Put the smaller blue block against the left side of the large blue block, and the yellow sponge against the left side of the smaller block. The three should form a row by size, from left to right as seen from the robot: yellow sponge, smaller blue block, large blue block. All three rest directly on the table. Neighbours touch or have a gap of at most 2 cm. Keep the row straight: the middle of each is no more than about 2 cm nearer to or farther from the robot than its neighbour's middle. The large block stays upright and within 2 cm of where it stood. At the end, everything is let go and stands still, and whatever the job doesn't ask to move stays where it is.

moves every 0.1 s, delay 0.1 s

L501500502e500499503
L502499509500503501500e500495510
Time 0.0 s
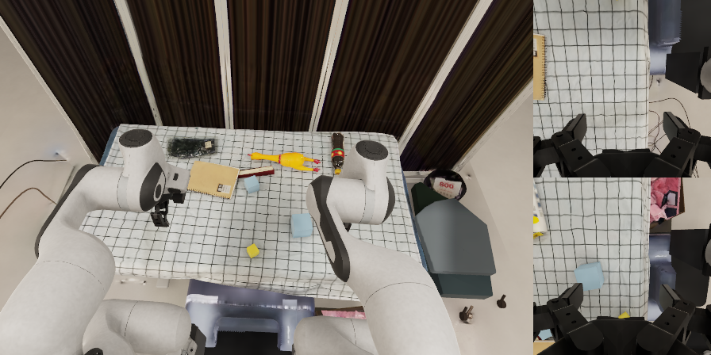C555 R563711357499600501491501400085e555627239 L436713362500600499495499400085e431628245

L505499520500506501500e500490522
L508499532500509502500e500485536
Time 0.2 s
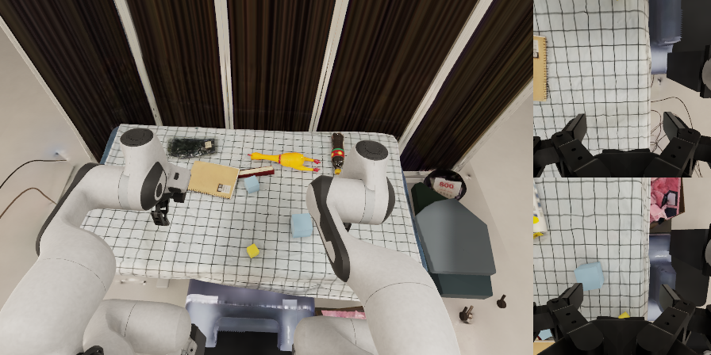C555 R563711357499600501491501400085e555627239 L437713365499600499491499400085e431627247

L511501540499511502500e501484545
L515504546499513503500e502485553
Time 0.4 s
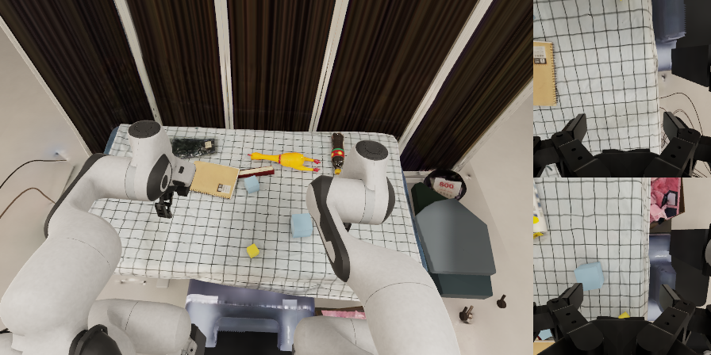C555 R563711357499600501491501400085e555627239 L439713372498600500484499401085e431624255

L520509552500515502500e504488560
L526515557500517502500e506492565
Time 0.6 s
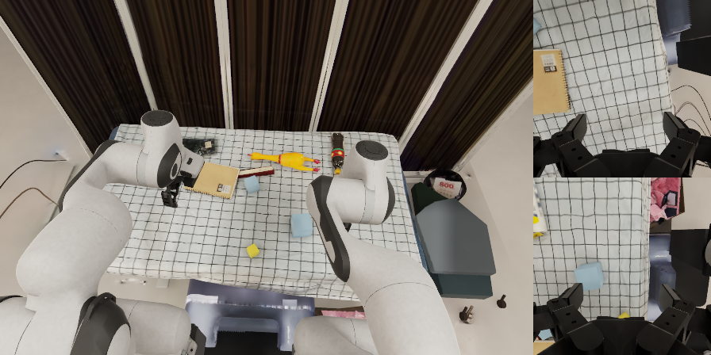C555 R563711357499600501491501400085e555627239 L443715381496600500473499404085e432621266

L530521559499518502500e508497570
L535528560499519502500e510504573
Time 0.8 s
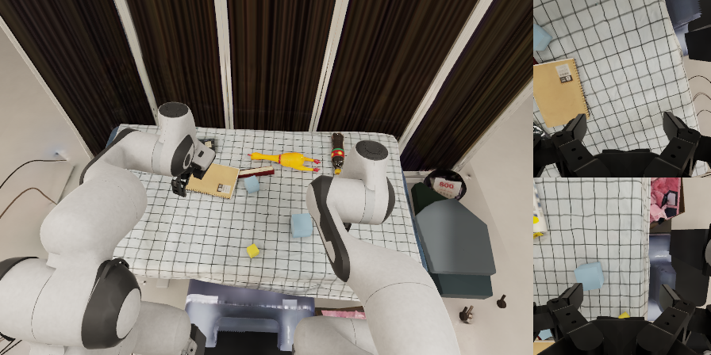C555 R563711357499600501491501400085e555627239 L449719393495600500461498408085e434620280

L539535559499520500500e513511573
L542541555499520499500e515518570
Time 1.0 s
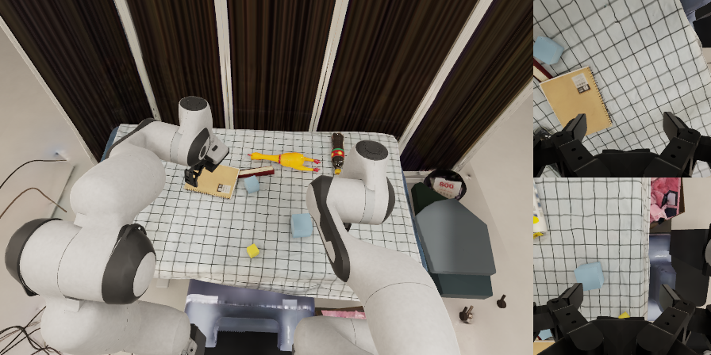C555 R563711357499600501491501400085e555627239 L458725405494600500447497415085e437621295

L544546550499519499500e516524567
L546550544499518499500e517529562
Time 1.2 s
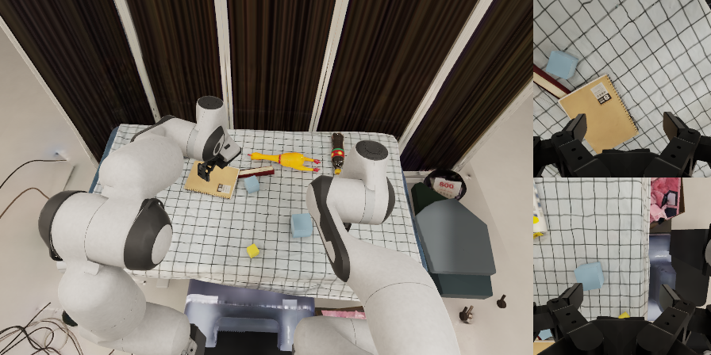C555 R563711357499600501491501400085e555627239 L467735416495600500435497424085e440625310

L545552538500517499500e517533556
L542551532500515498500e516535548
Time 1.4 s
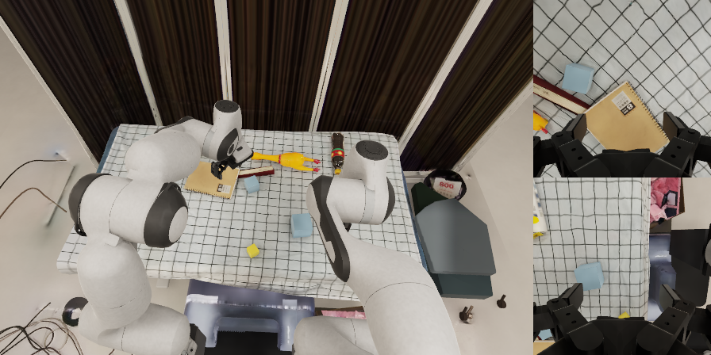C555 R563711357499600501491501400085e555627239 L477746424496600500425497434085e444631322

L538548524499513498500e515534540
L532543518499512498500e513532533
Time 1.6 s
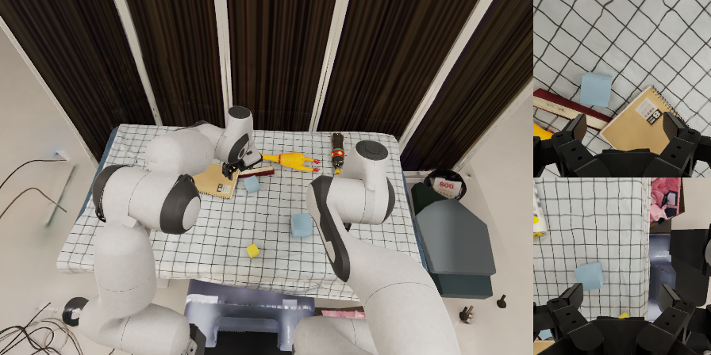C555 R563711357499600501491501400085e555627239 L488760430498600500417498445085e449640334

L526535514500509498500e510527525
L518526509500506498500e507520517
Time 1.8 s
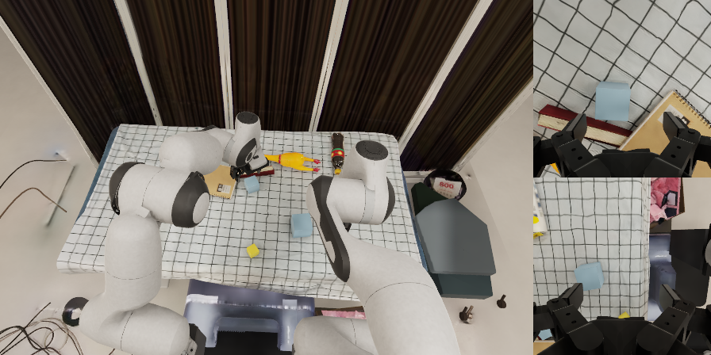C555 R563711357499600501491501400085e555627239 L494768433499600500413500451085e451646339

L510514505500504499500e504512509
L504504502e502504503
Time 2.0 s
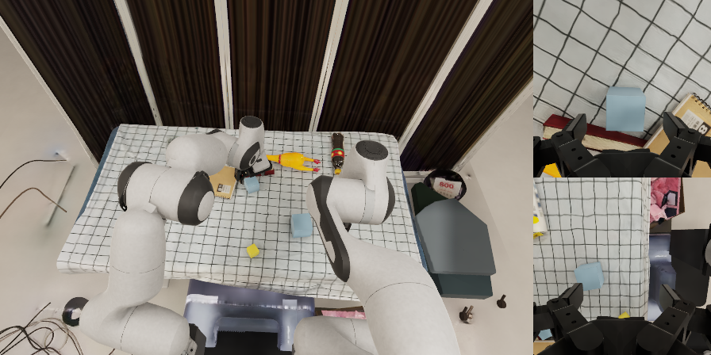C555 R563711357499600501491501400085e555627239 L496771434500600500412500453085e452649341

hold
hold
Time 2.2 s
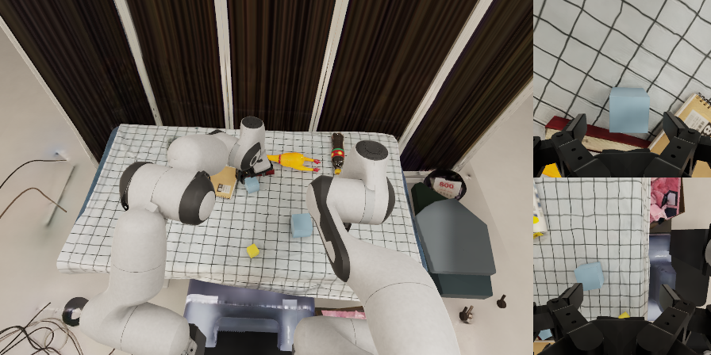C555 R563711357499600501491501400085e555627239 L497772434500600500411500454085e453649342

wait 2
L499510500
L498517500500502500500
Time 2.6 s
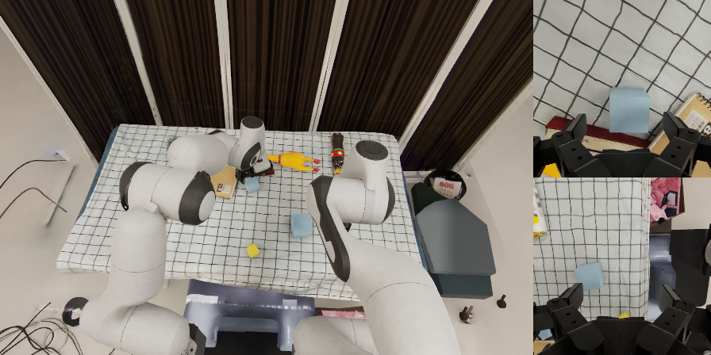C555 R563711357499600501491501400085e555627239 L497772434500600500411500454085e453650342

L498520501
L499510501
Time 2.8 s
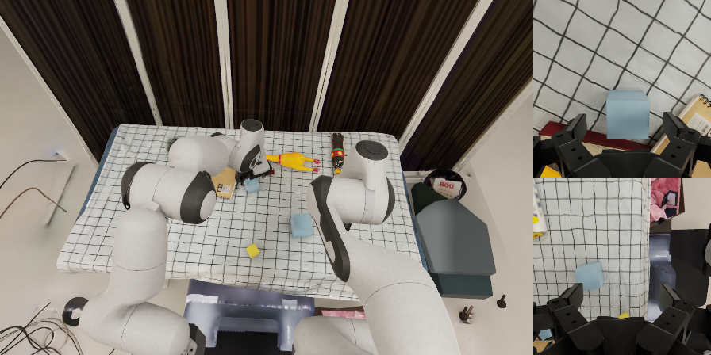C555 R563711357499600501491501400085e555627239 L496776434500600500411500455085e453651343

L499505501
L498506501500501501500
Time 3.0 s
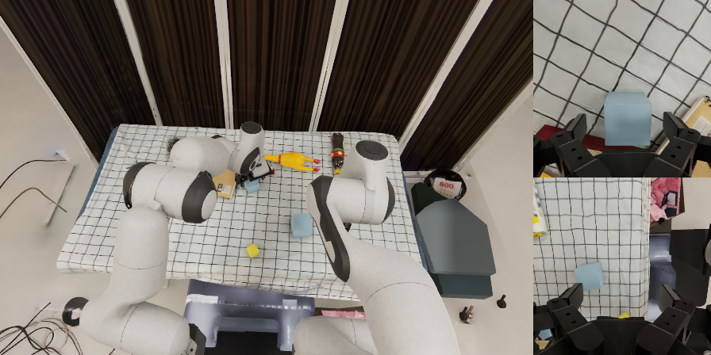C555 R563711357499600501491501400085e555627239 L496778434501600500411500455085e453652344

L498510501
L499509502
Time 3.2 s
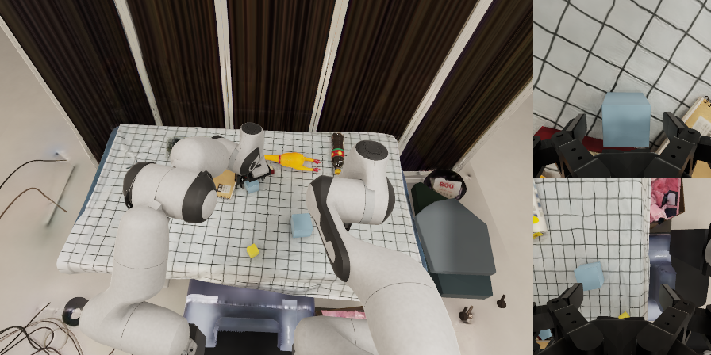C555 R563711357499600501491501400085e555627239 L496780434500600499410500456085e453653344

L500507502
L499507501500501500500
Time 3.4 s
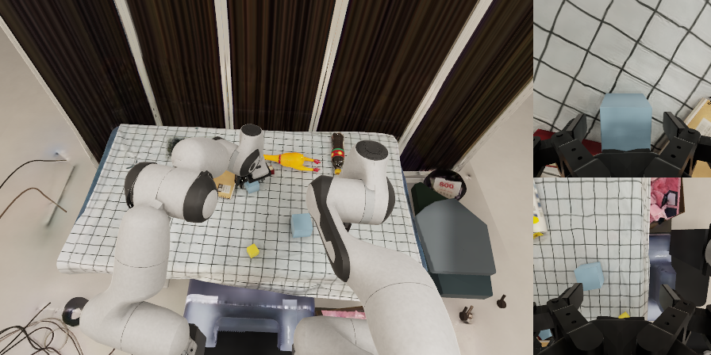C555 R563711357499600501491501400085e555627239 L496781434500600499410500456085e453654345

L499507501
L500505502501501500460
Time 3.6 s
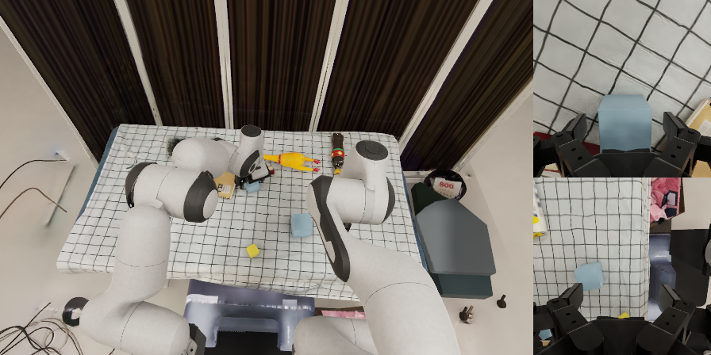C555 R563711357499600501491501400085e555627239 L495783433500600499410500456085e453654345

L500502502501500500460
L500501501500500500460
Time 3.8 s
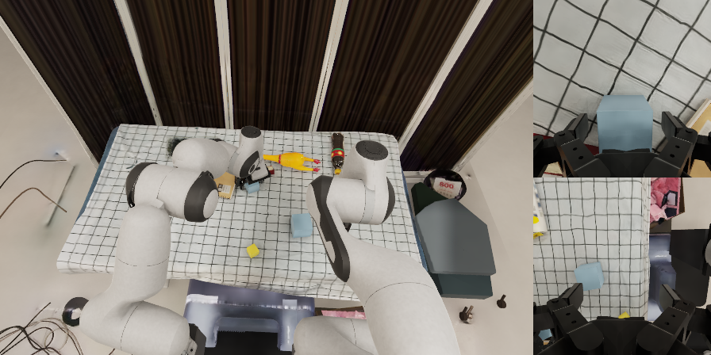C555 R563711357499600501491501400085e555627239 L495783434500600500410500457077e453655345

L500501500500500500460
L500500501500500500460
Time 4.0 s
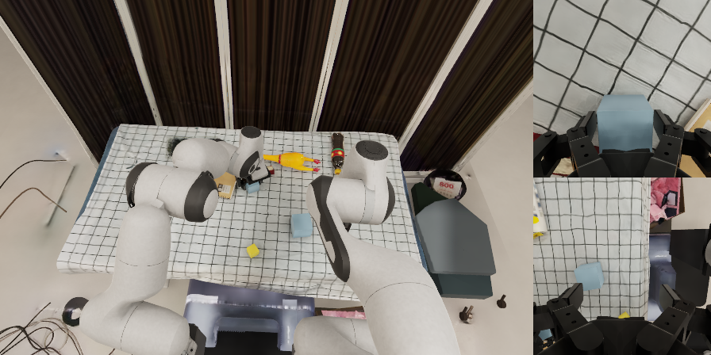C555 R563711357499600501491501400085e555627239 L495783434500600500410500457060e453655345

L500500501500500500460
L500500501500500500460
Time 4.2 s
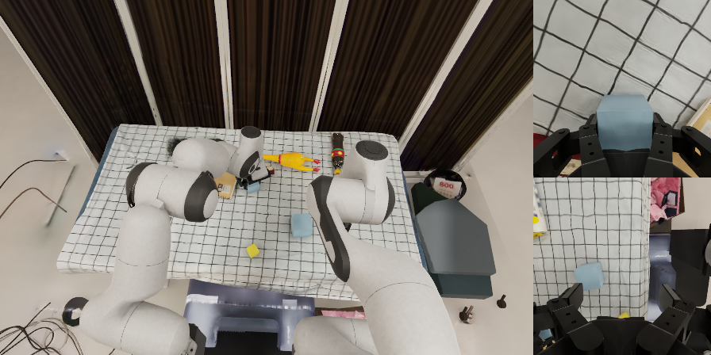C555 R563711357499600501491501400085e555627239 L495783434500600500410500457041e453655345

L500501500500500500460
L500501500500500500460
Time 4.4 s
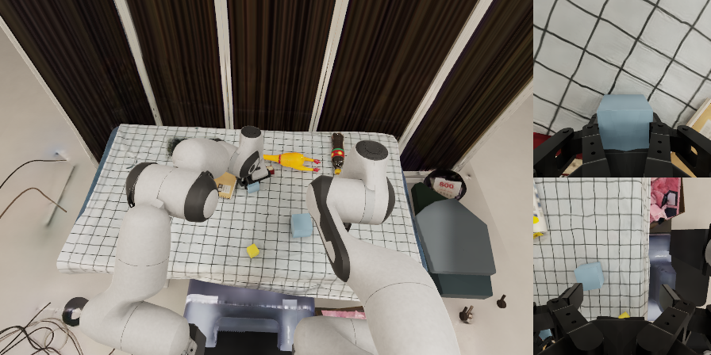C555 R563711357499600501491501400085e555627239 L495783434500600500410500457041e453655346

L502497498500500500460
L503494495
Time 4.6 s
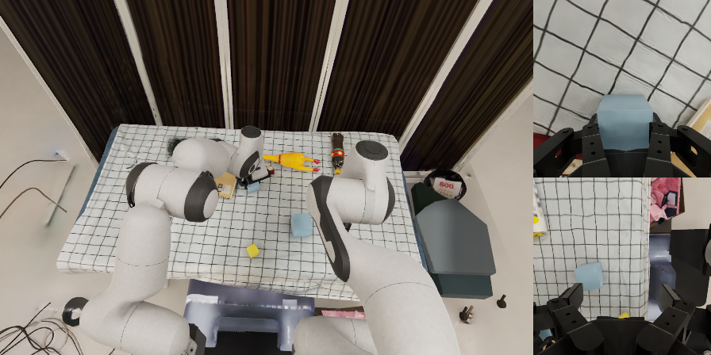C555 R563711357499600501491501400085e555627239 L495783434500600500410500457041e453655345

L507486489500498500490
L510480483500497500490
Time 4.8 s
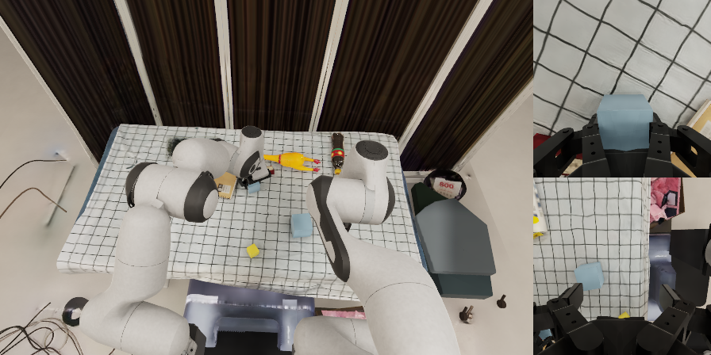C555 R563711357499600501491501400085e555627239 L496782433500600500410500456041e454654345

L512479480500490500490
L512482480500484500490
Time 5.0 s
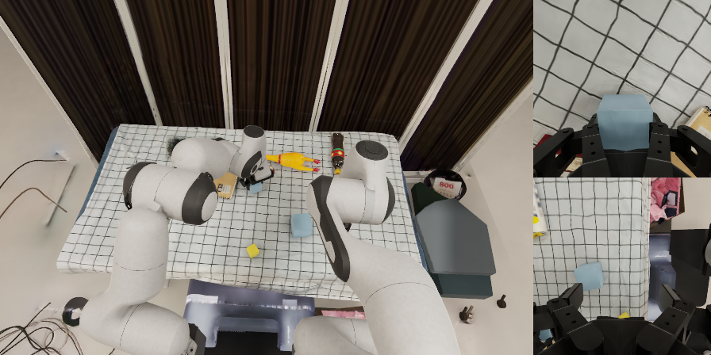C555 R563711357499600501491501400085e555627239 L499778429500600500412500453041e454650342

L511486480500482500490
L513487479500482500490
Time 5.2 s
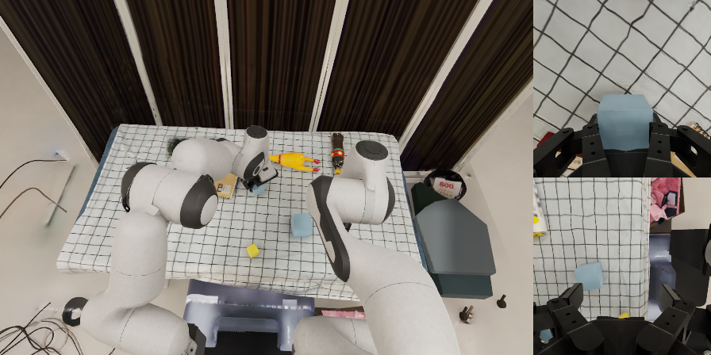C555 R563711357499600501491501400085e555627239 L501774425500600500419500441041e455647338

L513491478500483500490
L514494478500482500490
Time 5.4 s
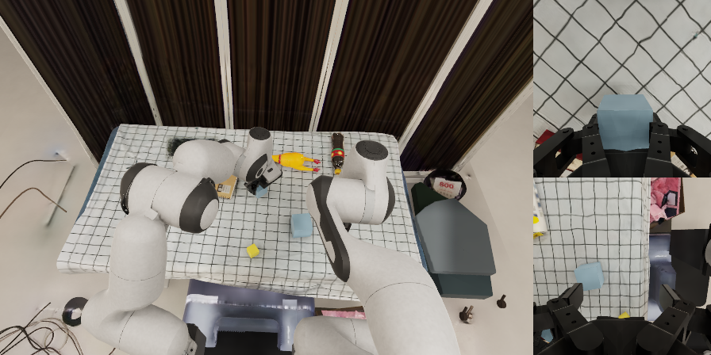C555 R563711357499600501491501400085e555627239 L504772421500600500428500431041e456644335

L514499477500482500490
L514501477501483500490
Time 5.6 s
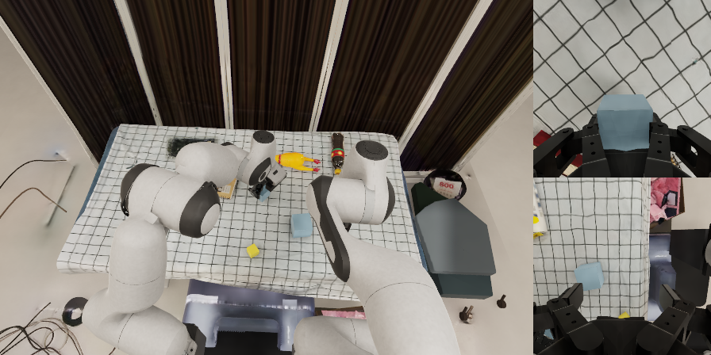C555 R563711357499600501491501400085e555627239 L507771416500600499438499422041e458642332

L514502477501482500490
L514503477500482500490
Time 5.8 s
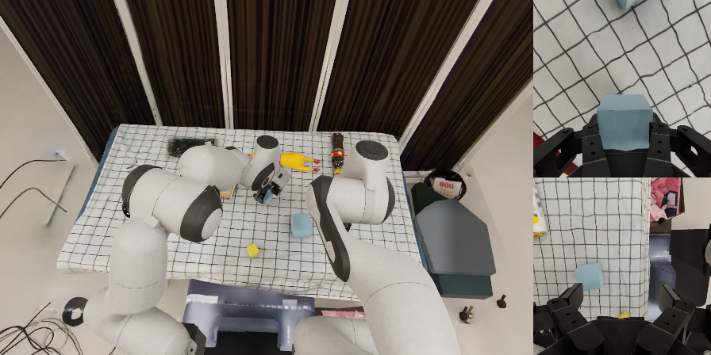C555 R563711357499600501491501400085e555627239 L510772411500600500449500414041e459641330

L513503478500483500490
L514504478501482500490
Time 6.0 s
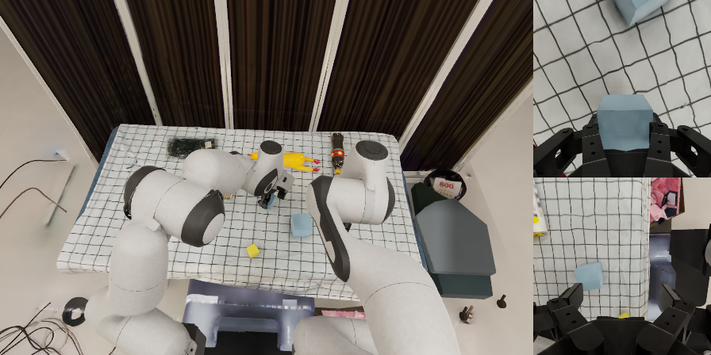C555 R563711357499600501491501400085e555627239 L513773407500600499461499408041e461640328

L513505477501482500490
L514505477500482500490
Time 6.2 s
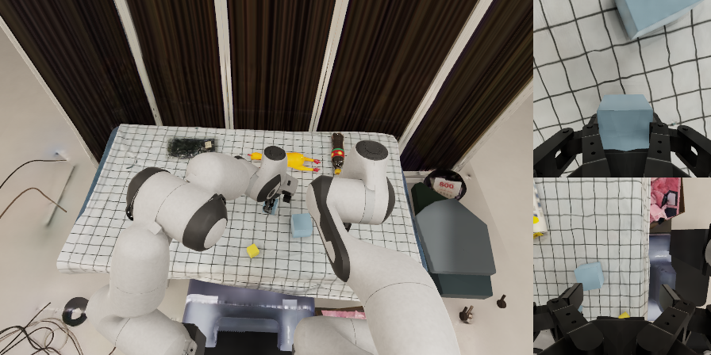C555 R563711357499600501491501400085e555627239 L516774402500600500474500403041e463639326

L513505479500483500490
L512505482500485500490
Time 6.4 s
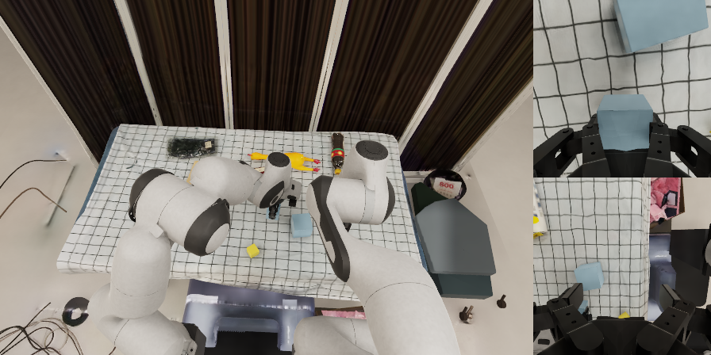C555 R563711357499600501491501400085e555627239 L519775397500600499487499401041e465639324

L508503487501490500490
L506502490501493500490
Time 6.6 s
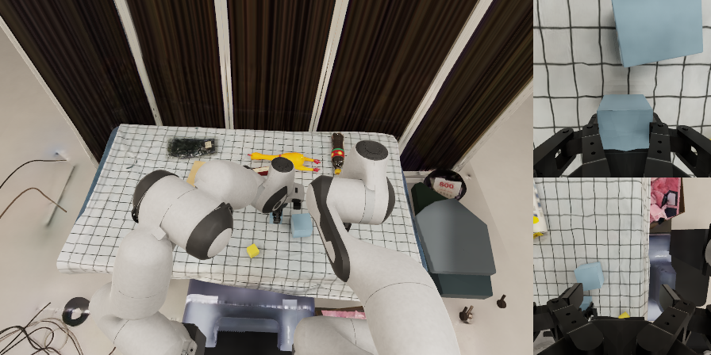C555 R563711357499600501491501400085e555627239 L521777393500600499497499400041e466639323

L504501491500493500490
L505502490500494500490
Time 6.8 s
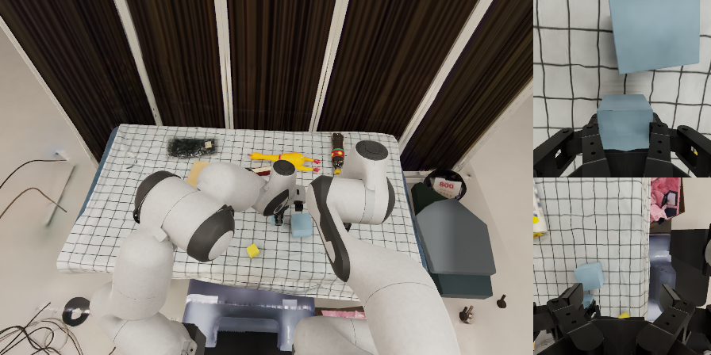C555 R563711357499600501491501400085e555627239 L522777392500600500502500400041e467639322

L505501492500495500490
L503501494501496500490
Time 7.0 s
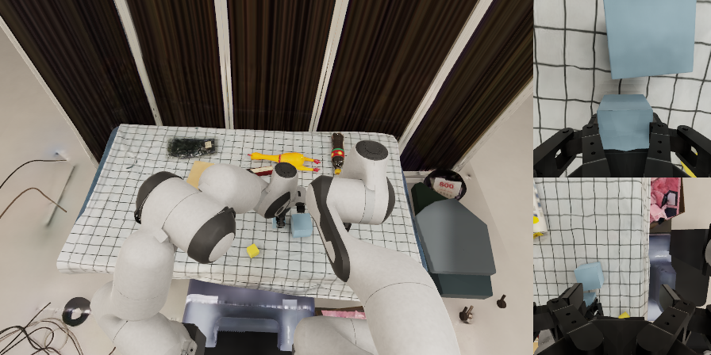C555 R563711357499600501491501400085e555627239 L524778390500600499506500400041e468639322

L502500495500497500490
L502500495
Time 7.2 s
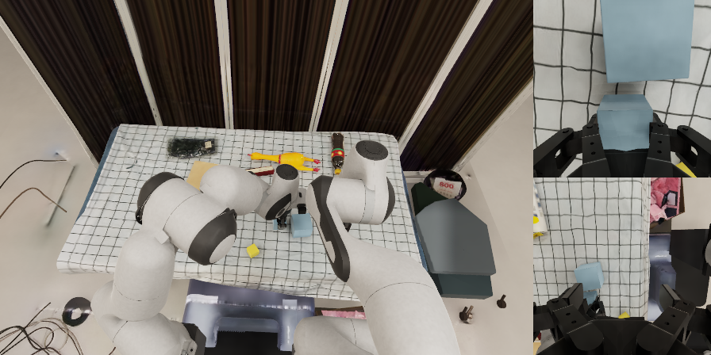C555 R563711357499600501491501400085e555627239 L524778389499600500509500400041e468639321

L503500494
L504501494
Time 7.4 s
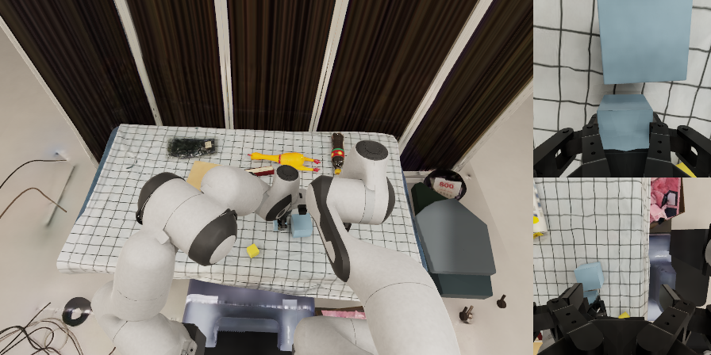C555 R563711357499600501491501400085e555627239 L525778388499600500510500400041e469639321

L502500496
hold
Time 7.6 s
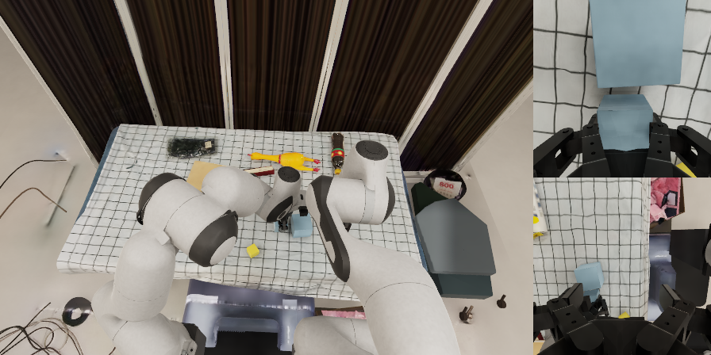C555 R563711357499600501491501400085e555627239 L525779387499600499510499400041e469639321

hold
hold
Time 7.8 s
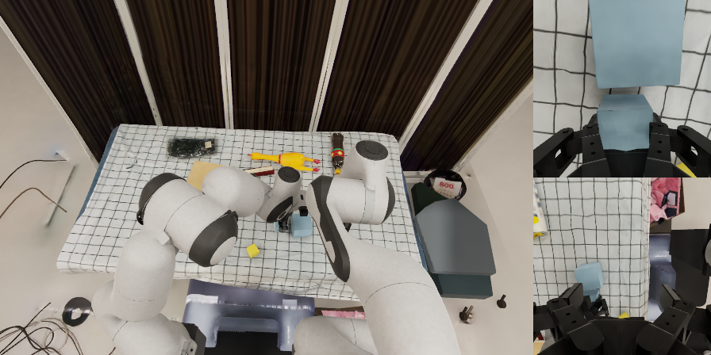C555 R563711357499600501491501400085e555627239 L526779387499600500510500400041e469639321

hold
L504503499
L506506499500499499490
L508508500
L507507501
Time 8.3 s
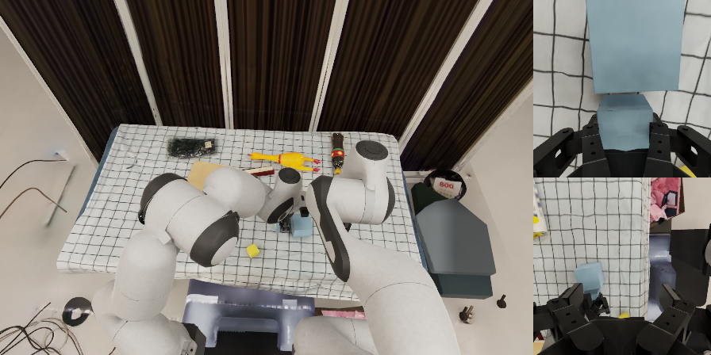C555 R563711357499600501491501400085e555627239 L527780386500600500510500401041e470640321

L506505501
L506505501500499500490
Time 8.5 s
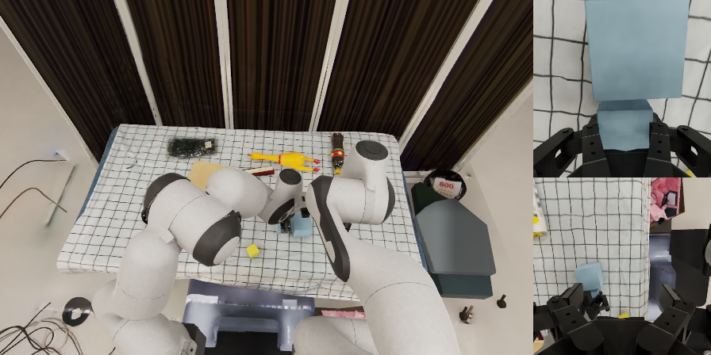C555 R563711357499600501491501400085e555627239 L528781386500600499511499401041e471641322

L506506501
L504505501
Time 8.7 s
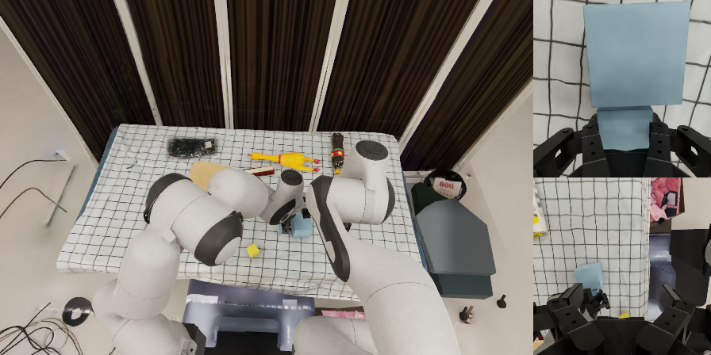C555 R563711357499600501491501400085e555627239 L529782386500600500511499401041e471641322

L502502500500500500531
L501501501500500500531
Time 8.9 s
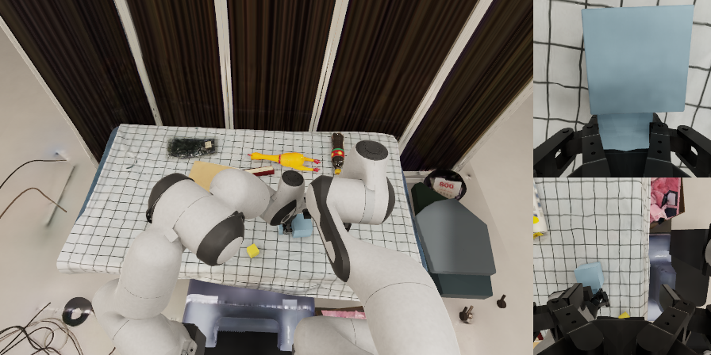C555 R563711357499600501491501400085e555627239 L530783386500600500511499401041e472642322

L501500501500500500531
L501501501500500500524
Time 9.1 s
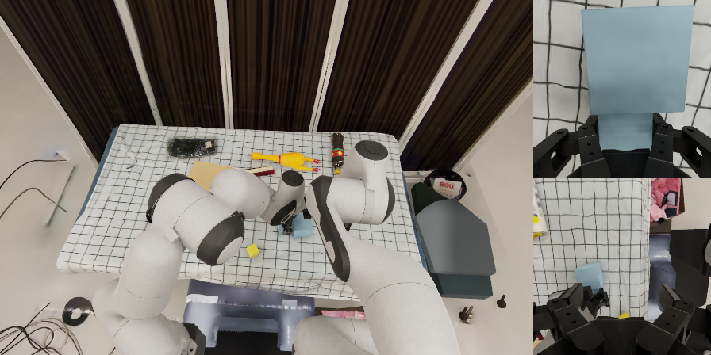C555 R563711357499600501491501400085e555627239 L530783386500600500511500401052e472642322

L500501500500500500516
L500501500500500500507
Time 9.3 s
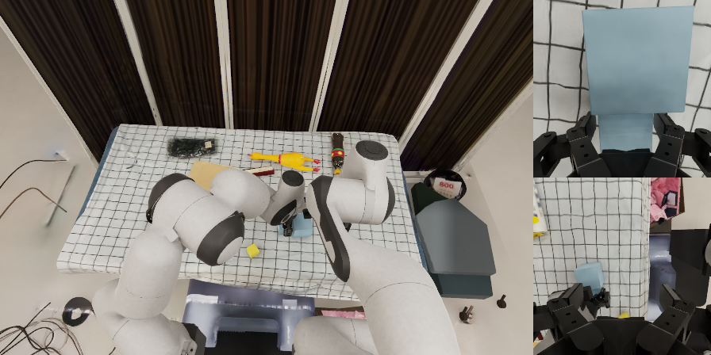C555 R563711357499600501491501400085e555627239 L530783386500600500511500401068e472642322

hold
hold
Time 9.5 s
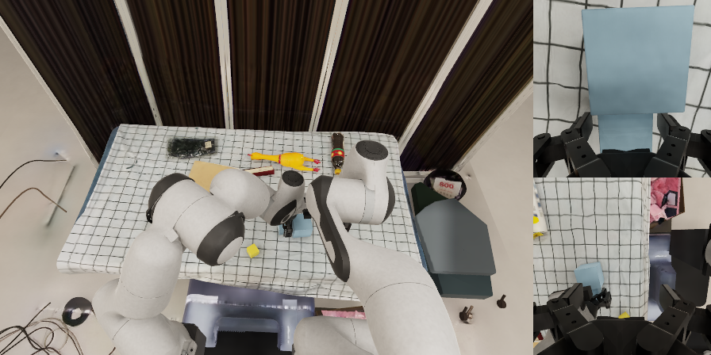C555 R563711357499600501491501400085e555627239 L530783386500600500511500401072e472642322

L500493500
L500486500
L495474498500496501500
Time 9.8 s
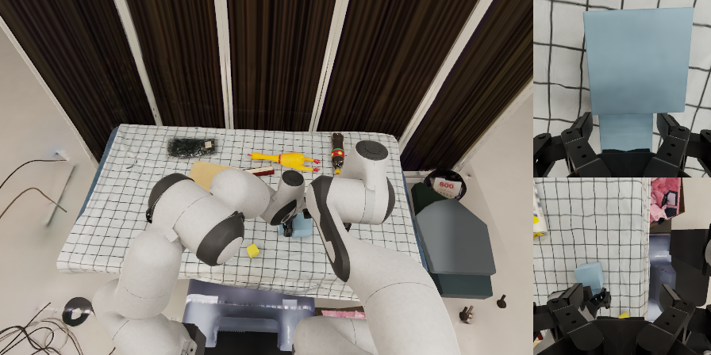C555 R563711357499600501491501400085e555627239 L530782387500600500511500401072e472641322

L490468495500492501500
L480472491500491501500
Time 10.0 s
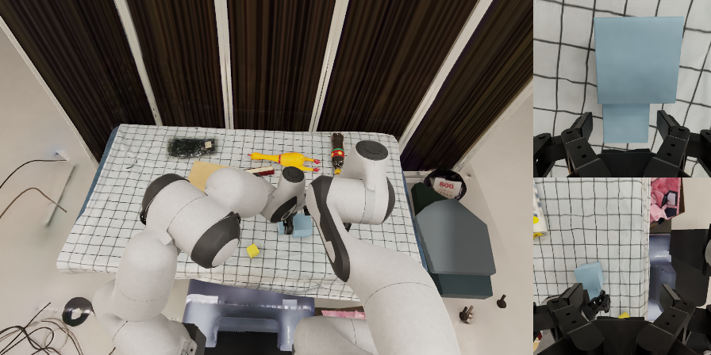C555 R563711357499600501491501400085e555627239 L529776386500600500516500401072e469638319

L474481488500490500500
L468495486500490500500
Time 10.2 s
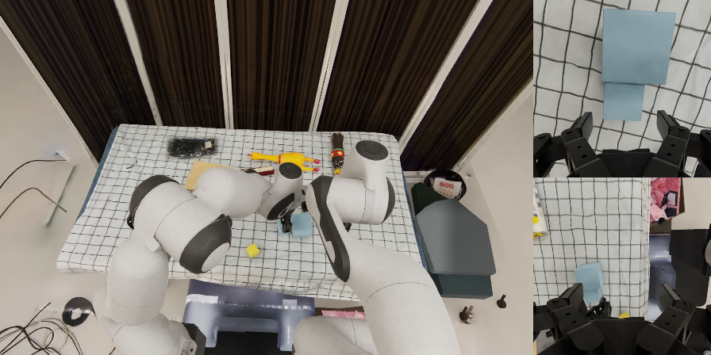C555 R563711357499600501491501400085e555627239 L525770385500600500523500403072e465634315

L468502485500490500500
L470506481500490500500
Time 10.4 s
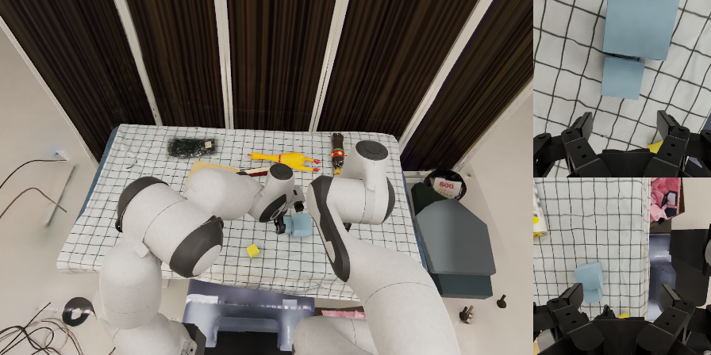C555 R563711357499600501491501400085e555627239 L518770382500600500530500405072e462631313

L473505479501490500500
L476505475501490500500
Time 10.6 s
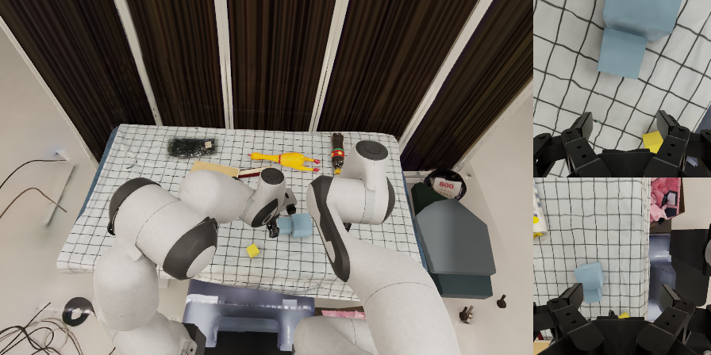C555 R563711357499600501491501400085e555627239 L511771378500600499538500407072e460630311

L480505476500491500500
L488503485500495500500
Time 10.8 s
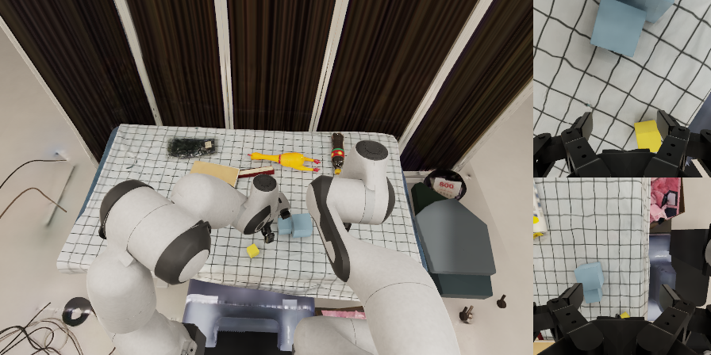C555 R563711357499600501491501400085e555627239 L506772373500600500545500410072e457628308

L492502487500496500500
L493502486500495500500
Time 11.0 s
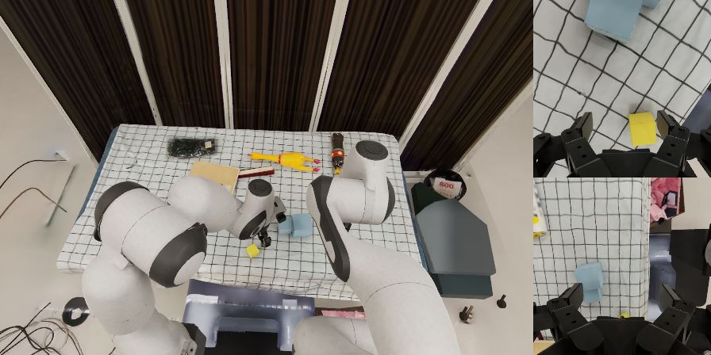C555 R563711357499600501491501400085e555627239 L504773370500600499548500412072e456627307

L492503484501495500500
L494501488501496499500
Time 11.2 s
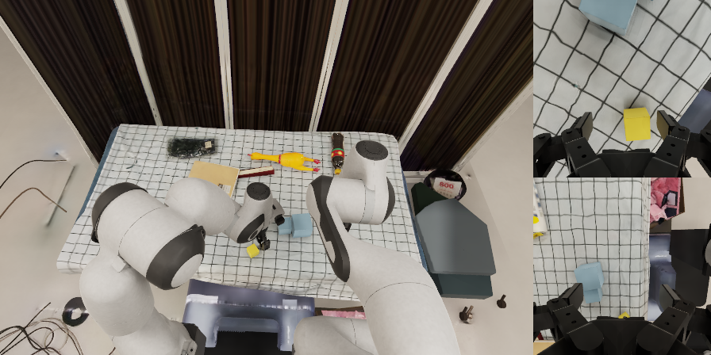C555 R563711357499600501491501400085e555627239 L502774367500600499551500414072e455626306

L495501491500497500500
L496501493
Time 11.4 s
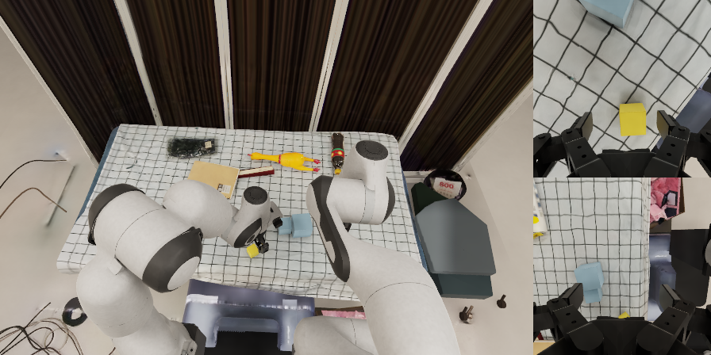C555 R563711357499600501491501400085e555627239 L501774365500600500553500415072e455626305

L497501494
L497500493
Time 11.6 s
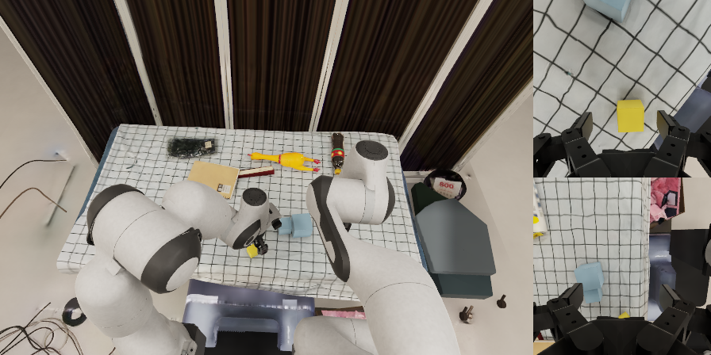C555 R563711357499600501491501400085e555627239 L500775364500600499554500416072e454626305

L497500493500499500500
L497501493
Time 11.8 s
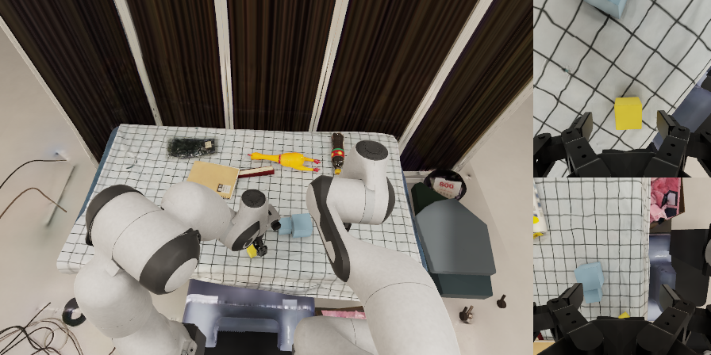C555 R563711357499600501491501400085e555627239 L500775362500600499555500416072e454625304

L499501496
hold
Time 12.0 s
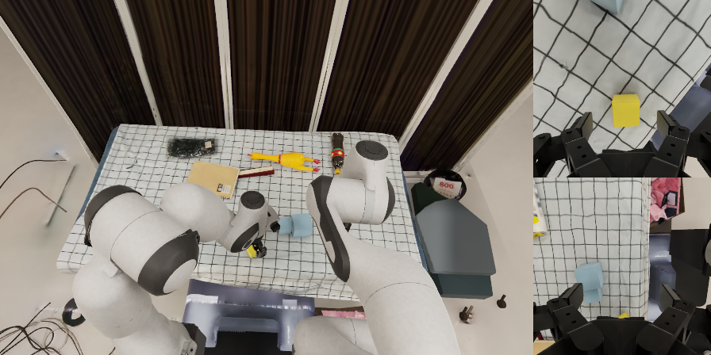C555 R563711357499600501491501400085e555627239 L499775361500600499555500416072e454625304

hold
hold
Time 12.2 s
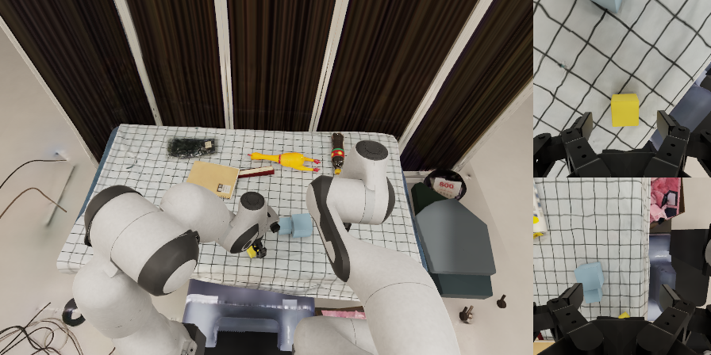C555 R563711357499600501491501400085e555627239 L499775361500600500555500416072e454625304

hold
L500507500
L499514499500499500500
L500518500
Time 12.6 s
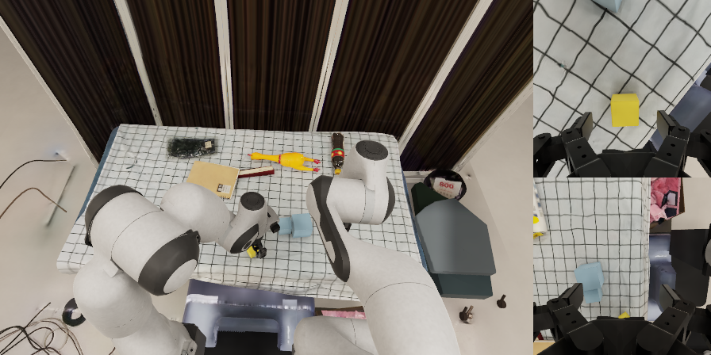C555 R563711357499600501491501400085e555627239 L499777361500600499555500417072e455626304

L501514500
L501509501
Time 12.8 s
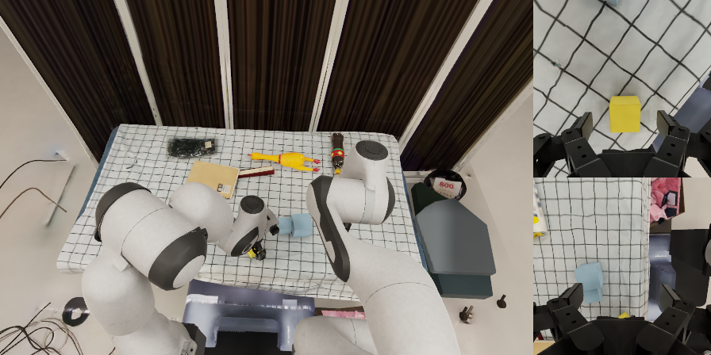C555 R563711357499600501491501400085e555627239 L499780361500600500556500417072e457627307

L500507501
L500508501
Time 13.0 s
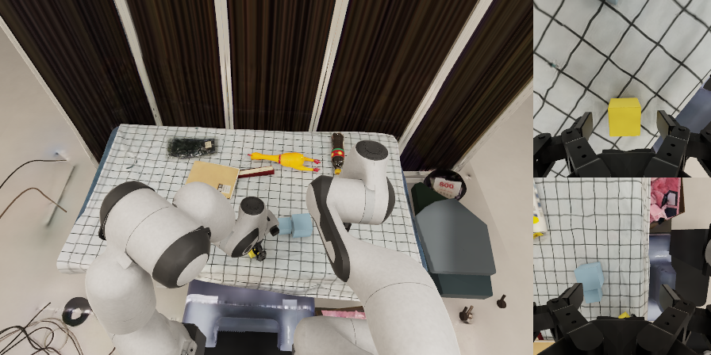C555 R563711357499600501491501400085e555627239 L499782361500600500556500417072e458628308

L501508501
L501508501
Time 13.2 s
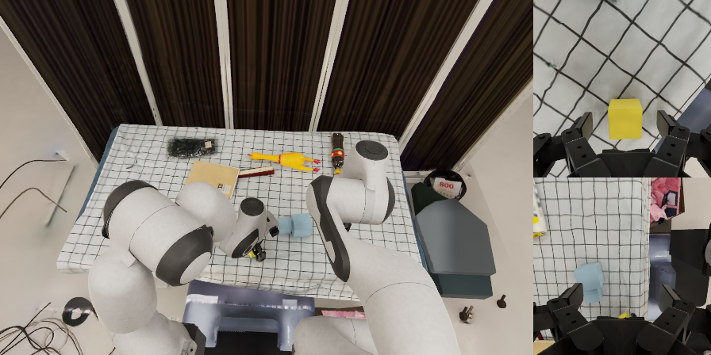C555 R563711357499600501491501400085e555627239 L499783361500600500556500417072e459629309

L501506501
L500503501500500500460
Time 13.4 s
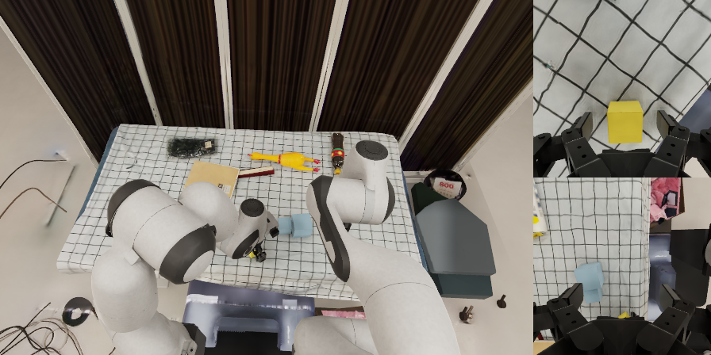C555 R563711357499600501491501400085e555627239 L499785361500600500556500417072e460629310

L500502501500500500460
L500501501500500500460
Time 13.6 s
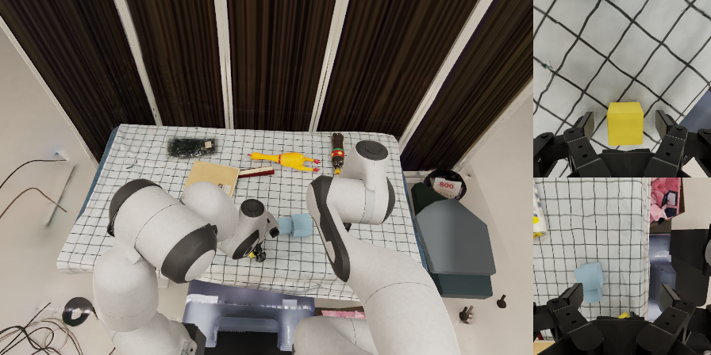C555 R563711357499600501491501400085e555627239 L499785361500600500556500417064e461630310

L500501501500500500460
L500501501500500500460
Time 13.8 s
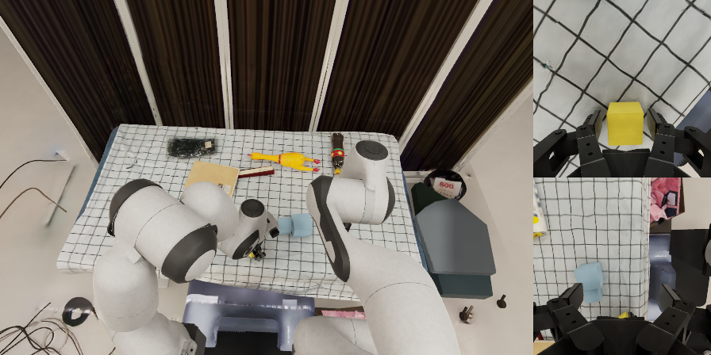C555 R563711357499600501491501400085e555627239 L499785361500600500556500417046e461630310

L500501500500500500460
L500501500500500500466
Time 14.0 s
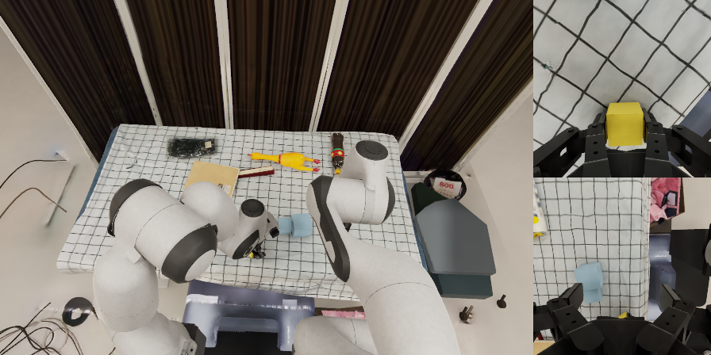C555 R563711357499600501491501400085e555627239 L499785361500600500556500417033e461630310

L500500501500500500468
L500500500500500500469
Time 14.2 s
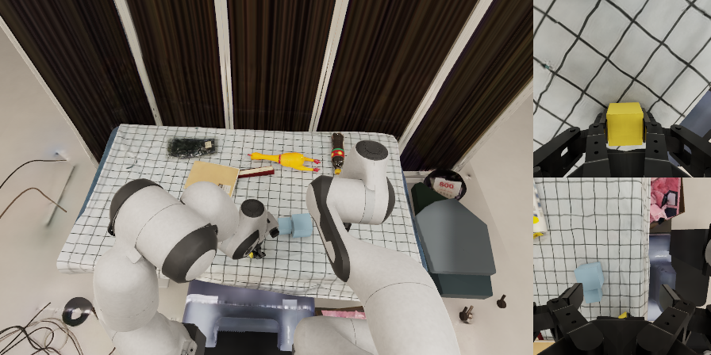C555 R563711357499600501491501400085e555627239 L499785361500600500556500417031e461630310

L500500500500500500469
hold
L502495504
L504489508500501500490
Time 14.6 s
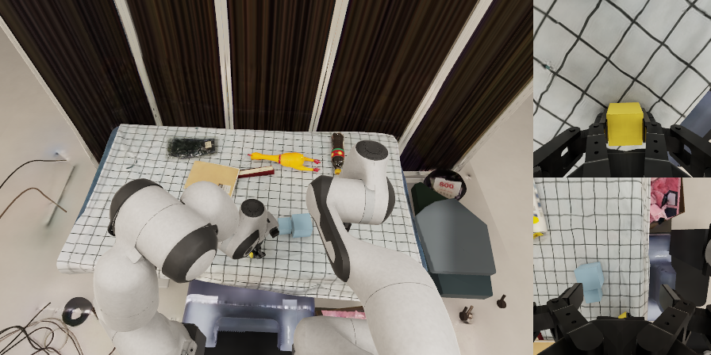C555 R563711357499600501491501400085e555627239 L499785361500600500556500417031e461630310

L508480516500507500490
L511474519500513500490
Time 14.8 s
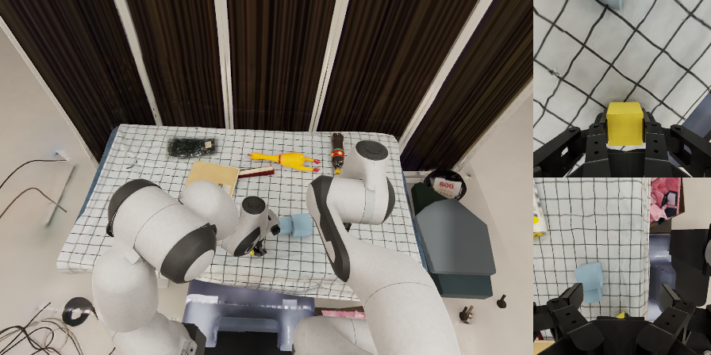C555 R563711357499600501491501400085e555627239 L501783363500600500554500416031e460629310

L512475524500514500490
L512479524500513501490
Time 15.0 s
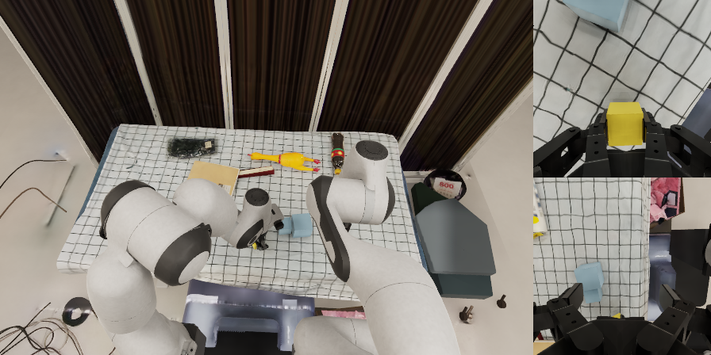C555 R563711357499600501491501400085e555627239 L503777368500600500544500410031e458628308

L514493526500513501490
L514503526499513500490
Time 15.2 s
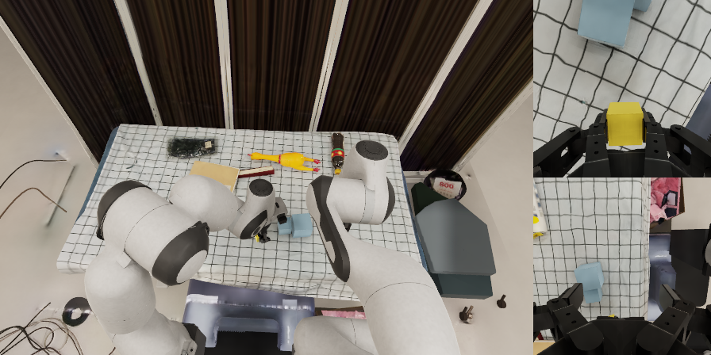C555 R563711357499600501491501400085e555627239 L506773373500600501535500406031e458628309

L509508518499508500490
L507507514500506500490
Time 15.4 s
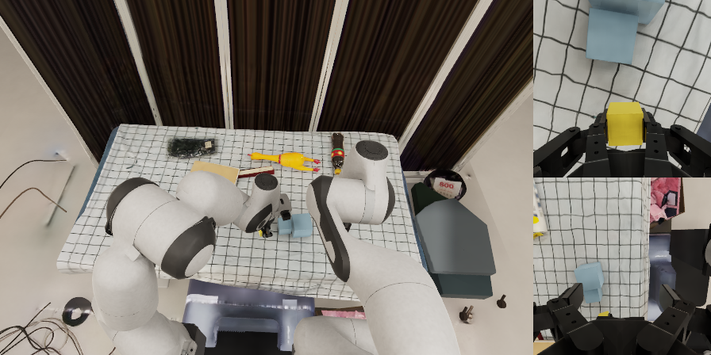C555 R563711357499600501491501400085e555627239 L509775378500600500527500404031e460630312

L508505511500507500490
L507508513500506500490
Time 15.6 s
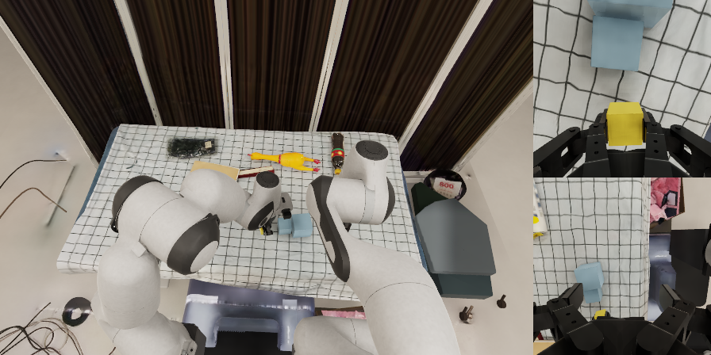C555 R563711357499600501491501400085e555627239 L511776380500600500522500402031e461632315

L504508511500505500490
L504503507500504500490
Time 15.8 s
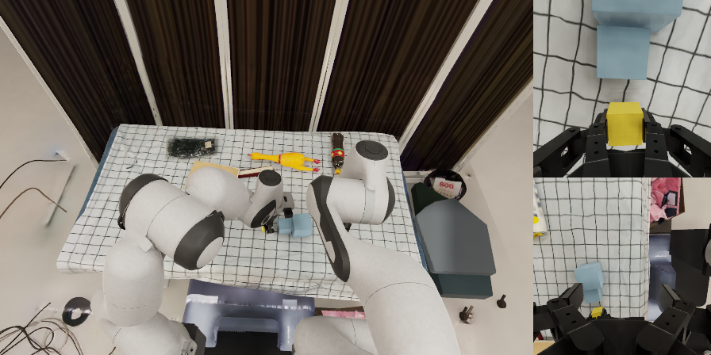C555 R563711357499600501491501400085e555627239 L512778383500600500518500402031e463634317

L504502506
L503503506500502500490
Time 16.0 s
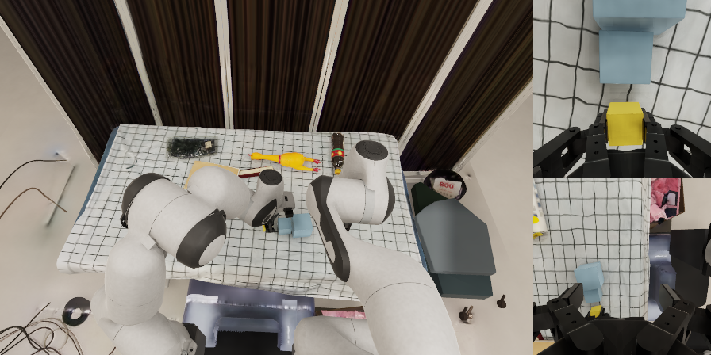C555 R563711357499600501491501400085e555627239 L513778384500600500516500401031e464635318

L503504506
L503503505500502500490
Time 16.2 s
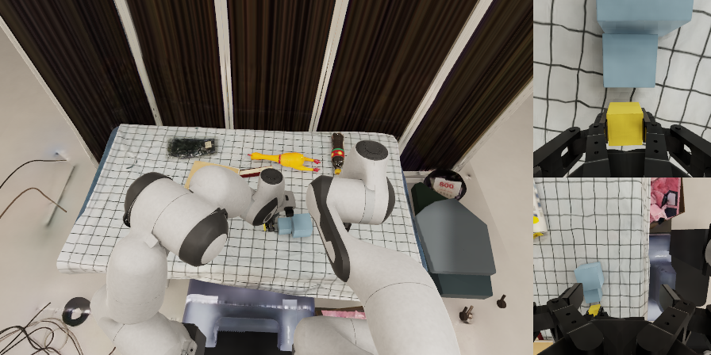C555 R563711357499600501491501400085e555627239 L513779386500600500514500401031e464636319

L503503506500503500490
L502503504
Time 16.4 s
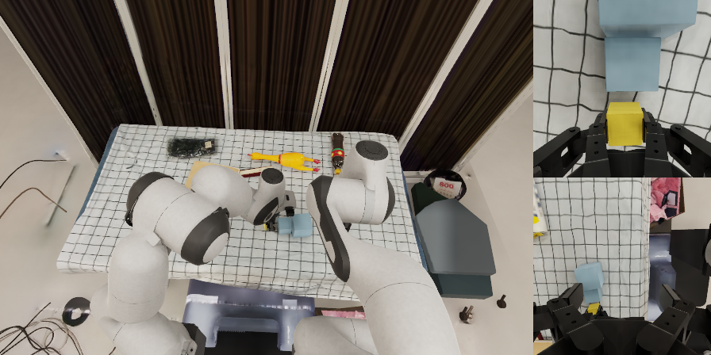C555 R563711357499600501491501400085e555627239 L514780386500600500513500401031e465636320

L501501502
hold
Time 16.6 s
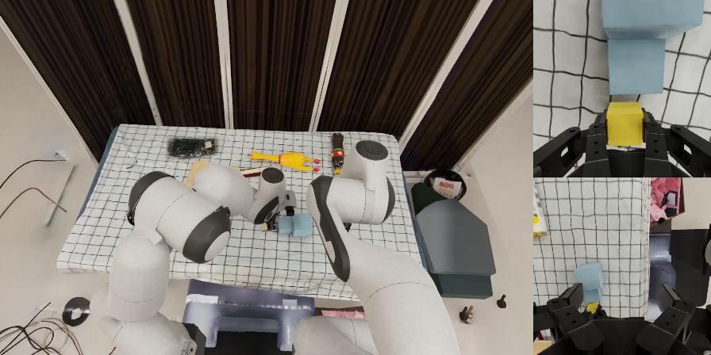C555 R563711357499600501491501400085e555627239 L514781387500600500512500401031e465637321

hold
hold
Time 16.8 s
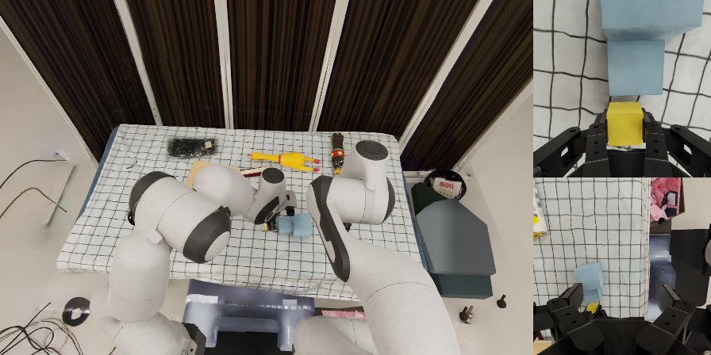C555 R563711357499600501491501400085e555627239 L514781387500600500511500401031e465637321

hold
L502503500
L505506499
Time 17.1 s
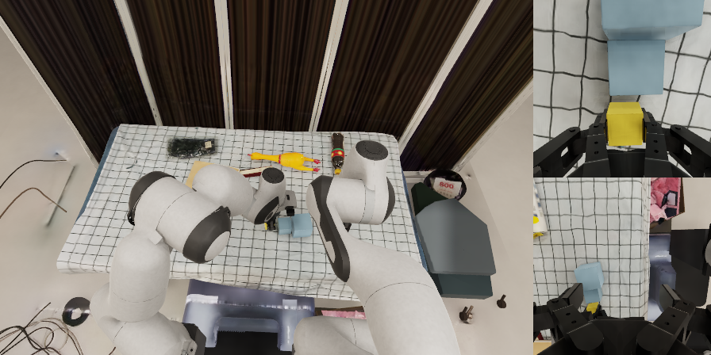C555 R563711357499600501491501400085e555627239 L515781387500600500511500401031e465637321

L506508499
L506507500
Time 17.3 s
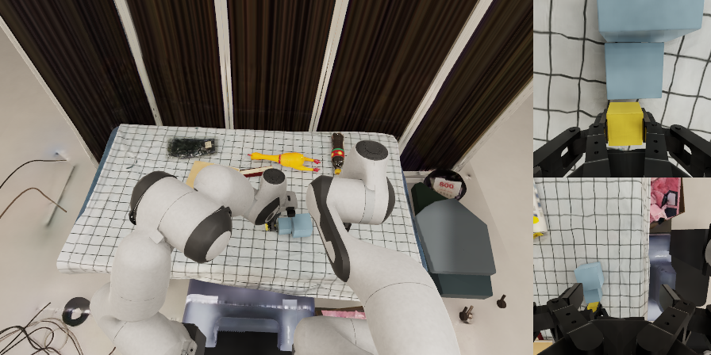C555 R563711357499600501491501400085e555627239 L515782387500600499511499401031e466638321

L505506501
L505506501
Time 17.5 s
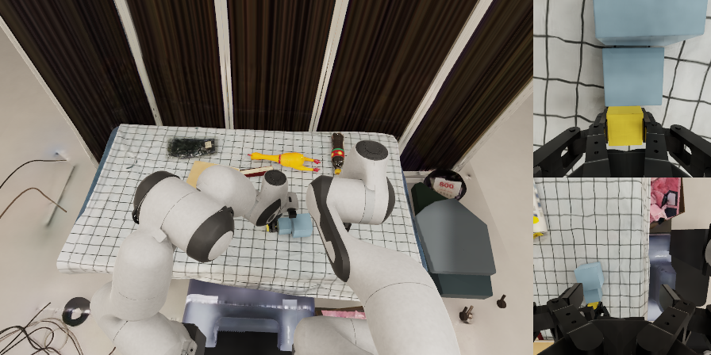C555 R563711357499600501491501400085e555627239 L516783387500600500511500401031e467639322

L504506500
L502504500500500500528
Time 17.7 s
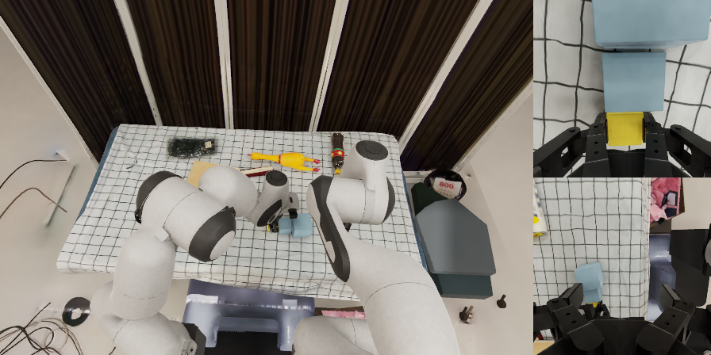C555 R563711357499600501491501400085e555627239 L517784387500600500511499401031e468640323

L501502500500500500528
L501501501500500500528
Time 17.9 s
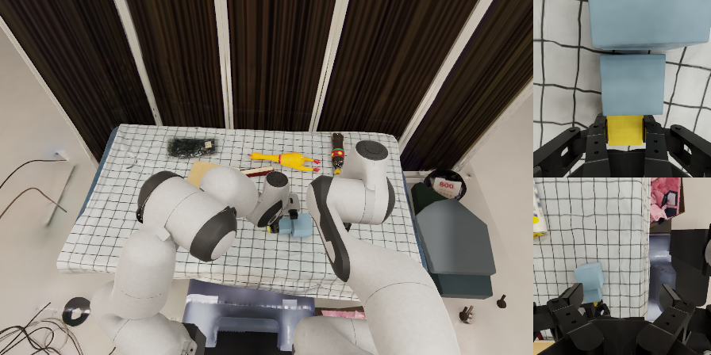C555 R563711357499600501491501400085e555627239 L518785387500600499511499401035e468640323

L500501501500500500521
L500500500500500500513
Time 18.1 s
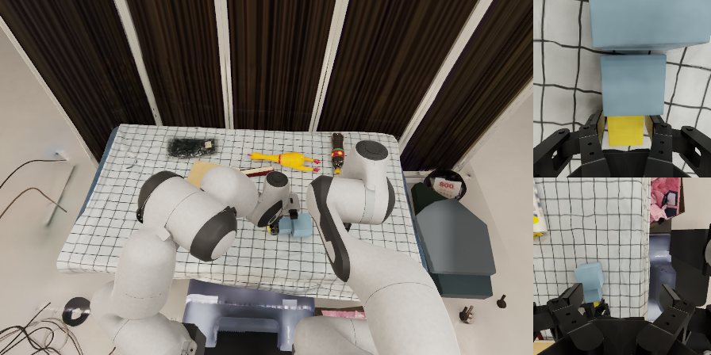C555 R563711357499600501491501400085e555627239 L518785387500600500511499401051e468640323

L500500500
hold
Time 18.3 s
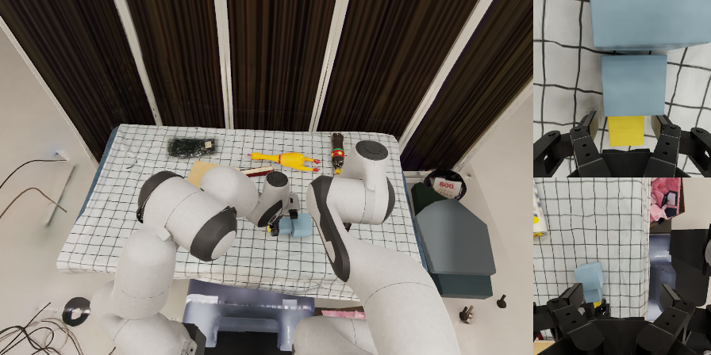C555 R563711357499600501491501400085e555627239 L518785387500600500512499401060e468640323

hold
L500491500
L500481500
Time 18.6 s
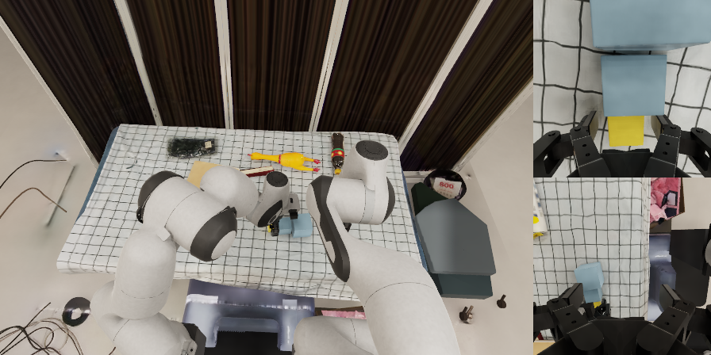C555 R563711357499600501491501400085e555627239 L518785387500600500511500401060e467639322

L498471500
L495469499
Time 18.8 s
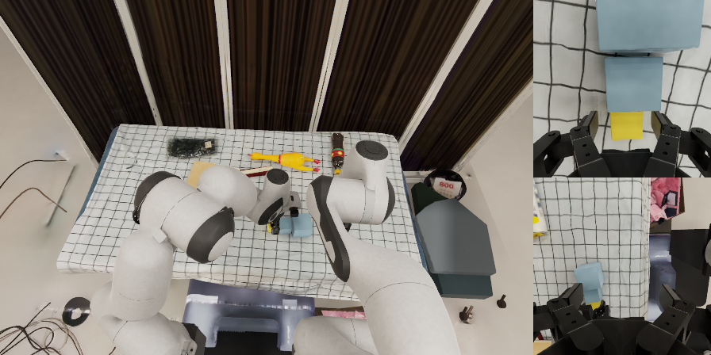C555 R563711357499600501491501400085e555627239 L518780387500600499511499401060e466638321

L493470499
L493470499
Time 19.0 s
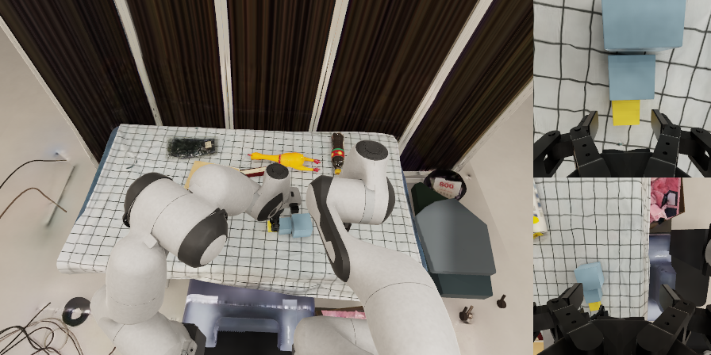C555 R563711357499600501491501400085e555627239 L517774387500600499512499401060e463634318

L492470499
L490471499
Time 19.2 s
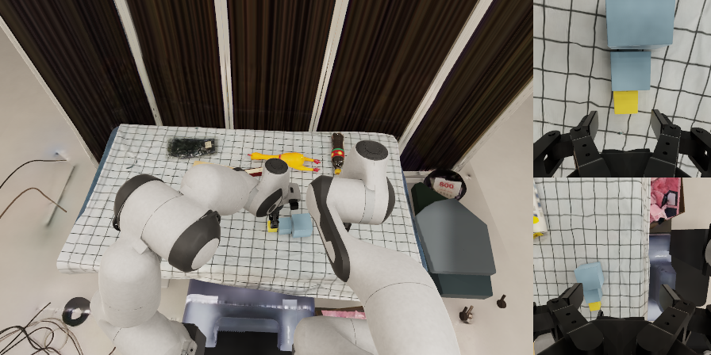C555 R563711357499600501491501400085e555627239 L516767387500600500512499401060e460631314

L493484499
L497496499
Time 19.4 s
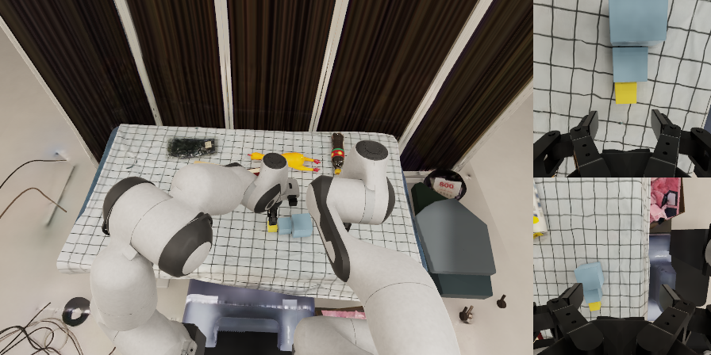C555 R563711357499600501491501400085e555627239 L514761387500600499512499401060e458629312

L500504499
hold
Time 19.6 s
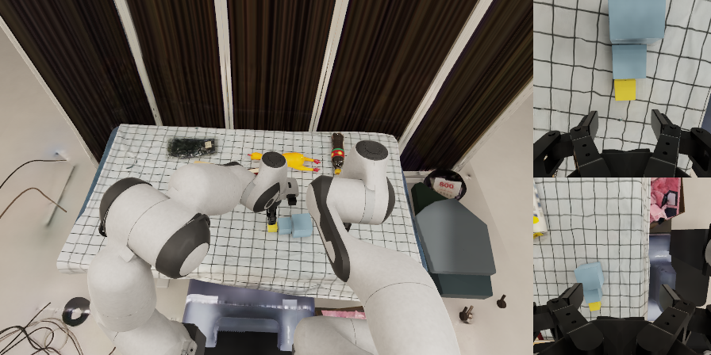C555 R563711357499600501491501400085e555627239 L514761387500600499512499401060e457629311

hold
hold
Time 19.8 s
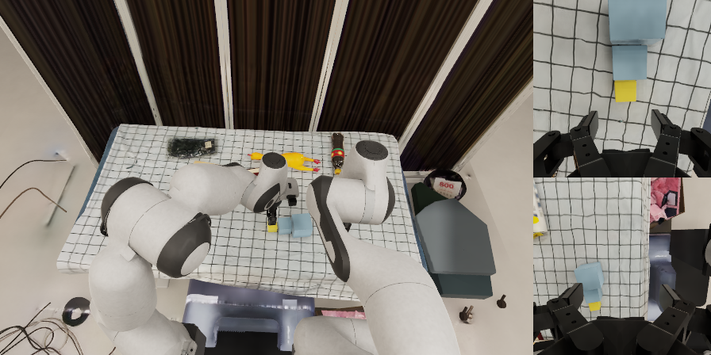C555 R563711357499600501491501400085e555627239 L514762387500600500511500401060e457629312

hold
hold
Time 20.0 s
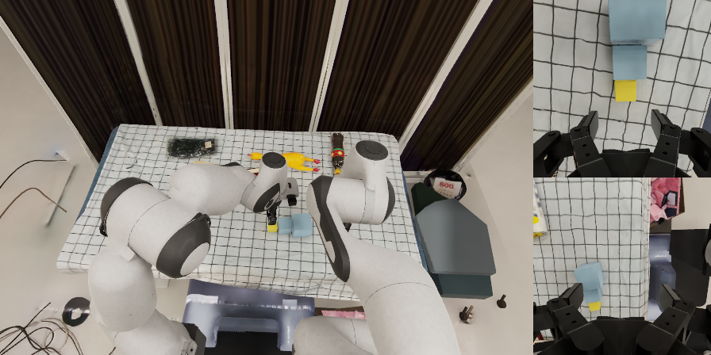C555 R563711357499600501491501400085e555627239 L514761387500600499511499401060e457629311

hold
hold
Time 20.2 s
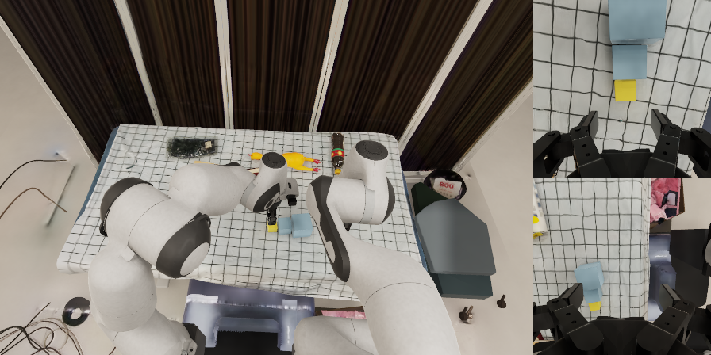C555 R563711357499600501491501400085e555627239 L514761387500600499511499401060e457629311

hold
hold
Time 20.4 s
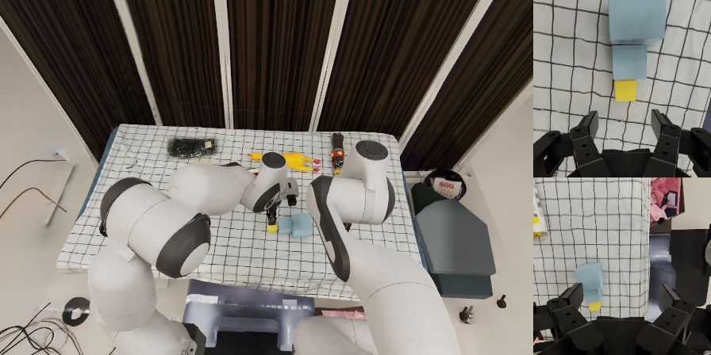C555 R563711357499600501491501400085e555627239 L514761387500600499511499401060e457629311

hold
hold
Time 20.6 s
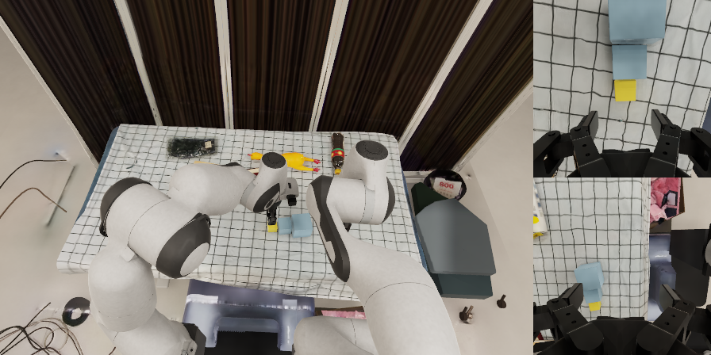C555 R563711357499600501491501400085e555627239 L514761387500600500511499401060e457629311

hold
hold
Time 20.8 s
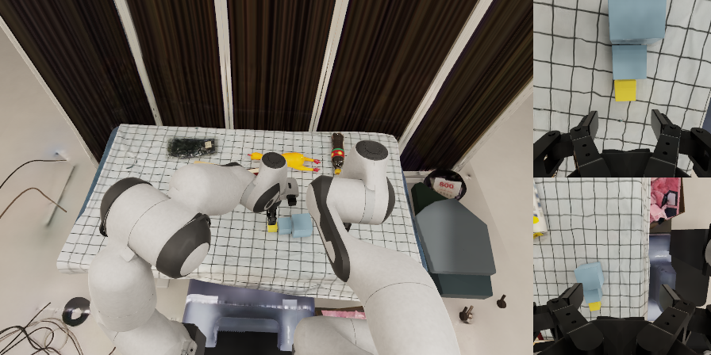C555 R563711357499600501491501400085e555627239 L514761387500600500511499401060e457629311

hold
hold
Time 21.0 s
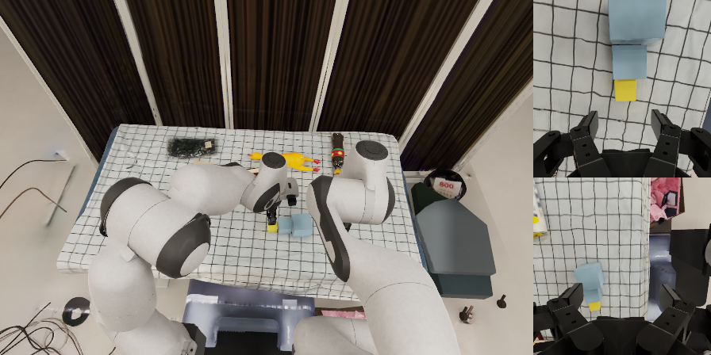C555 R563711357499600501491501400085e555627239 L514761387500600500511499401060e457629311

done
